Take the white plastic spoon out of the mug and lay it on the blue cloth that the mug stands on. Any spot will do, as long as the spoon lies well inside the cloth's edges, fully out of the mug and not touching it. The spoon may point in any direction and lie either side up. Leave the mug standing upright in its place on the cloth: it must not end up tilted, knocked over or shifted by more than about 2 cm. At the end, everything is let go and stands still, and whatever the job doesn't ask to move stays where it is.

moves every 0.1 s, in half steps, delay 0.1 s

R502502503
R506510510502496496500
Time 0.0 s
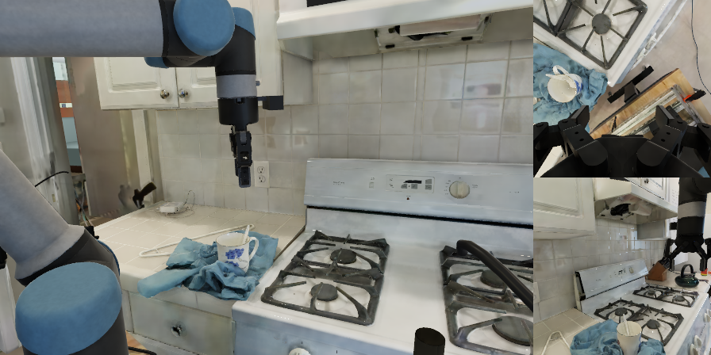C512 R485537411501600502515502401085

R514520524506492494500
R520532534507486491500
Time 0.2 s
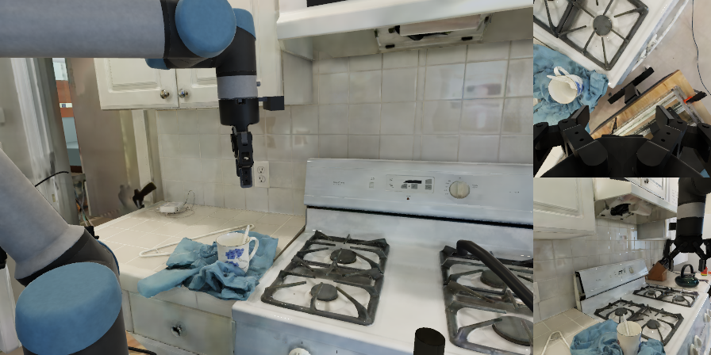C512 R487538413503600504517503401085

R523542547508484490500
R524550556511480487500
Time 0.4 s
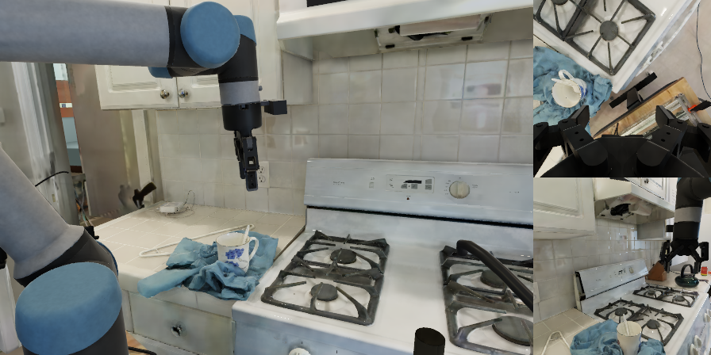C512 R488540416505600506520505402085

R522556564513476483500
R518560569515474482500
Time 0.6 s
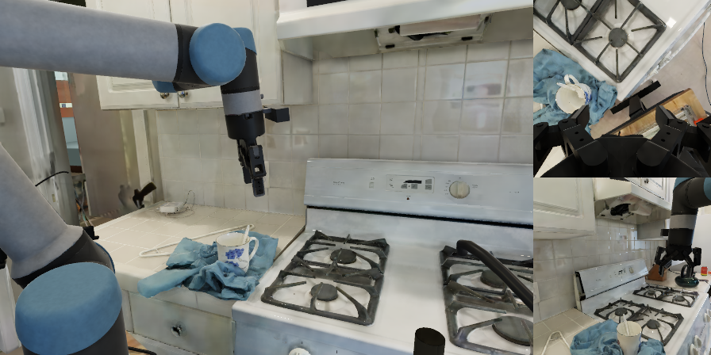C512 R491545421510599510527507404085

R511564573515472482500
R503564575515470482500
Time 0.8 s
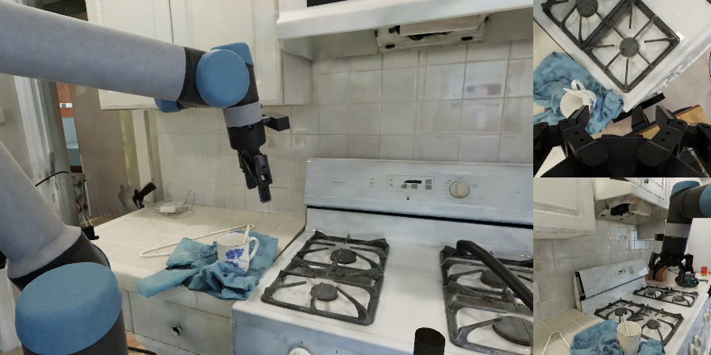C512 R493551429516597518537511408085

R495564573516468479500
R485560572516468479500
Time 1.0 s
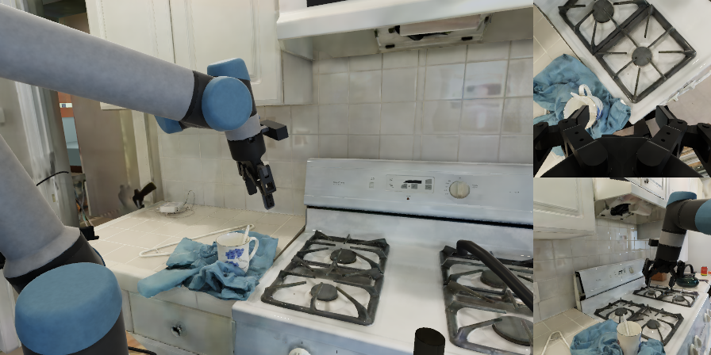C512 R494556437521595524547512413085

R476556565516470479500
R467552562516470479500
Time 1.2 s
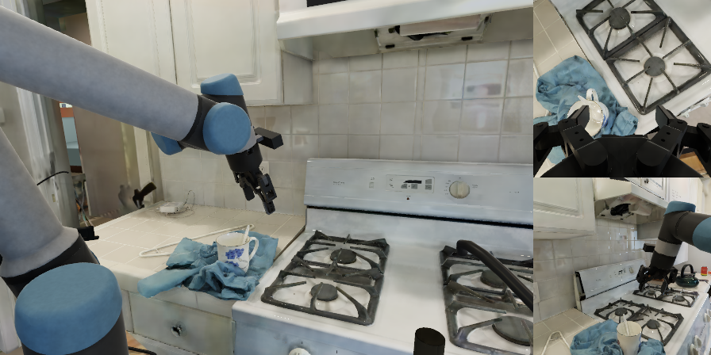C512 R492561443525592532557513419085

R462546553516470479500
R455540545514472480500
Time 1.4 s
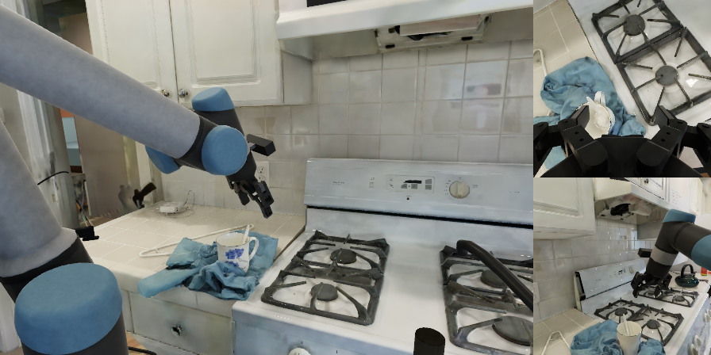C512 R489565448528588539565513425085

R454534537513474483500
R455530529511478484500
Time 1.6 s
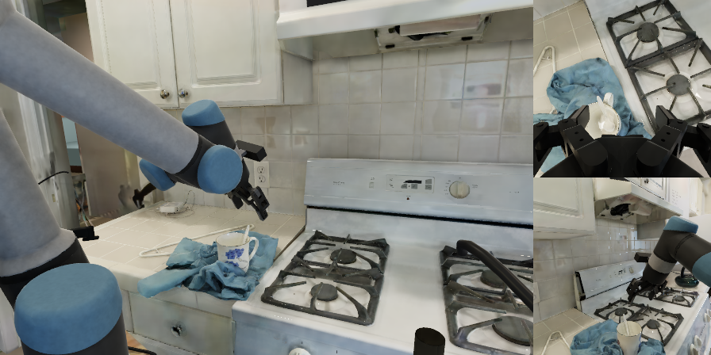C512 R485567452530584545572511431085

R458524523511480487500
R461518516507484489500
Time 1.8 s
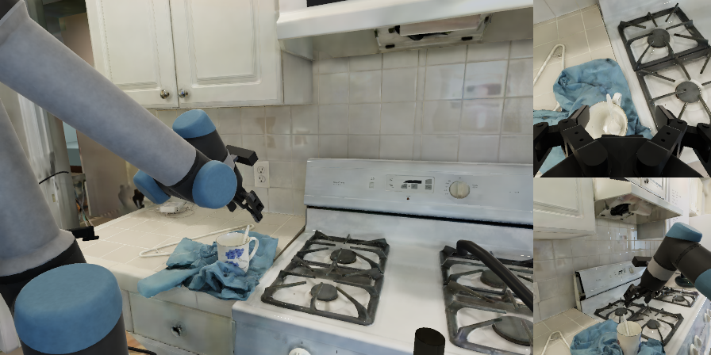C512 R483569454531581549575511435085

R468514510507488491500
R480510505502492496500
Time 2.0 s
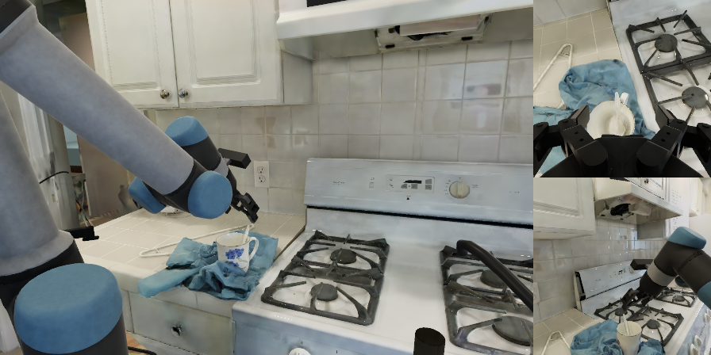C512 R479570456532578554579509440085

R488508500
R495506499
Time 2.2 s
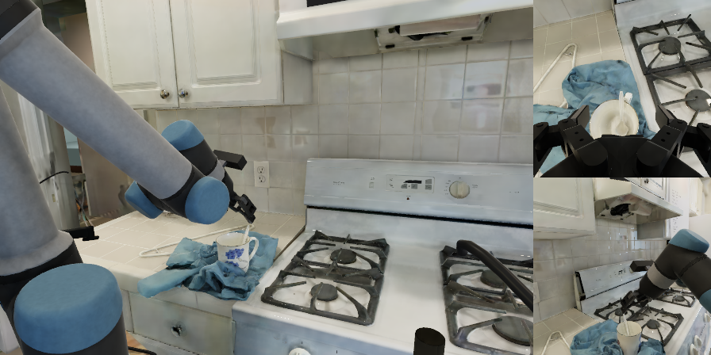C512 R478570456531578554580509441085

R496506498
R496506498
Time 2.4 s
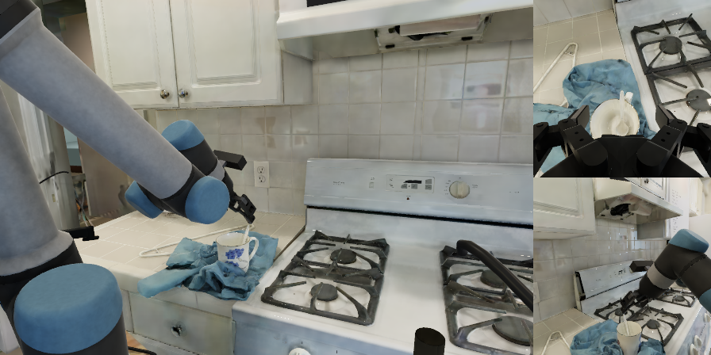C512 R478571456531578554580509441085

R496504498
R497502499
hold
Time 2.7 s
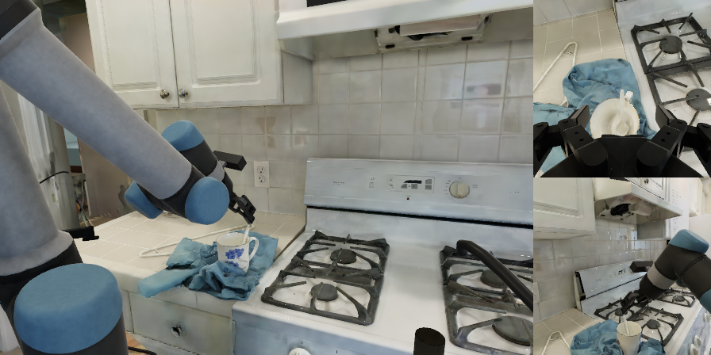C512 R478571456531578554580509441085

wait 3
R504510507500500500466
R509518515500500500466
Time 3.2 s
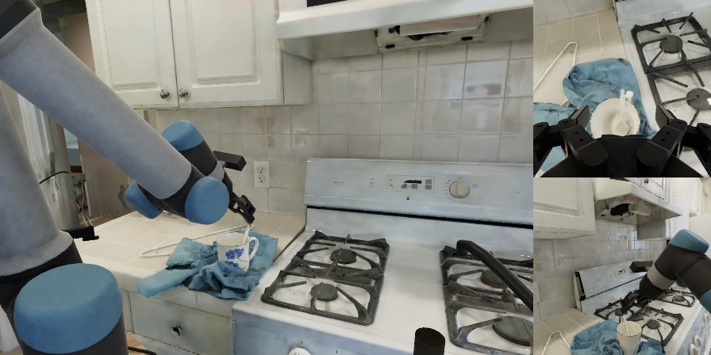C512 R478571456531578554580509441082

R512522521500500500469
R512518521502500499485
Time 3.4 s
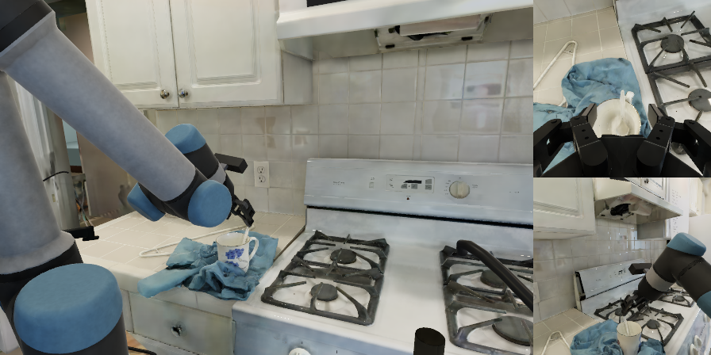C512 R479574458530578554580509441052

R513516518
R512516516
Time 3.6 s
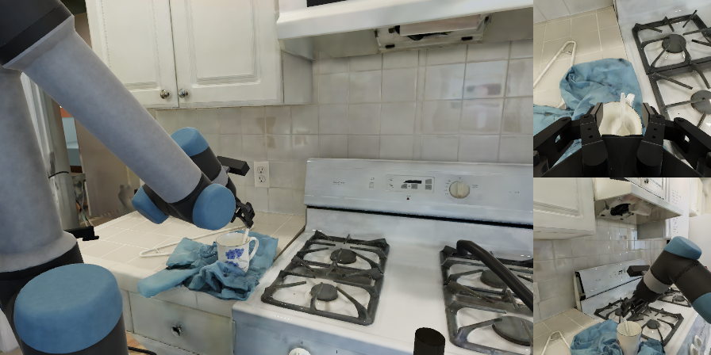C512 R480575460531578555581509441051

R511514514
R507508512
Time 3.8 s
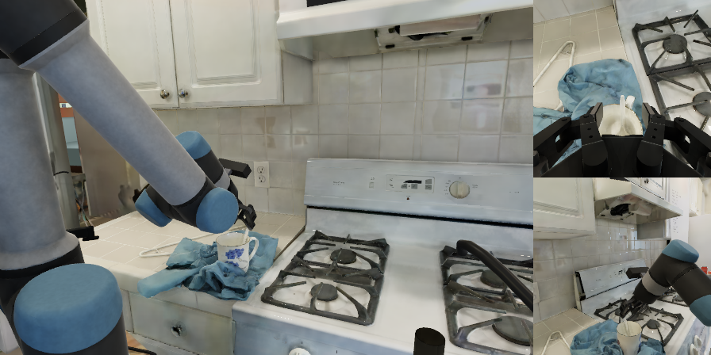C512 R481577461531578555581509442051

R507506512500502500484
R507506512500502500484
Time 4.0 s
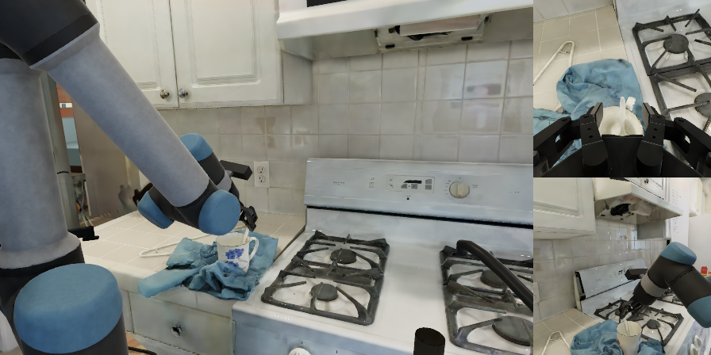C512 R481578462531578555580509441049

R509510511500500500487
R508508509
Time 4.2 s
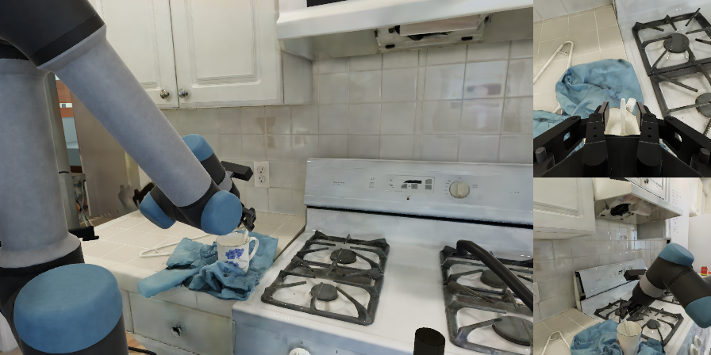C512 R481579463531578554580510441035

R508506509
R508506509
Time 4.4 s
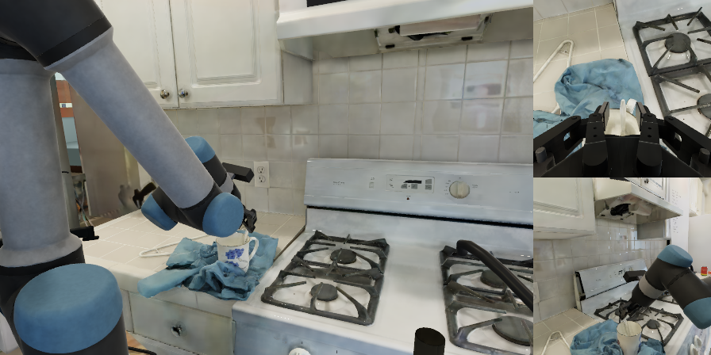C512 R482580463530578554581510442035

R508506509
R507504508
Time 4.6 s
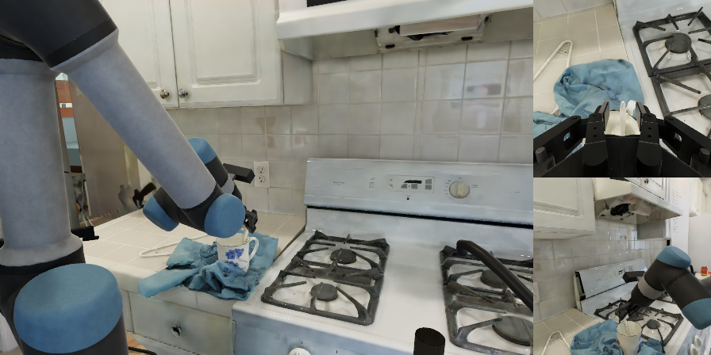C512 R482581464530578554581510442035

R506502506
R506502506
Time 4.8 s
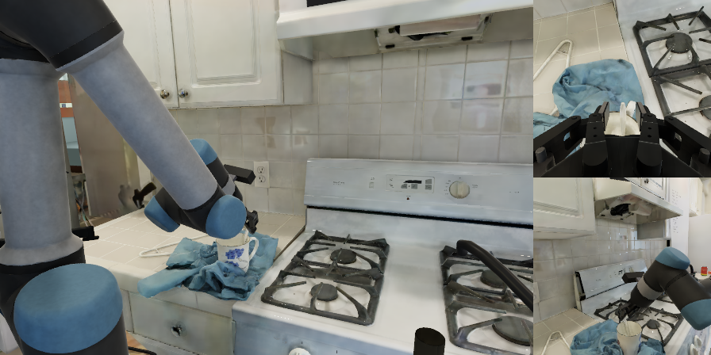C512 R483581464530578554581510442035

R506502506
R506502506
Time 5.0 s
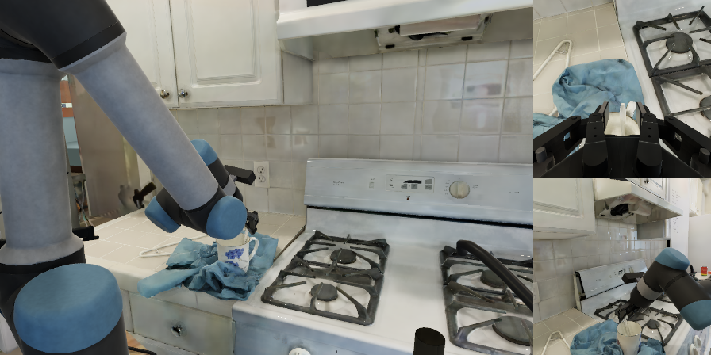C512 R483582465530578554581510442035

R505502504
R505502504
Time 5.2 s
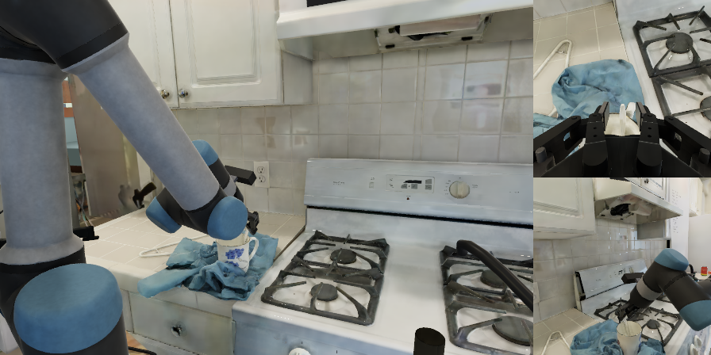C512 R483582465530578554581510442035

R506502506
R506502506
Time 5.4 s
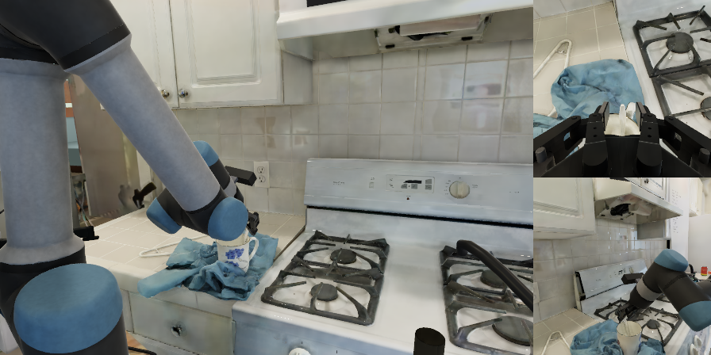C512 R483582465530578554581510442035

R504502507
R503500505
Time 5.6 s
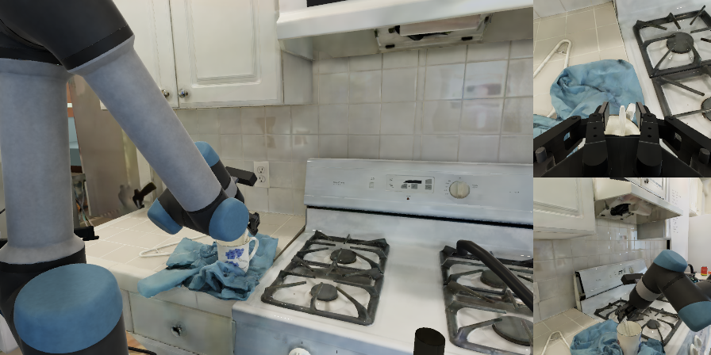C512 R483583466530578554581510442035

R505500504
R505500504
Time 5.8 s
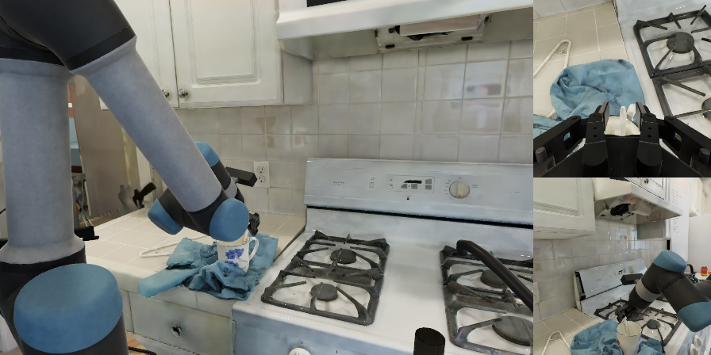C512 R483583466530578554581510442035

R505502504499502498465
R505502504500502500465
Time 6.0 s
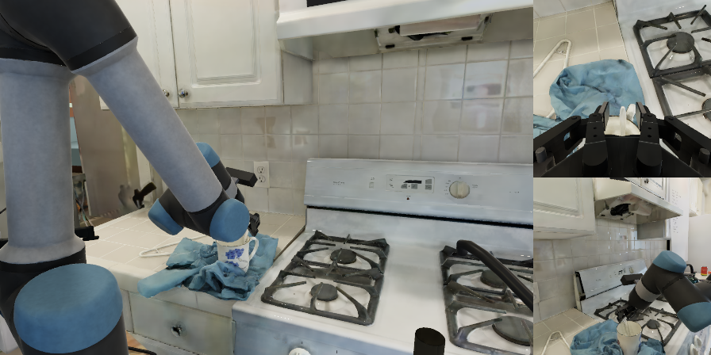C512 R484583466530578554580509441032

R505500504502500499468
R504498502502500499483
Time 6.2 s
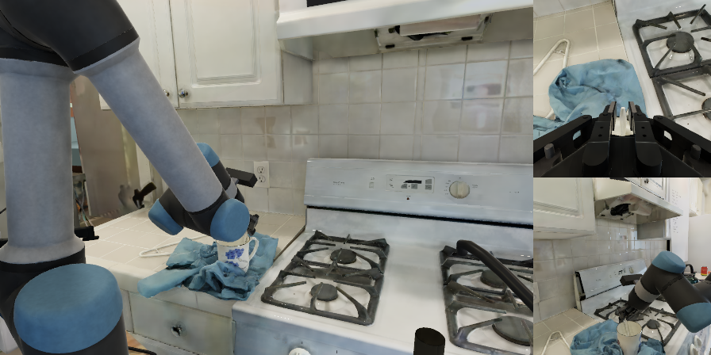C512 R484584466530578554580510441008

R504498502501500497492
R503500501500502500492
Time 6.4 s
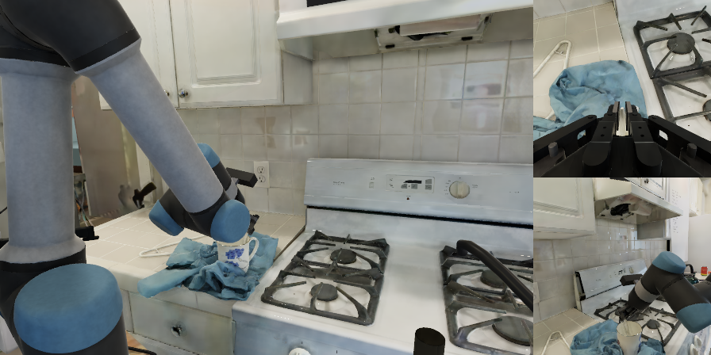C512 R484584467531578554580509441008

R503498501500500500492
hold
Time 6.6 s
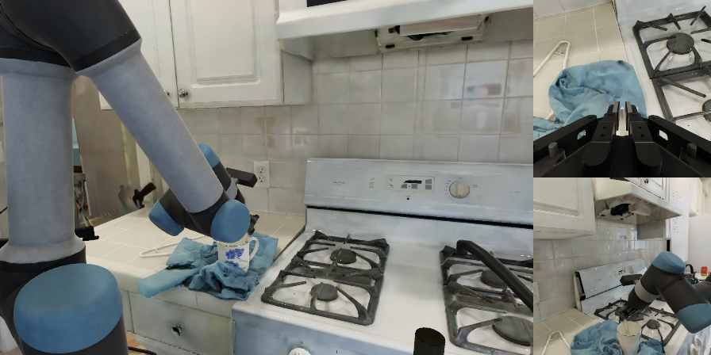C512 R484584467531578554580510441008

R504464502493504504492
R506432506488508512492
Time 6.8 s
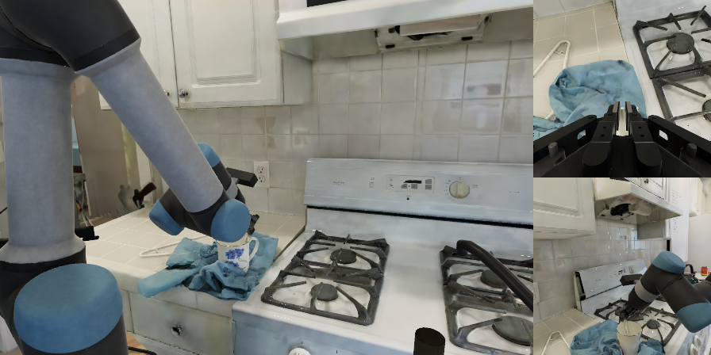C512 R484583467530579553580509441008

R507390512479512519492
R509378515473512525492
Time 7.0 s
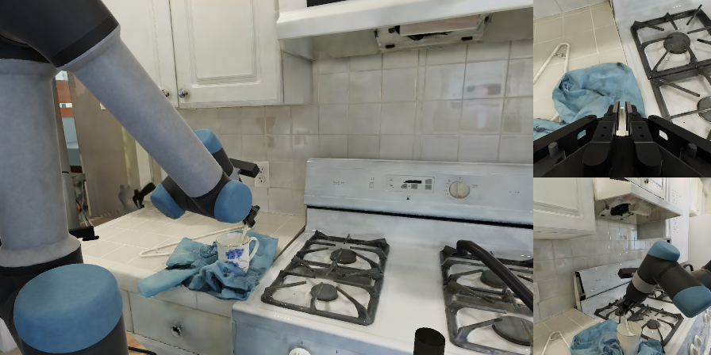C512 R485574467527584547577510437001

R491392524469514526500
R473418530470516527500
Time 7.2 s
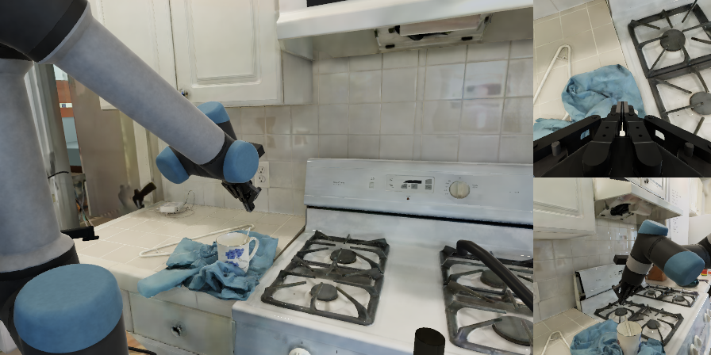C512 R485563469521590537574510433001

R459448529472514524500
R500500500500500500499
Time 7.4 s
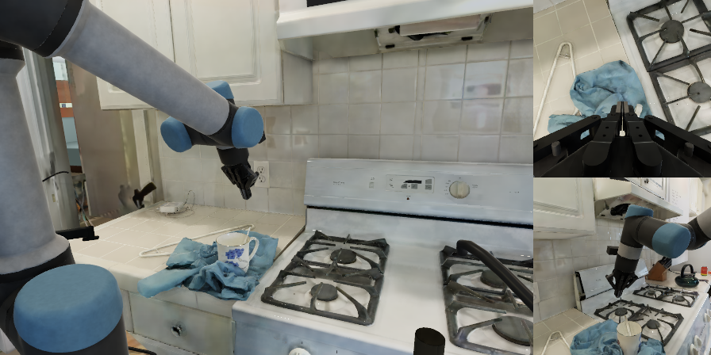C512 R481557472515595528569510428001

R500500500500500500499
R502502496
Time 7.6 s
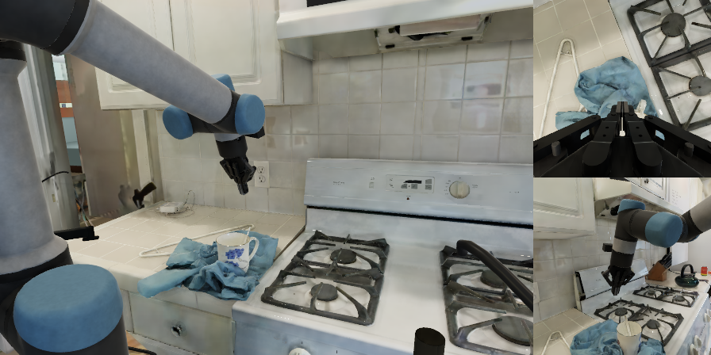C512 R482558472516594529570510429001

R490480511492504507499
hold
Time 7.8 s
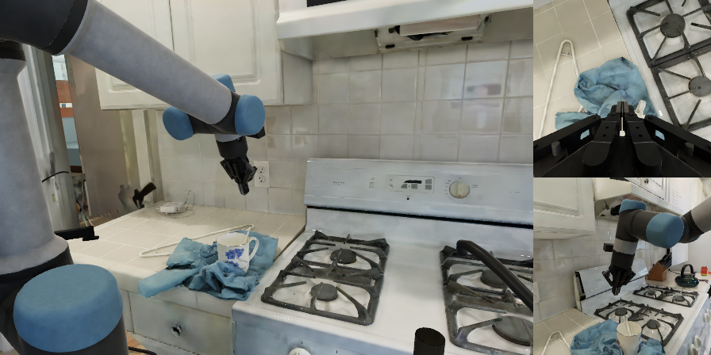C512 R481557472515595528569510428001

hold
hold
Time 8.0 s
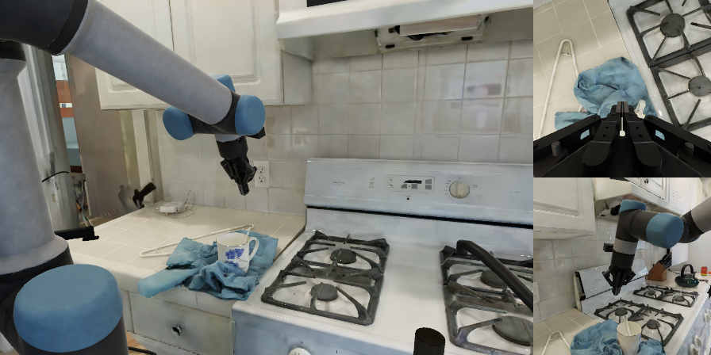C512 R482557472515595528569510428001

hold
R497508490505498497540
R496514481509496492540
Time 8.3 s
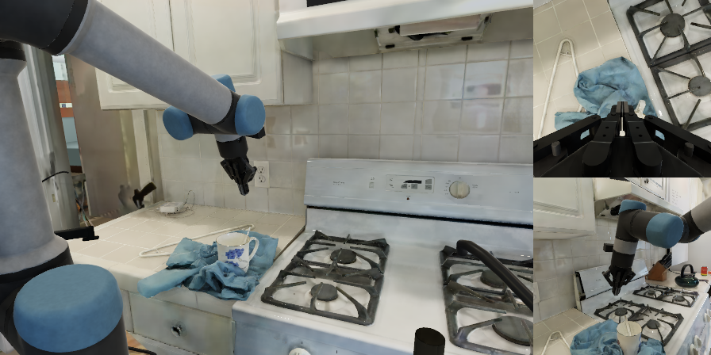C512 R481557472516595528569510429003

R496518477511494491540
R496518477510494489540
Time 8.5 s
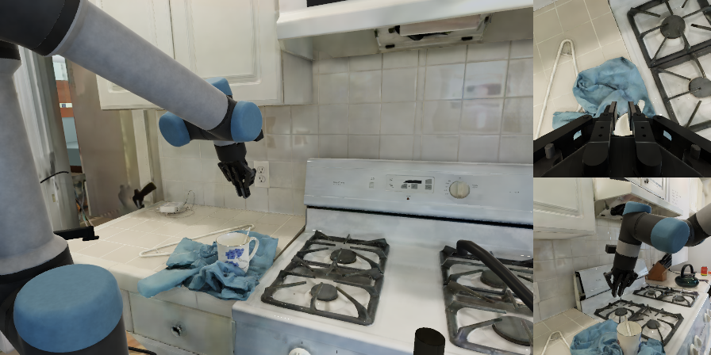C512 R481559470518593532571510430028

R495520475511496491540
R495520475511496491540
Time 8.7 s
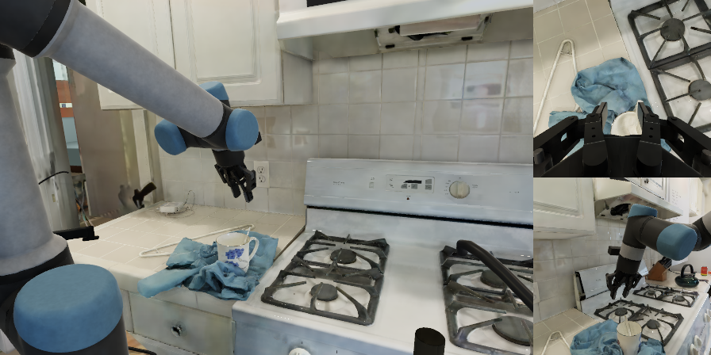C512 R480561468521591535572510432052

R495520475511496491533
R496518477510494489520
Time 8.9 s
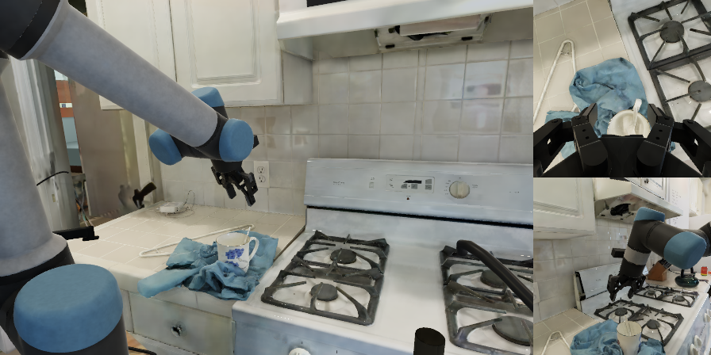C512 R480562466522590538573511433071

R498512485506496494508
R499510487506496494500
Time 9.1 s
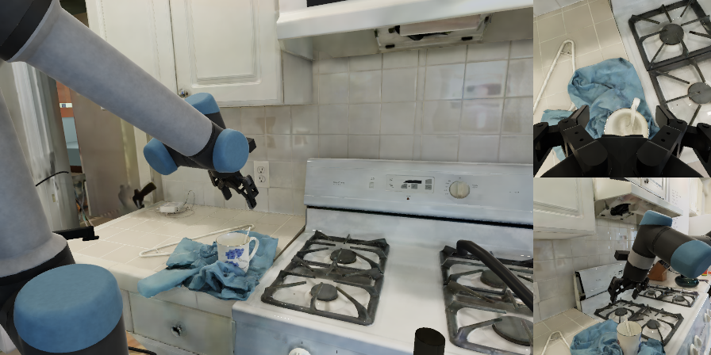C512 R480564464524588541575510435085

R496512486507498496500
R496514481508496493500
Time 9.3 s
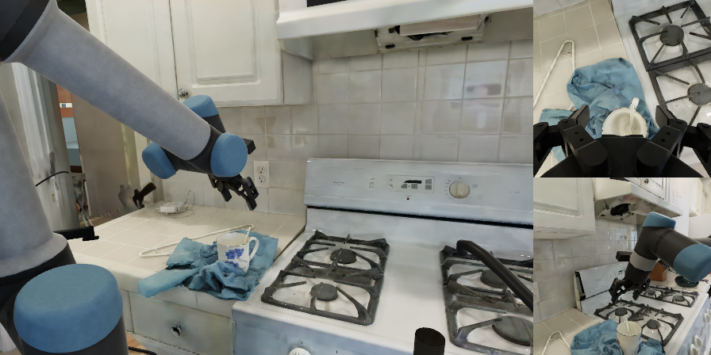C512 R479565463525586543576510436085

R498512485506498494500
R498510485506498494500
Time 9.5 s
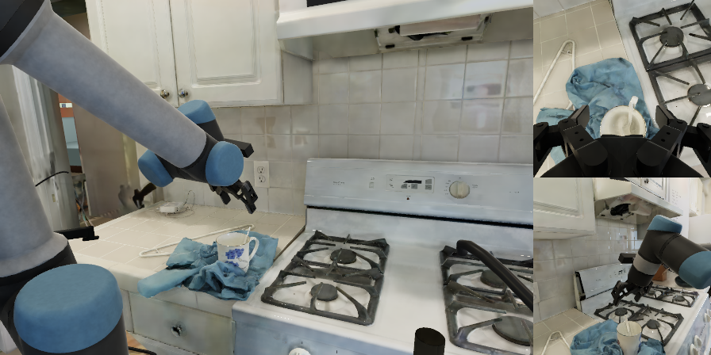C512 R479566461526585545577510437085

R497510488507498496500
R497508488505496497500
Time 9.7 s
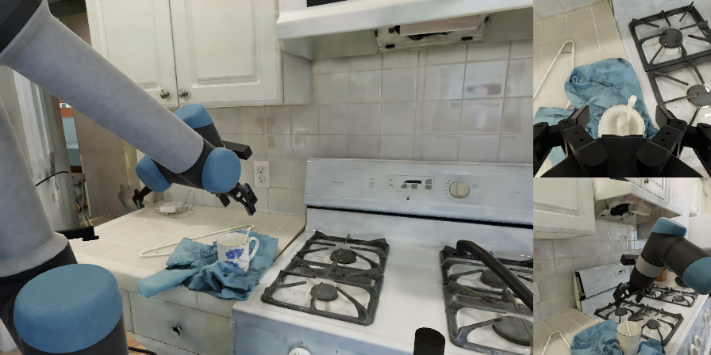C512 R479567460528584547577510437085

R498508489505498497500
R498506489504498495500
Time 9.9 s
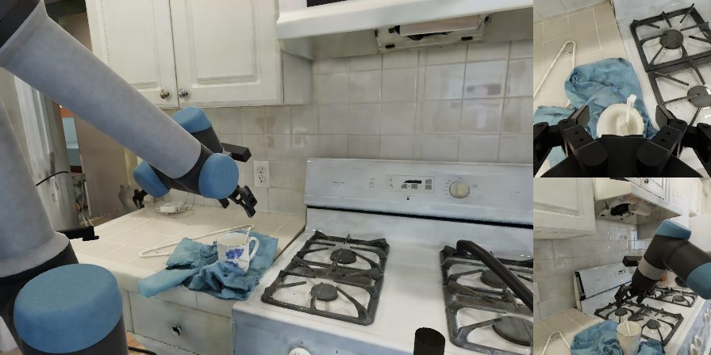C512 R479568460528583548578510438085

R498506492
R498506492502498496500
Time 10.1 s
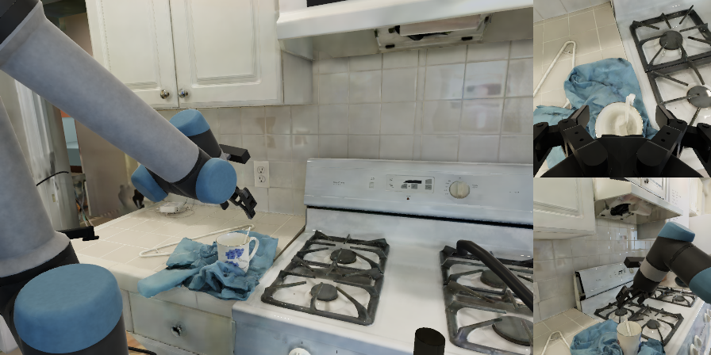C512 R479569459529582550578509439085

R498506492
R498506492503498498500
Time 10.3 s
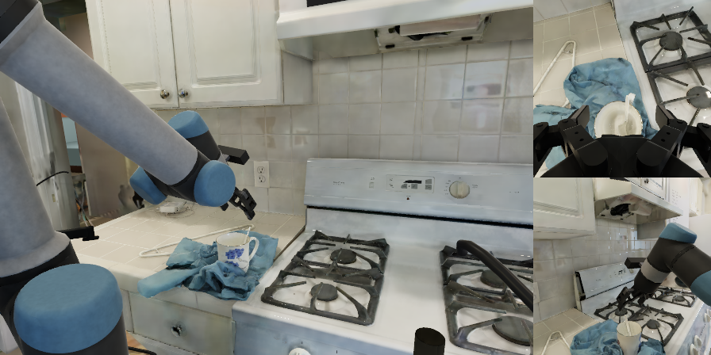C512 R478569458529581550579509439085

R499504494
R499504494
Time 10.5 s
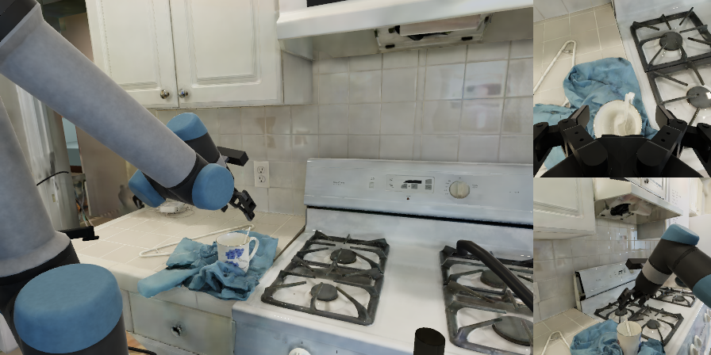C512 R478570458529581551579509440085

R500504496503500498500
R499504494
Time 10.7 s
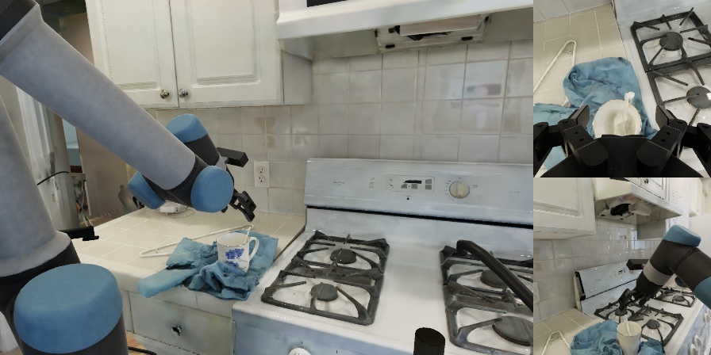C512 R478570457530581551579509440085

R499504494
R499504494502498499500
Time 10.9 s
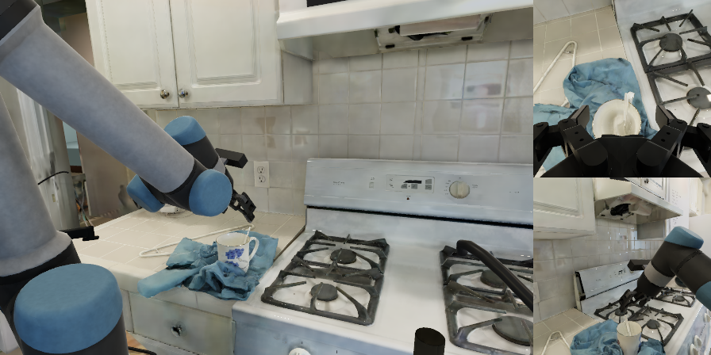C512 R478570457530580552579509440085

R500504496
R500504496
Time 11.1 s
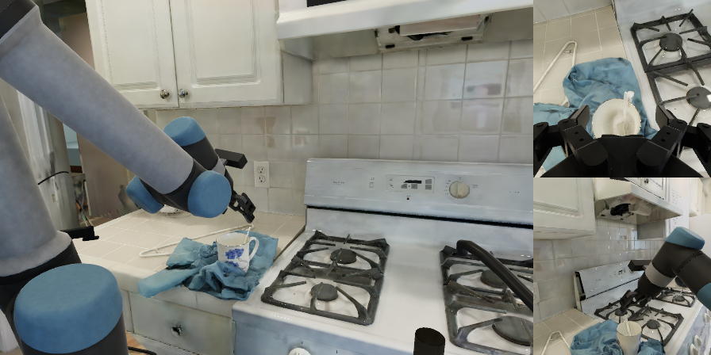C512 R478570457530579553580509441085

R499504494502500499500
R499504494
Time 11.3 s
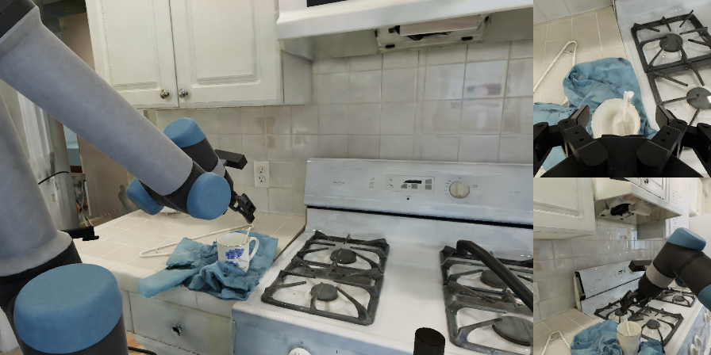C512 R478571456530579553580509441085

R499504494503500498500
R500504496
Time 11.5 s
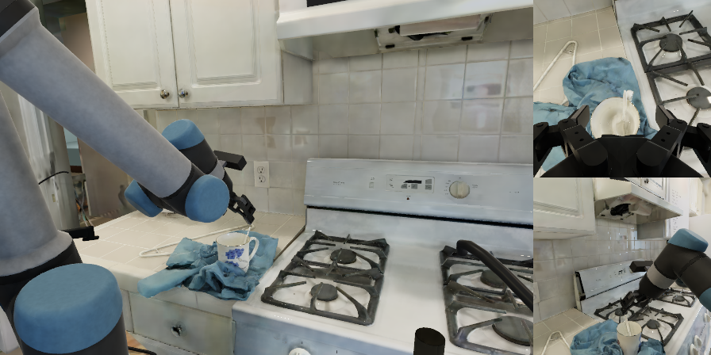C512 R478571456531579554580509441085

R500504496
hold
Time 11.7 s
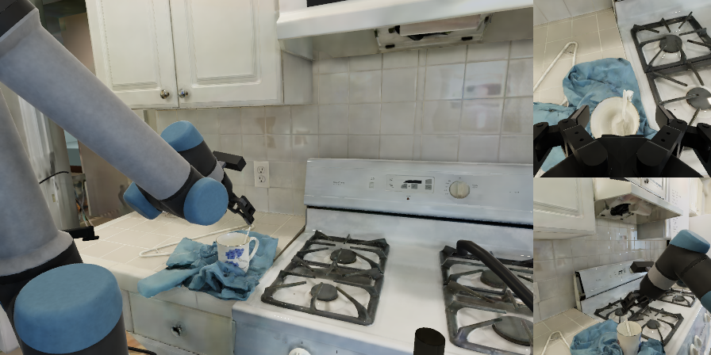C512 R478571456531578554580509441085

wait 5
R500500507496512493500
R498502513491524489500
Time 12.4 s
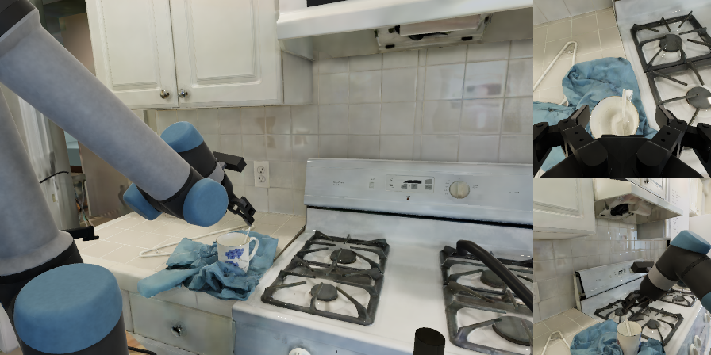C512 R478571456532578553579509440085

R497504518487534487500
R498504515487532487500
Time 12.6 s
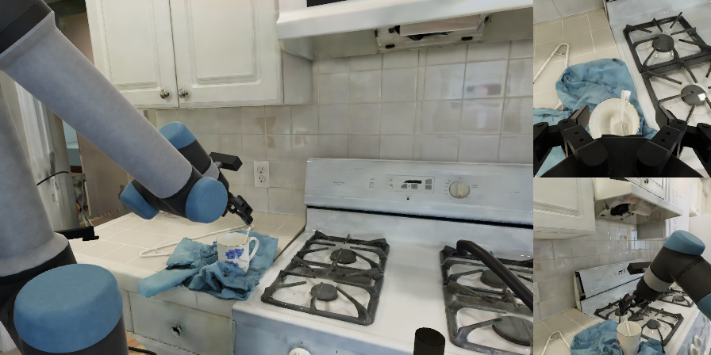C512 R478572457541579546573503431085

R498502513492522491500
R499500510493518492500
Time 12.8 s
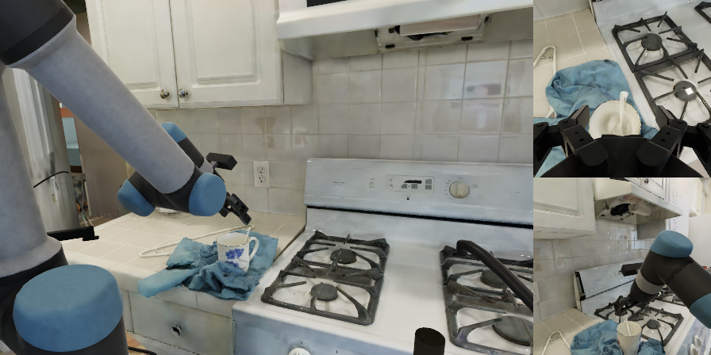C512 R478572458547578541567498426085

R500500512493520492500
R498502513492522491500
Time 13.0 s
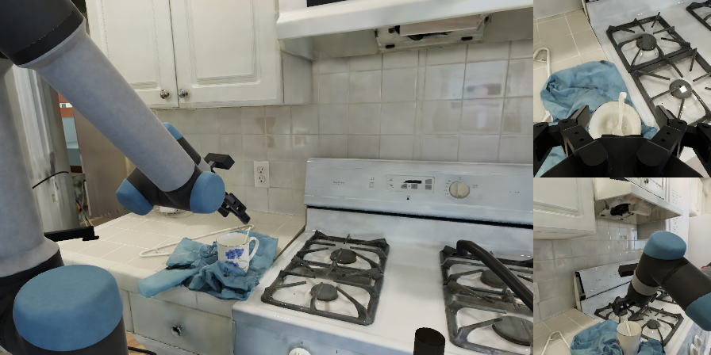C512 R478572459552578535562495421085

R497502511492520491500
R499502510493518492500
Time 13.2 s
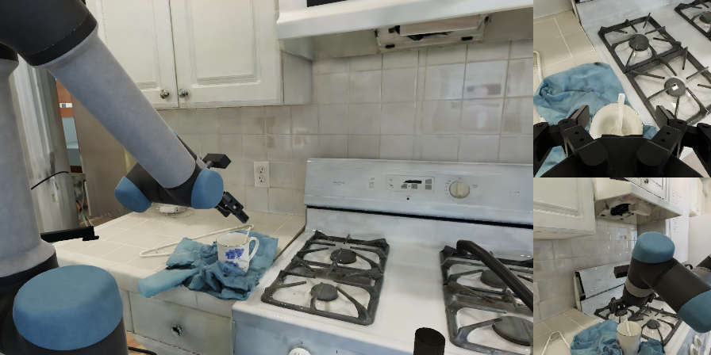C512 R477573460556577530556491418085

R497500511493518492500
R499502510494516494500
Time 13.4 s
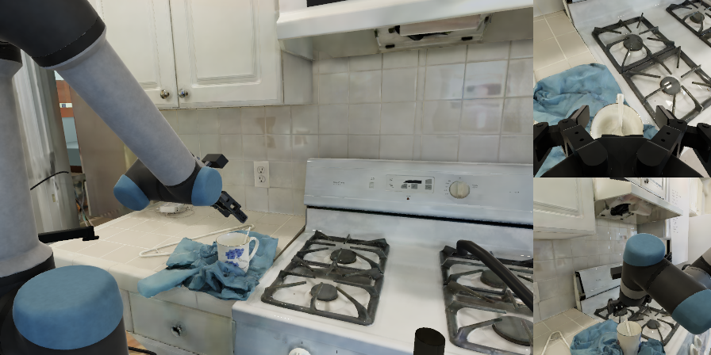C512 R477573460560576525551488415085

R498500508494514494500
R498502508495512496500
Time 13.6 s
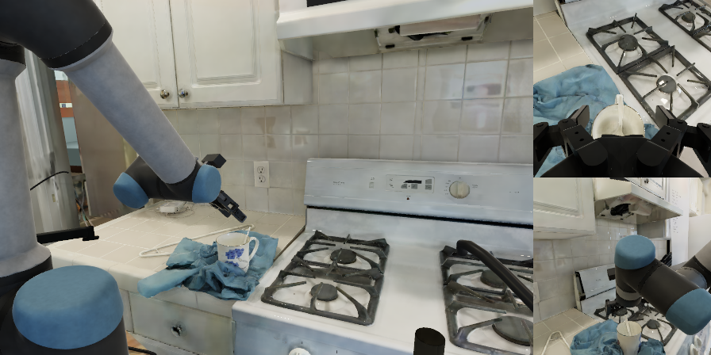C512 R477573461562576521547486413085

R498500508497512495500
R498502508497510495500
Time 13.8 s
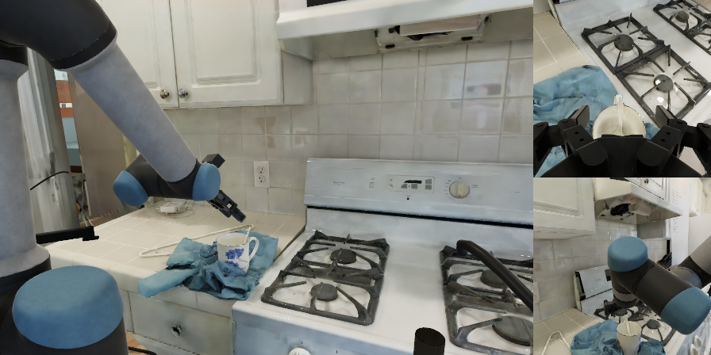C512 R477573461564575517543484411085

R500500507497510495500
R498500508495510496500
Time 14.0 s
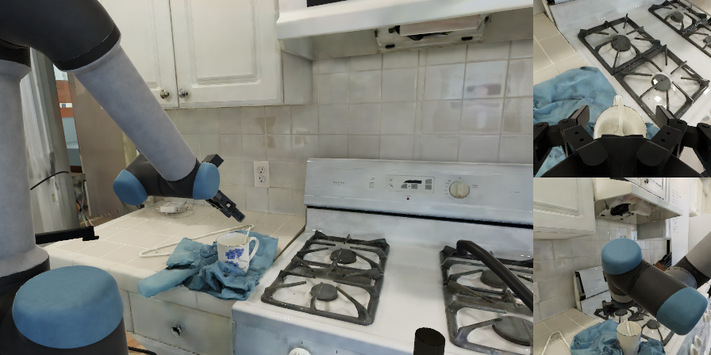C512 R477573462565574515540482410085

R499500505496508498500
R499500505496506498500
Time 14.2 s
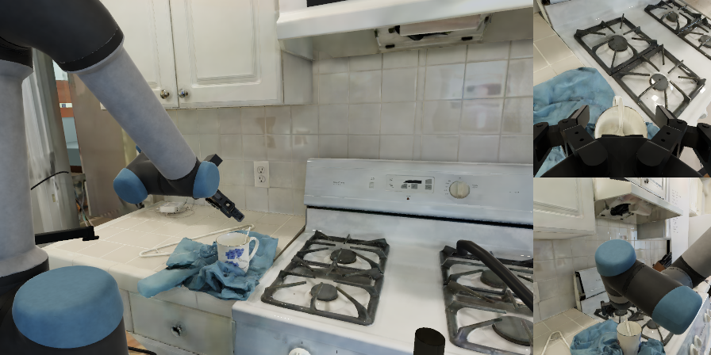C512 R477573462567574511537481409085

R499500505498508497500
R498500508497510495500
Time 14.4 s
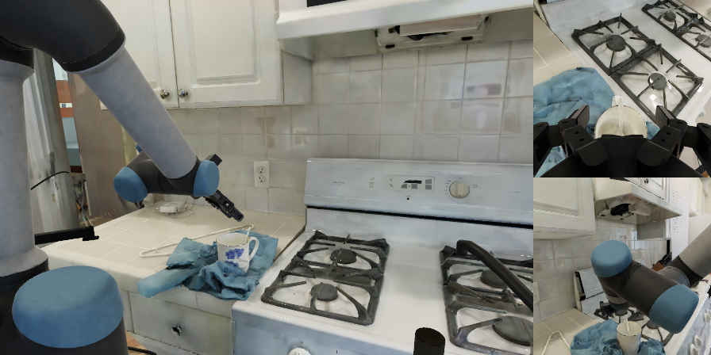C512 R477573462567573509535480409085

R498500508497510495500
R497500507495510496500
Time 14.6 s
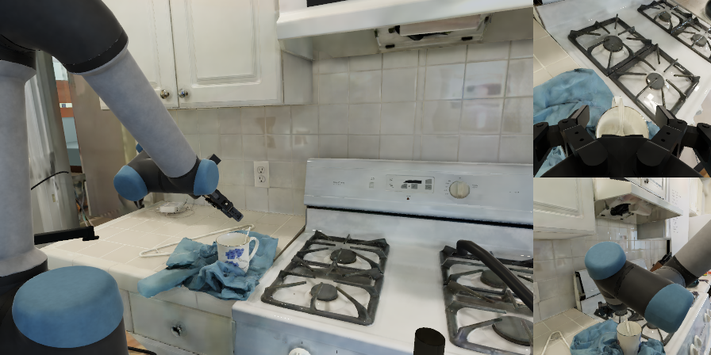C512 R477573463569572506531478408085

R497500507495510496500
R497500507497508495500
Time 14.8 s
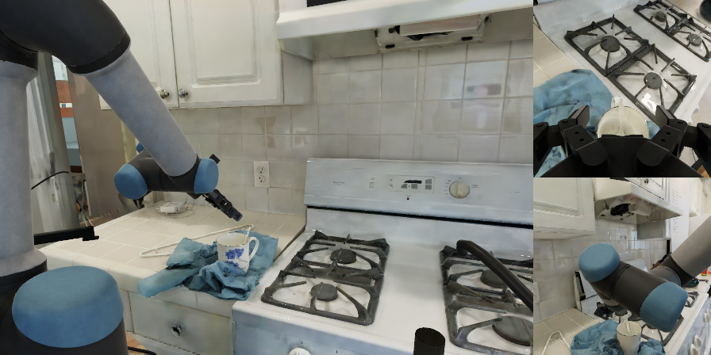C512 R477573463570572503528477407085

R499500505
R500500504
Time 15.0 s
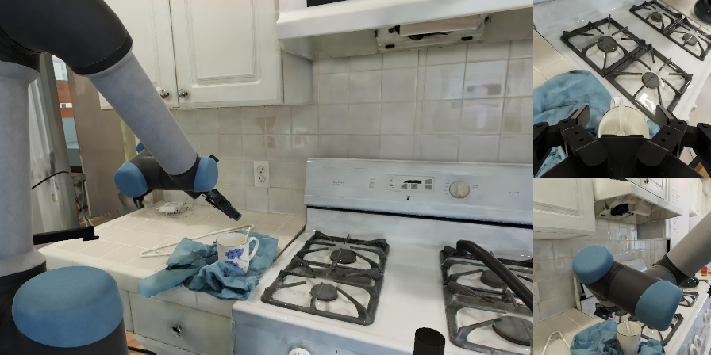C512 R477574464571571501526476406085

hold
hold
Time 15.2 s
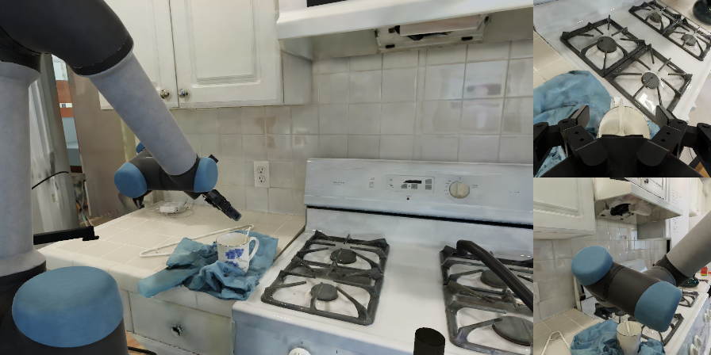C512 R477574464571571501526476407085

hold
hold
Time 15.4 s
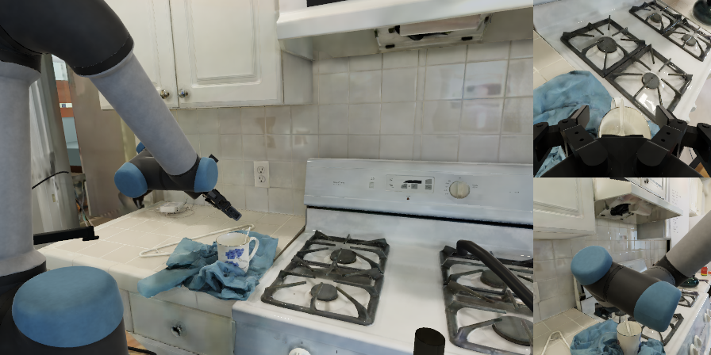C512 R477573464571571501526476407085

hold
R506508499500500500466
R512516500500500500466
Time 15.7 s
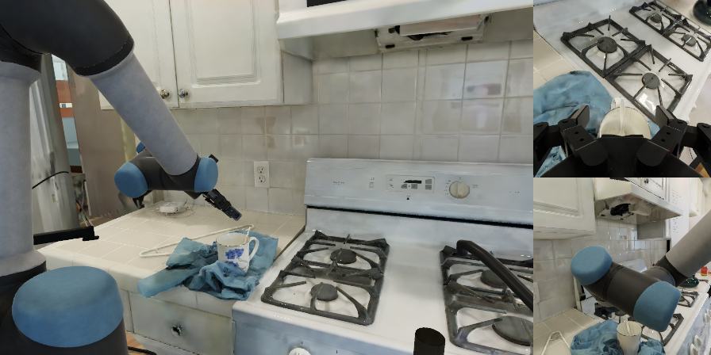C512 R477574464571570502526476407081

R516522500498500501469
R515520498498500501485
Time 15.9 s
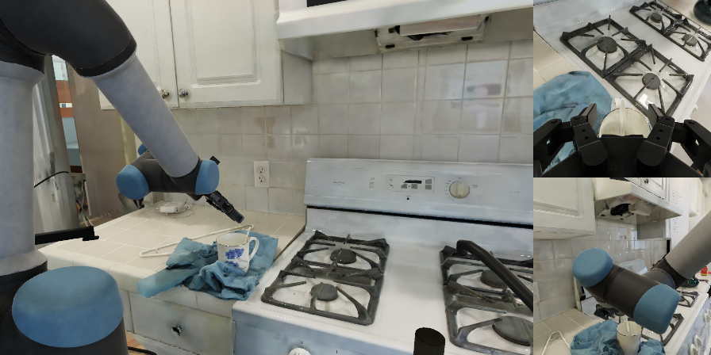C512 R478575464571570502526476407051

R514518496
R512516497
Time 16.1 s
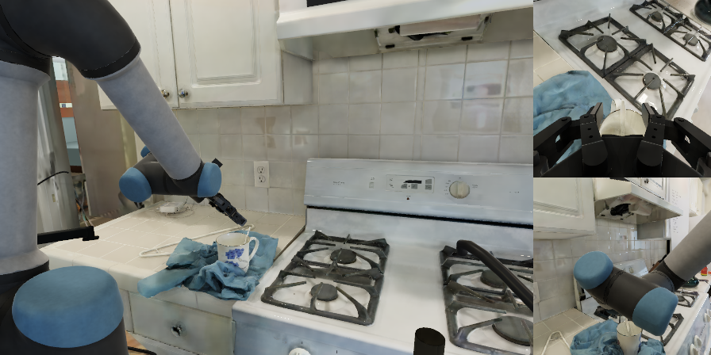C512 R480577464571571501526475407051

R510514497
R510512497500502500485
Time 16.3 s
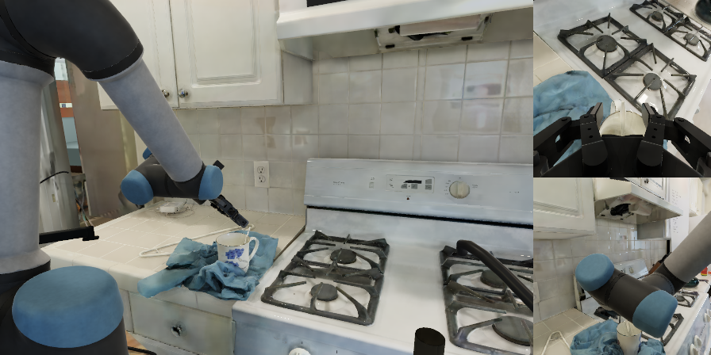C512 R480578464571571501526475407051

R510512497500502500485
R510512497500500500487
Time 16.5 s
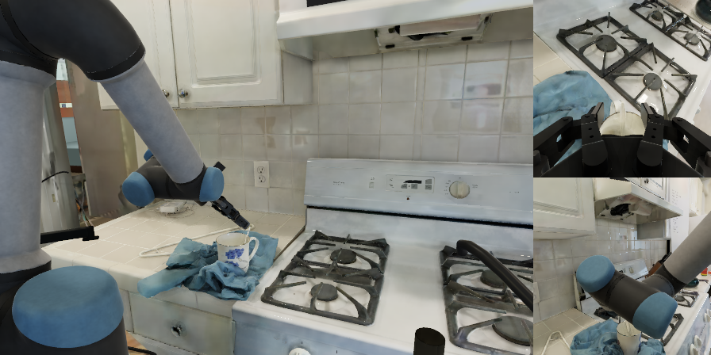C512 R481579464571571501526475406036

R510512497
R508512498
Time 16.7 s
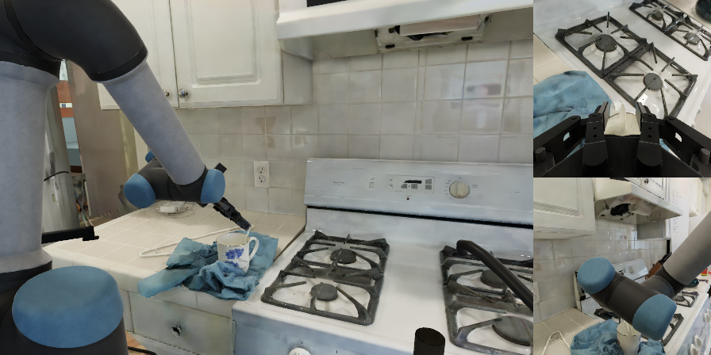C512 R482580464571570501526476407036

R508510498
R508510498
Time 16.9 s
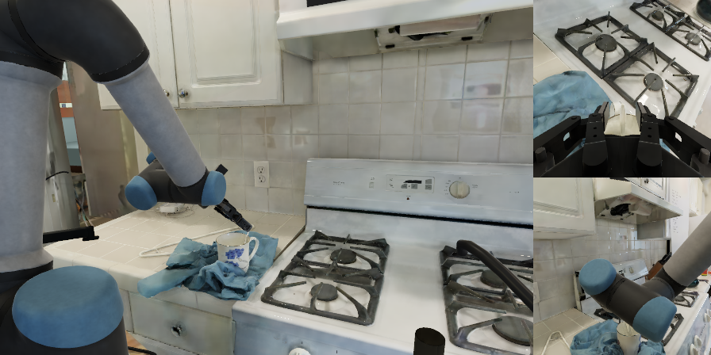C512 R483580464571570501526476407036

R508508498
R505508497
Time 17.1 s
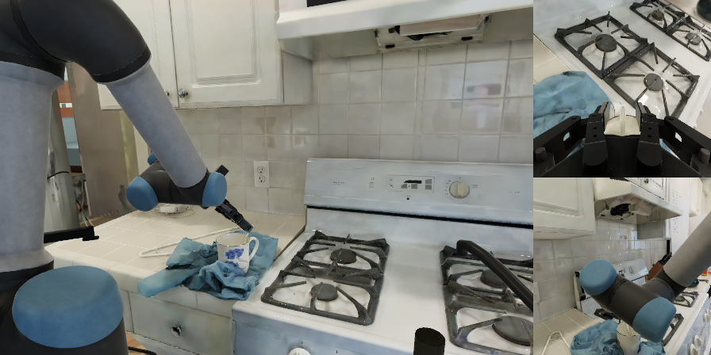C512 R483581464571570501526476407036

R505508497
R505508497
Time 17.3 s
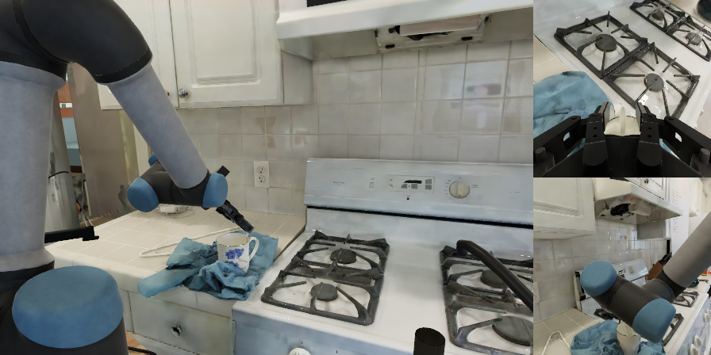C512 R484581464571570501526476407036

R505508497
R505506497
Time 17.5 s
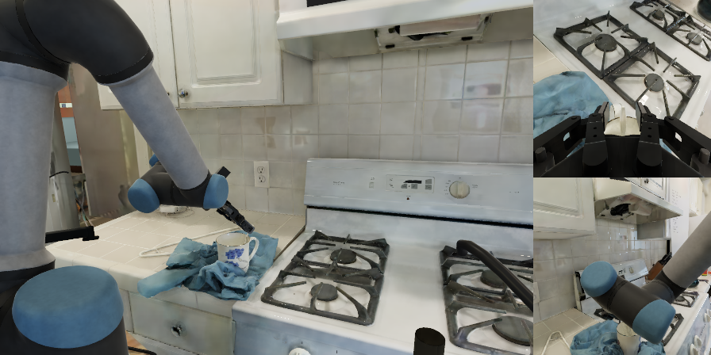C512 R484582464571570501526476407036

R505508497
R505508497
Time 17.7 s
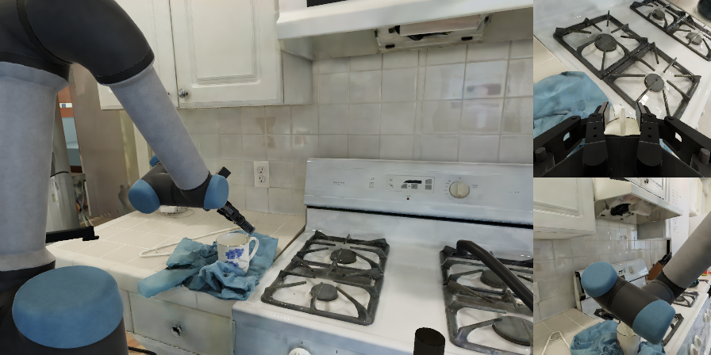C512 R485582464571570501526476407036

R504508495
R504506495
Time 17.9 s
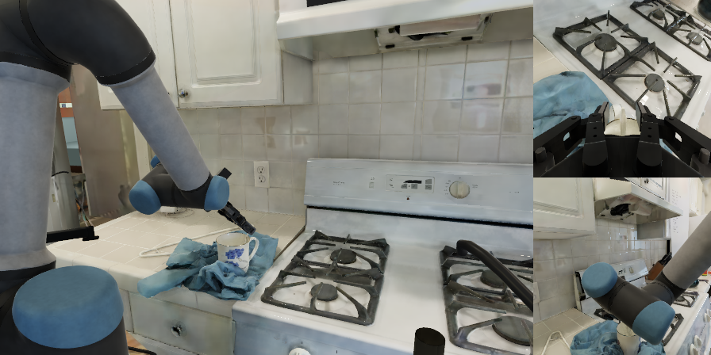C512 R485582464571570501526476407036

R505506497
R503506498
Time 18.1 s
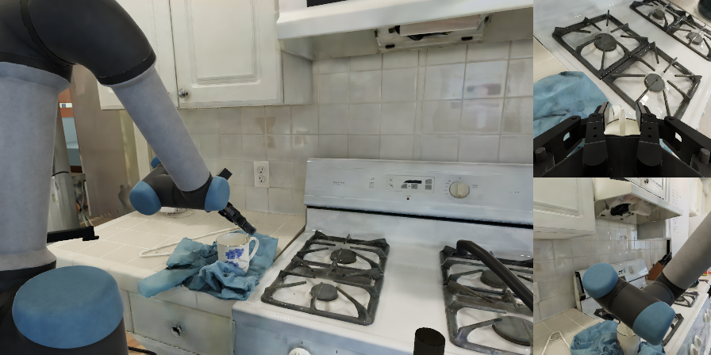C512 R485583464571570501526476407036

R503506498501502502464
R503506498501500502464
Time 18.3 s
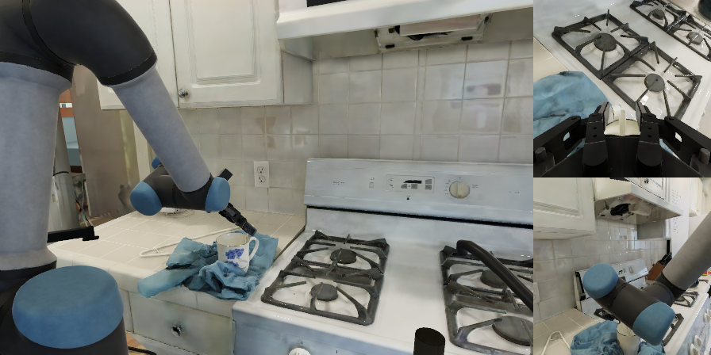C512 R485583464571571501526476407033

R503504498500500500467
R502502499500500500483
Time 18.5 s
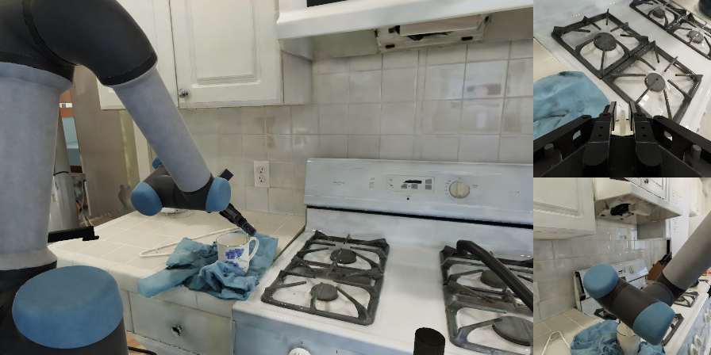C512 R486584464571571502526476407008

R501502497500502500493
R501502497500500500492
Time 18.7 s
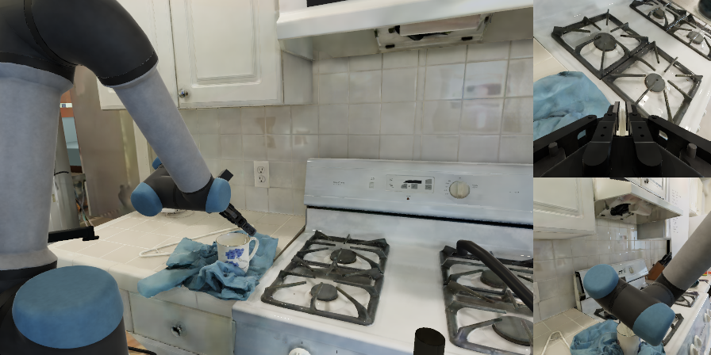C512 R486584464571571501526476406008

R501502497500500500492
hold
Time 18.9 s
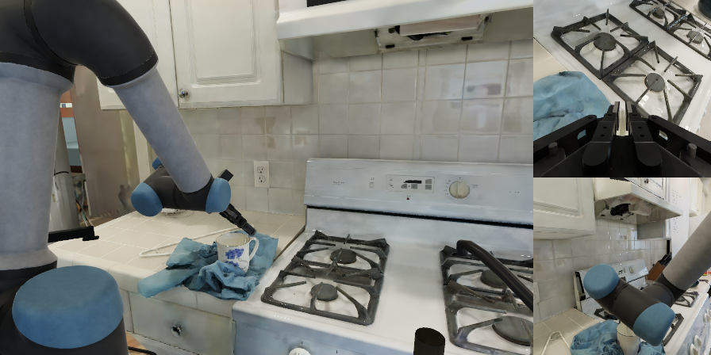C512 R486584464571570502526476407008

hold
hold
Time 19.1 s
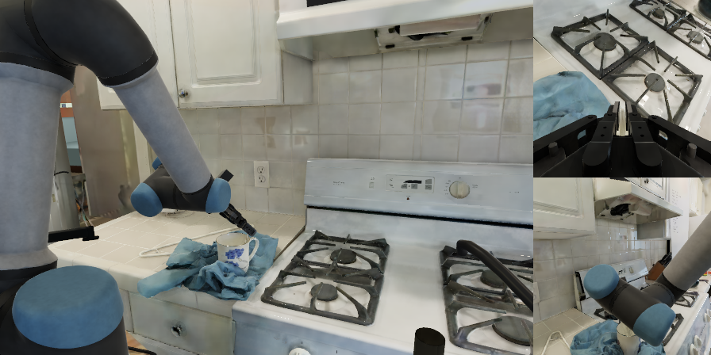C512 R486584464571571501526476406008

hold
R502468503496498509492
R504434507497498518492
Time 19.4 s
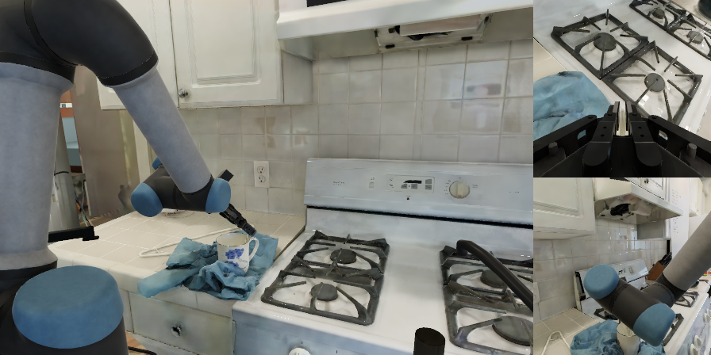C512 R486583464570571501526476407008

R505394513495496531492
R507380516495496538492
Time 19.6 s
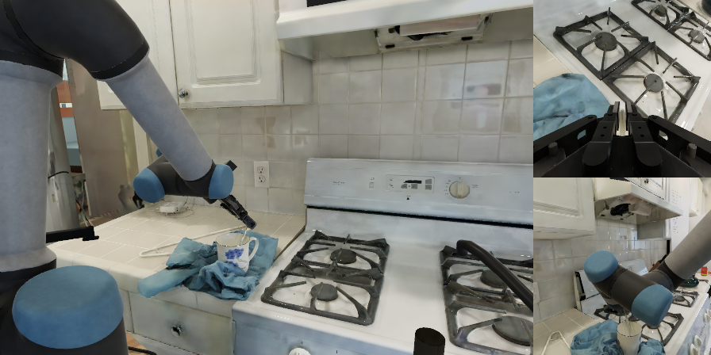C512 R486574465563577500529477407008

R492392526493494544492
R475418531493494544492
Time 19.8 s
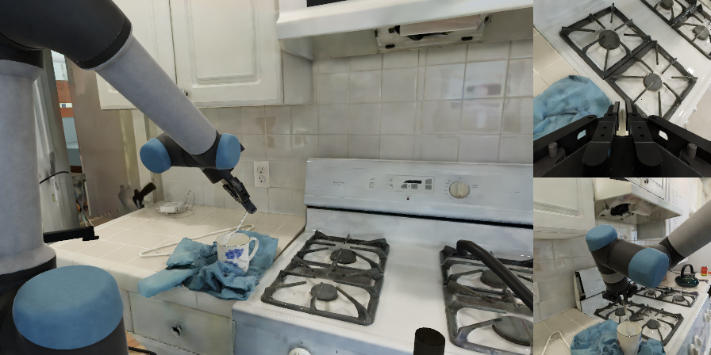C512 R486563467552586499534479408008

R459446529495494538492
R458456523495496535492
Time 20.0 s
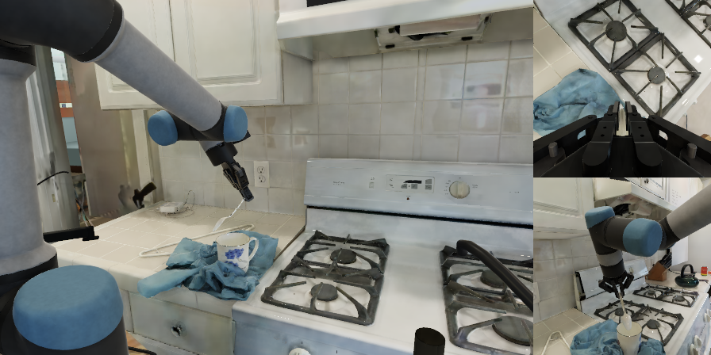C512 R482558470540592498539481410008

R474476511498498520492
R491488505500500507492
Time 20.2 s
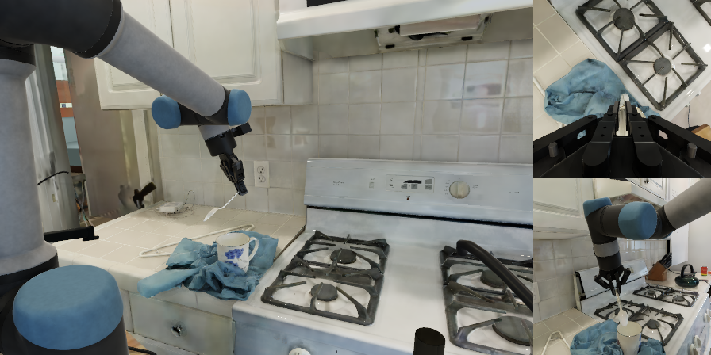C512 R479555471531595497541484410008

hold
hold
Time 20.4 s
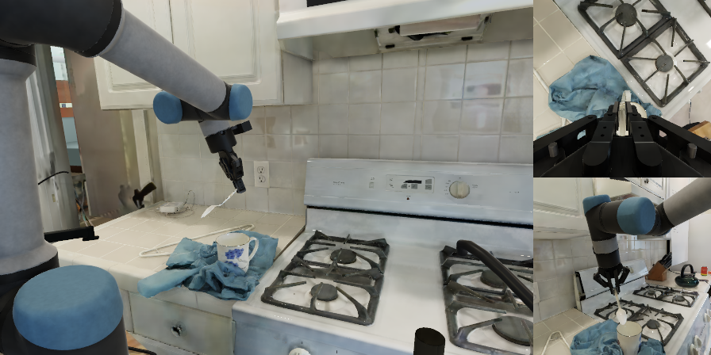C512 R479555471532595497541484410008

hold
hold
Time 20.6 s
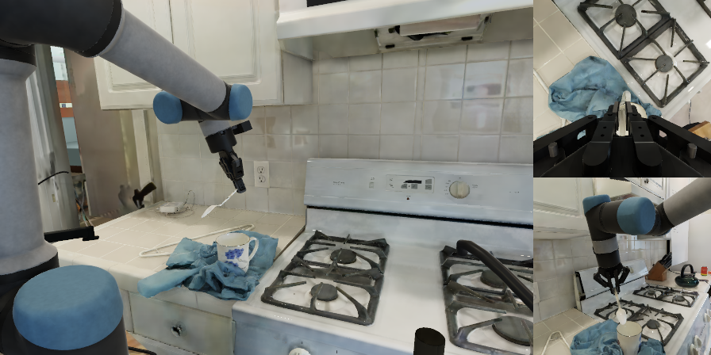C512 R479555471532595497541484410008

R496524509498498508492
R488584530493494527492
R476656549489490548492
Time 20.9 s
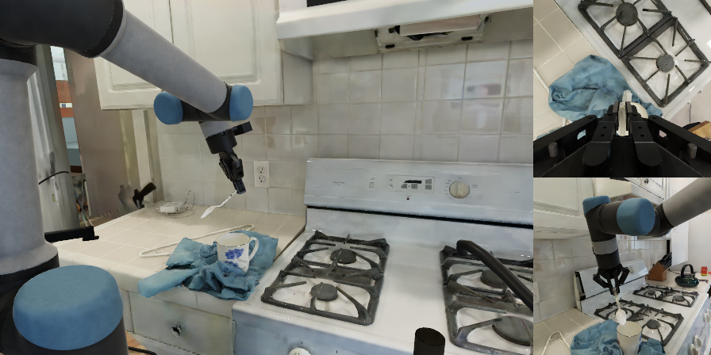C512 R478560473526596496543485411008

R467696557488492563492
R463688548492494561492
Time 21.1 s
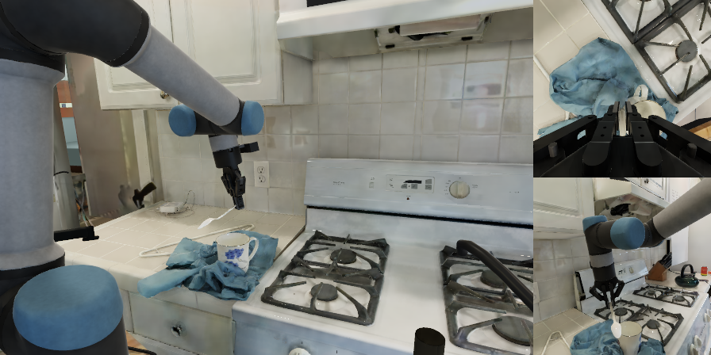C512 R475578478508599493548490413008

R473632532494498545492
R488562514499498522492
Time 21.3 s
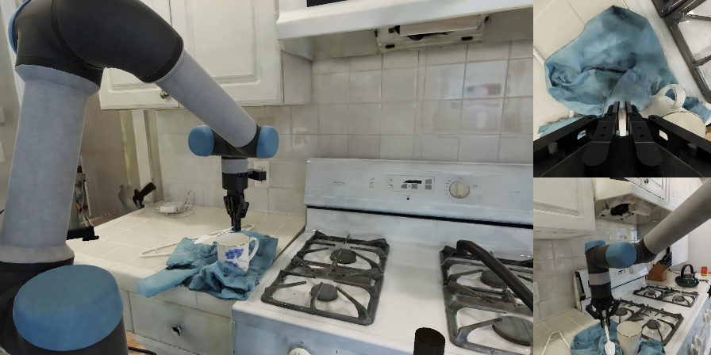C512 R472593482490599491550497414008

R499514505
hold
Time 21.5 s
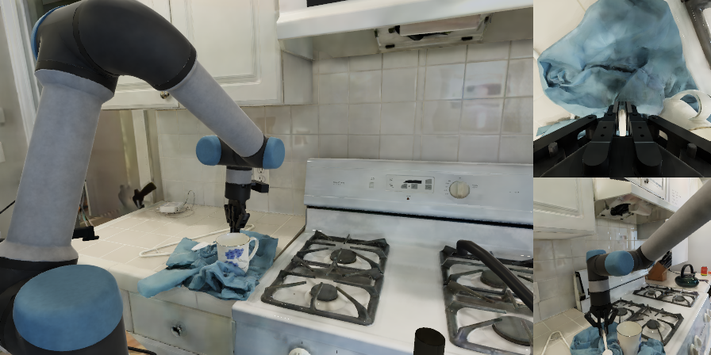C512 R472595482488599491551498414008

hold
hold
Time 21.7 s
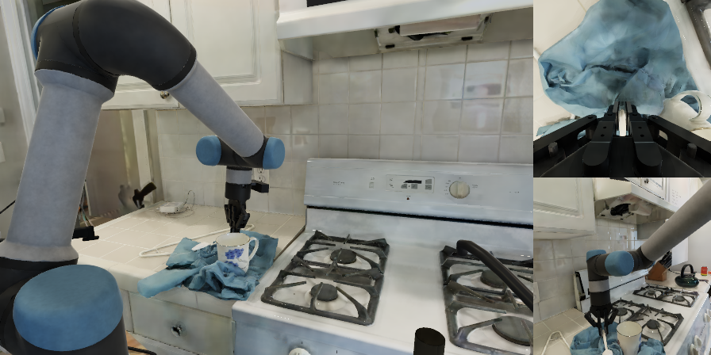C512 R472595482488599491551498414008

R500498500500502500518
R500498500500502500518
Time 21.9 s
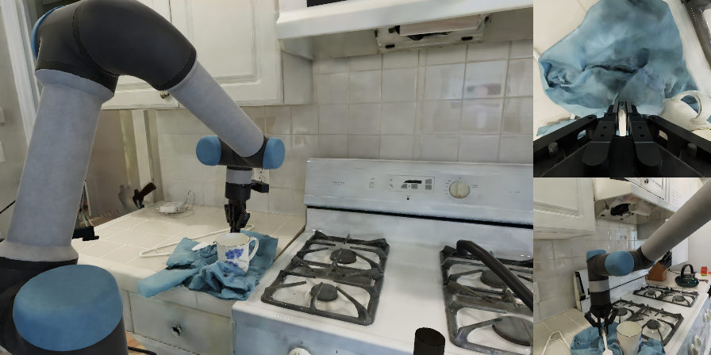C512 R472595482488599491550498414008

R500494500500500500518
R501492502500500500506
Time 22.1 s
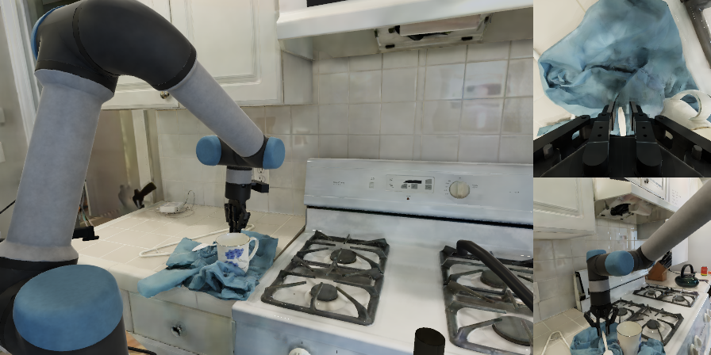C512 R472595482488599491550498413026

R486462492506500490500
R472436484512500481500
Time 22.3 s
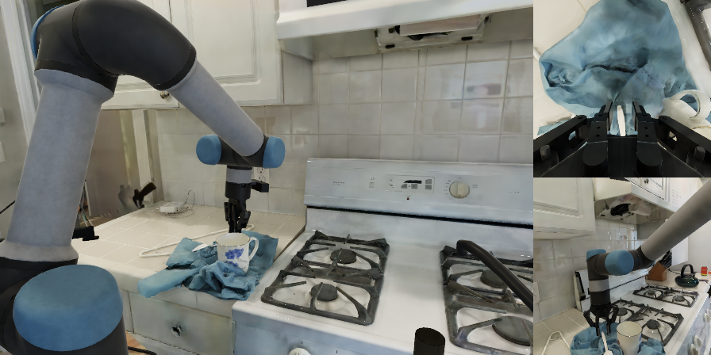C512 R471593482489599492550498413025

R446410467513500478534
R430406460510500485534
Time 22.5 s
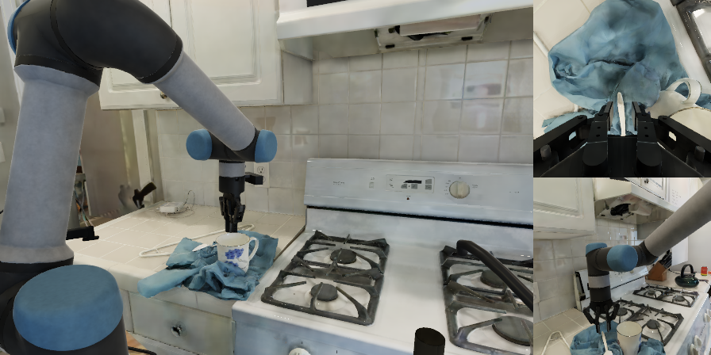C512 R467585480496600496550499413028

R426414458504500491540
R433428461501500497540
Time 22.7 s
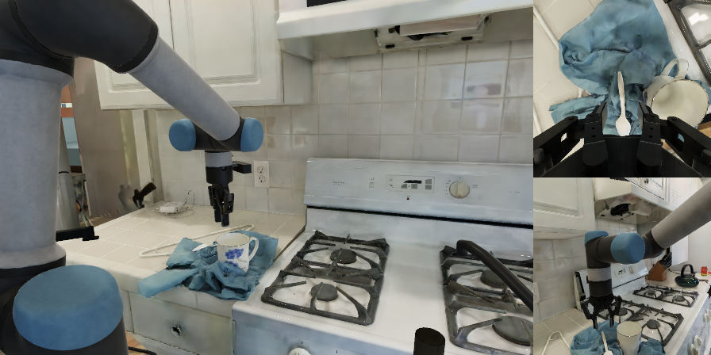C512 R460577476500600498550499413053

R460460475500500500532
R481484488500500500520
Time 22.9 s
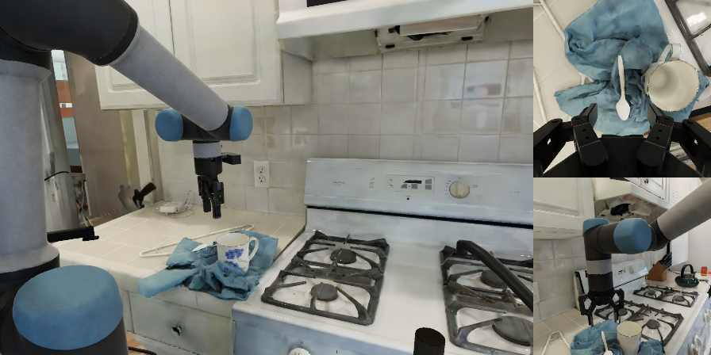C512 R456572473500600498550499413077

R496502498500500500508
hold
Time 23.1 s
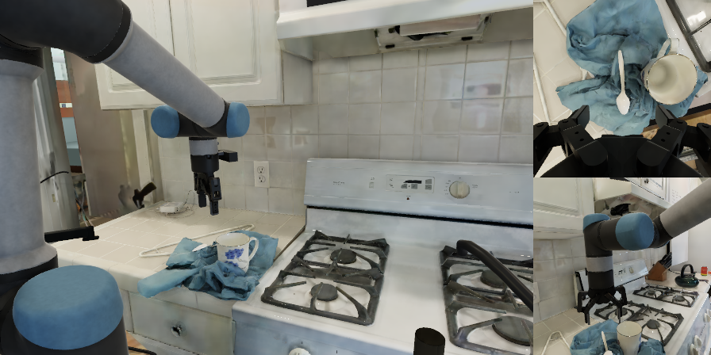C512 R456572473500600498550499413085

hold
hold
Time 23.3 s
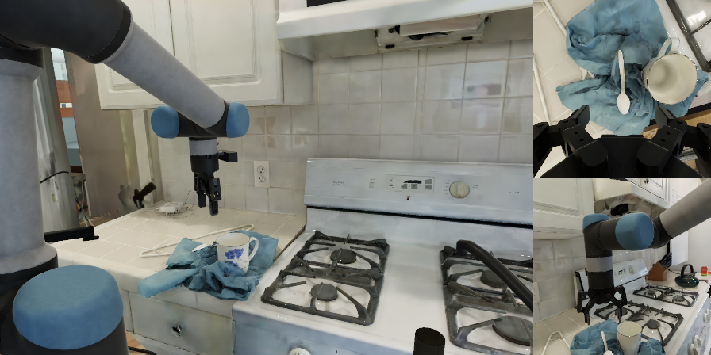C512 R455572473500600498550499413085

hold
hold
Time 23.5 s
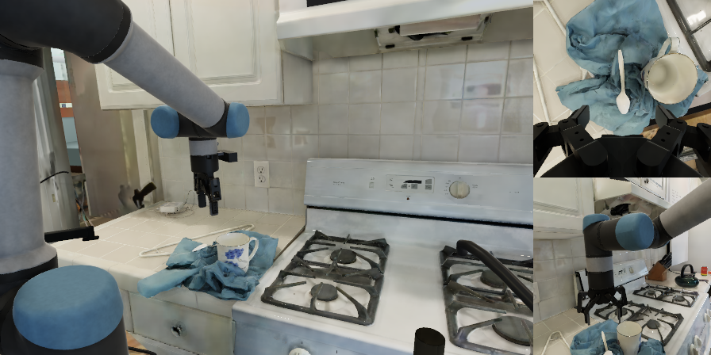C512 R455572473500600498550499413085

hold
hold
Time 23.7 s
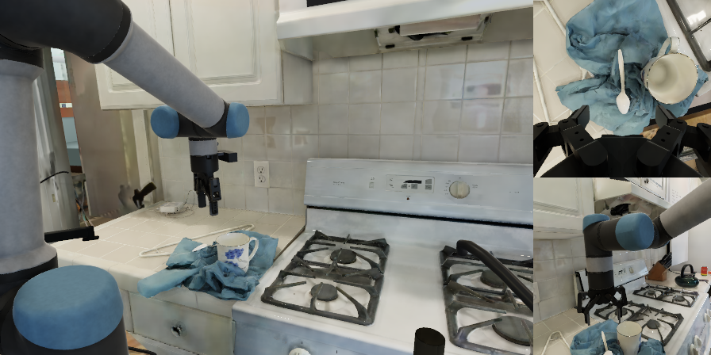C512 R455572473500600498550499413085

hold
hold
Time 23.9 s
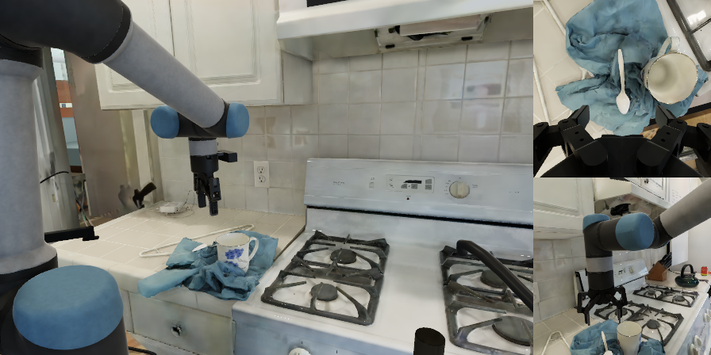C512 R455572473500600498550499413085

hold
hold
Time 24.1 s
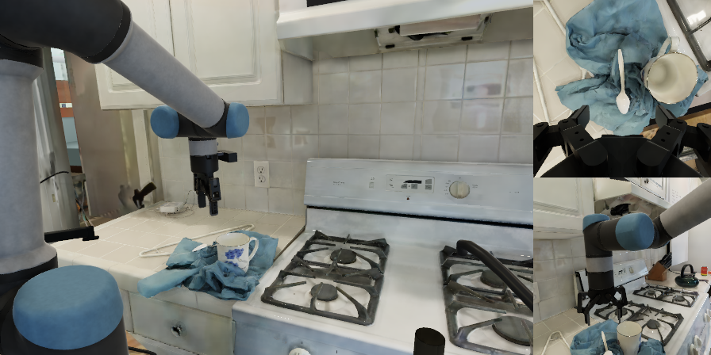C512 R455572473500600498550499413085

hold
hold
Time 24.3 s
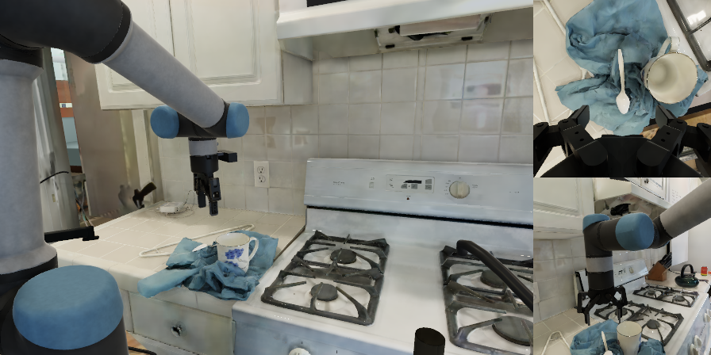C512 R455572473500600498550499413085

done
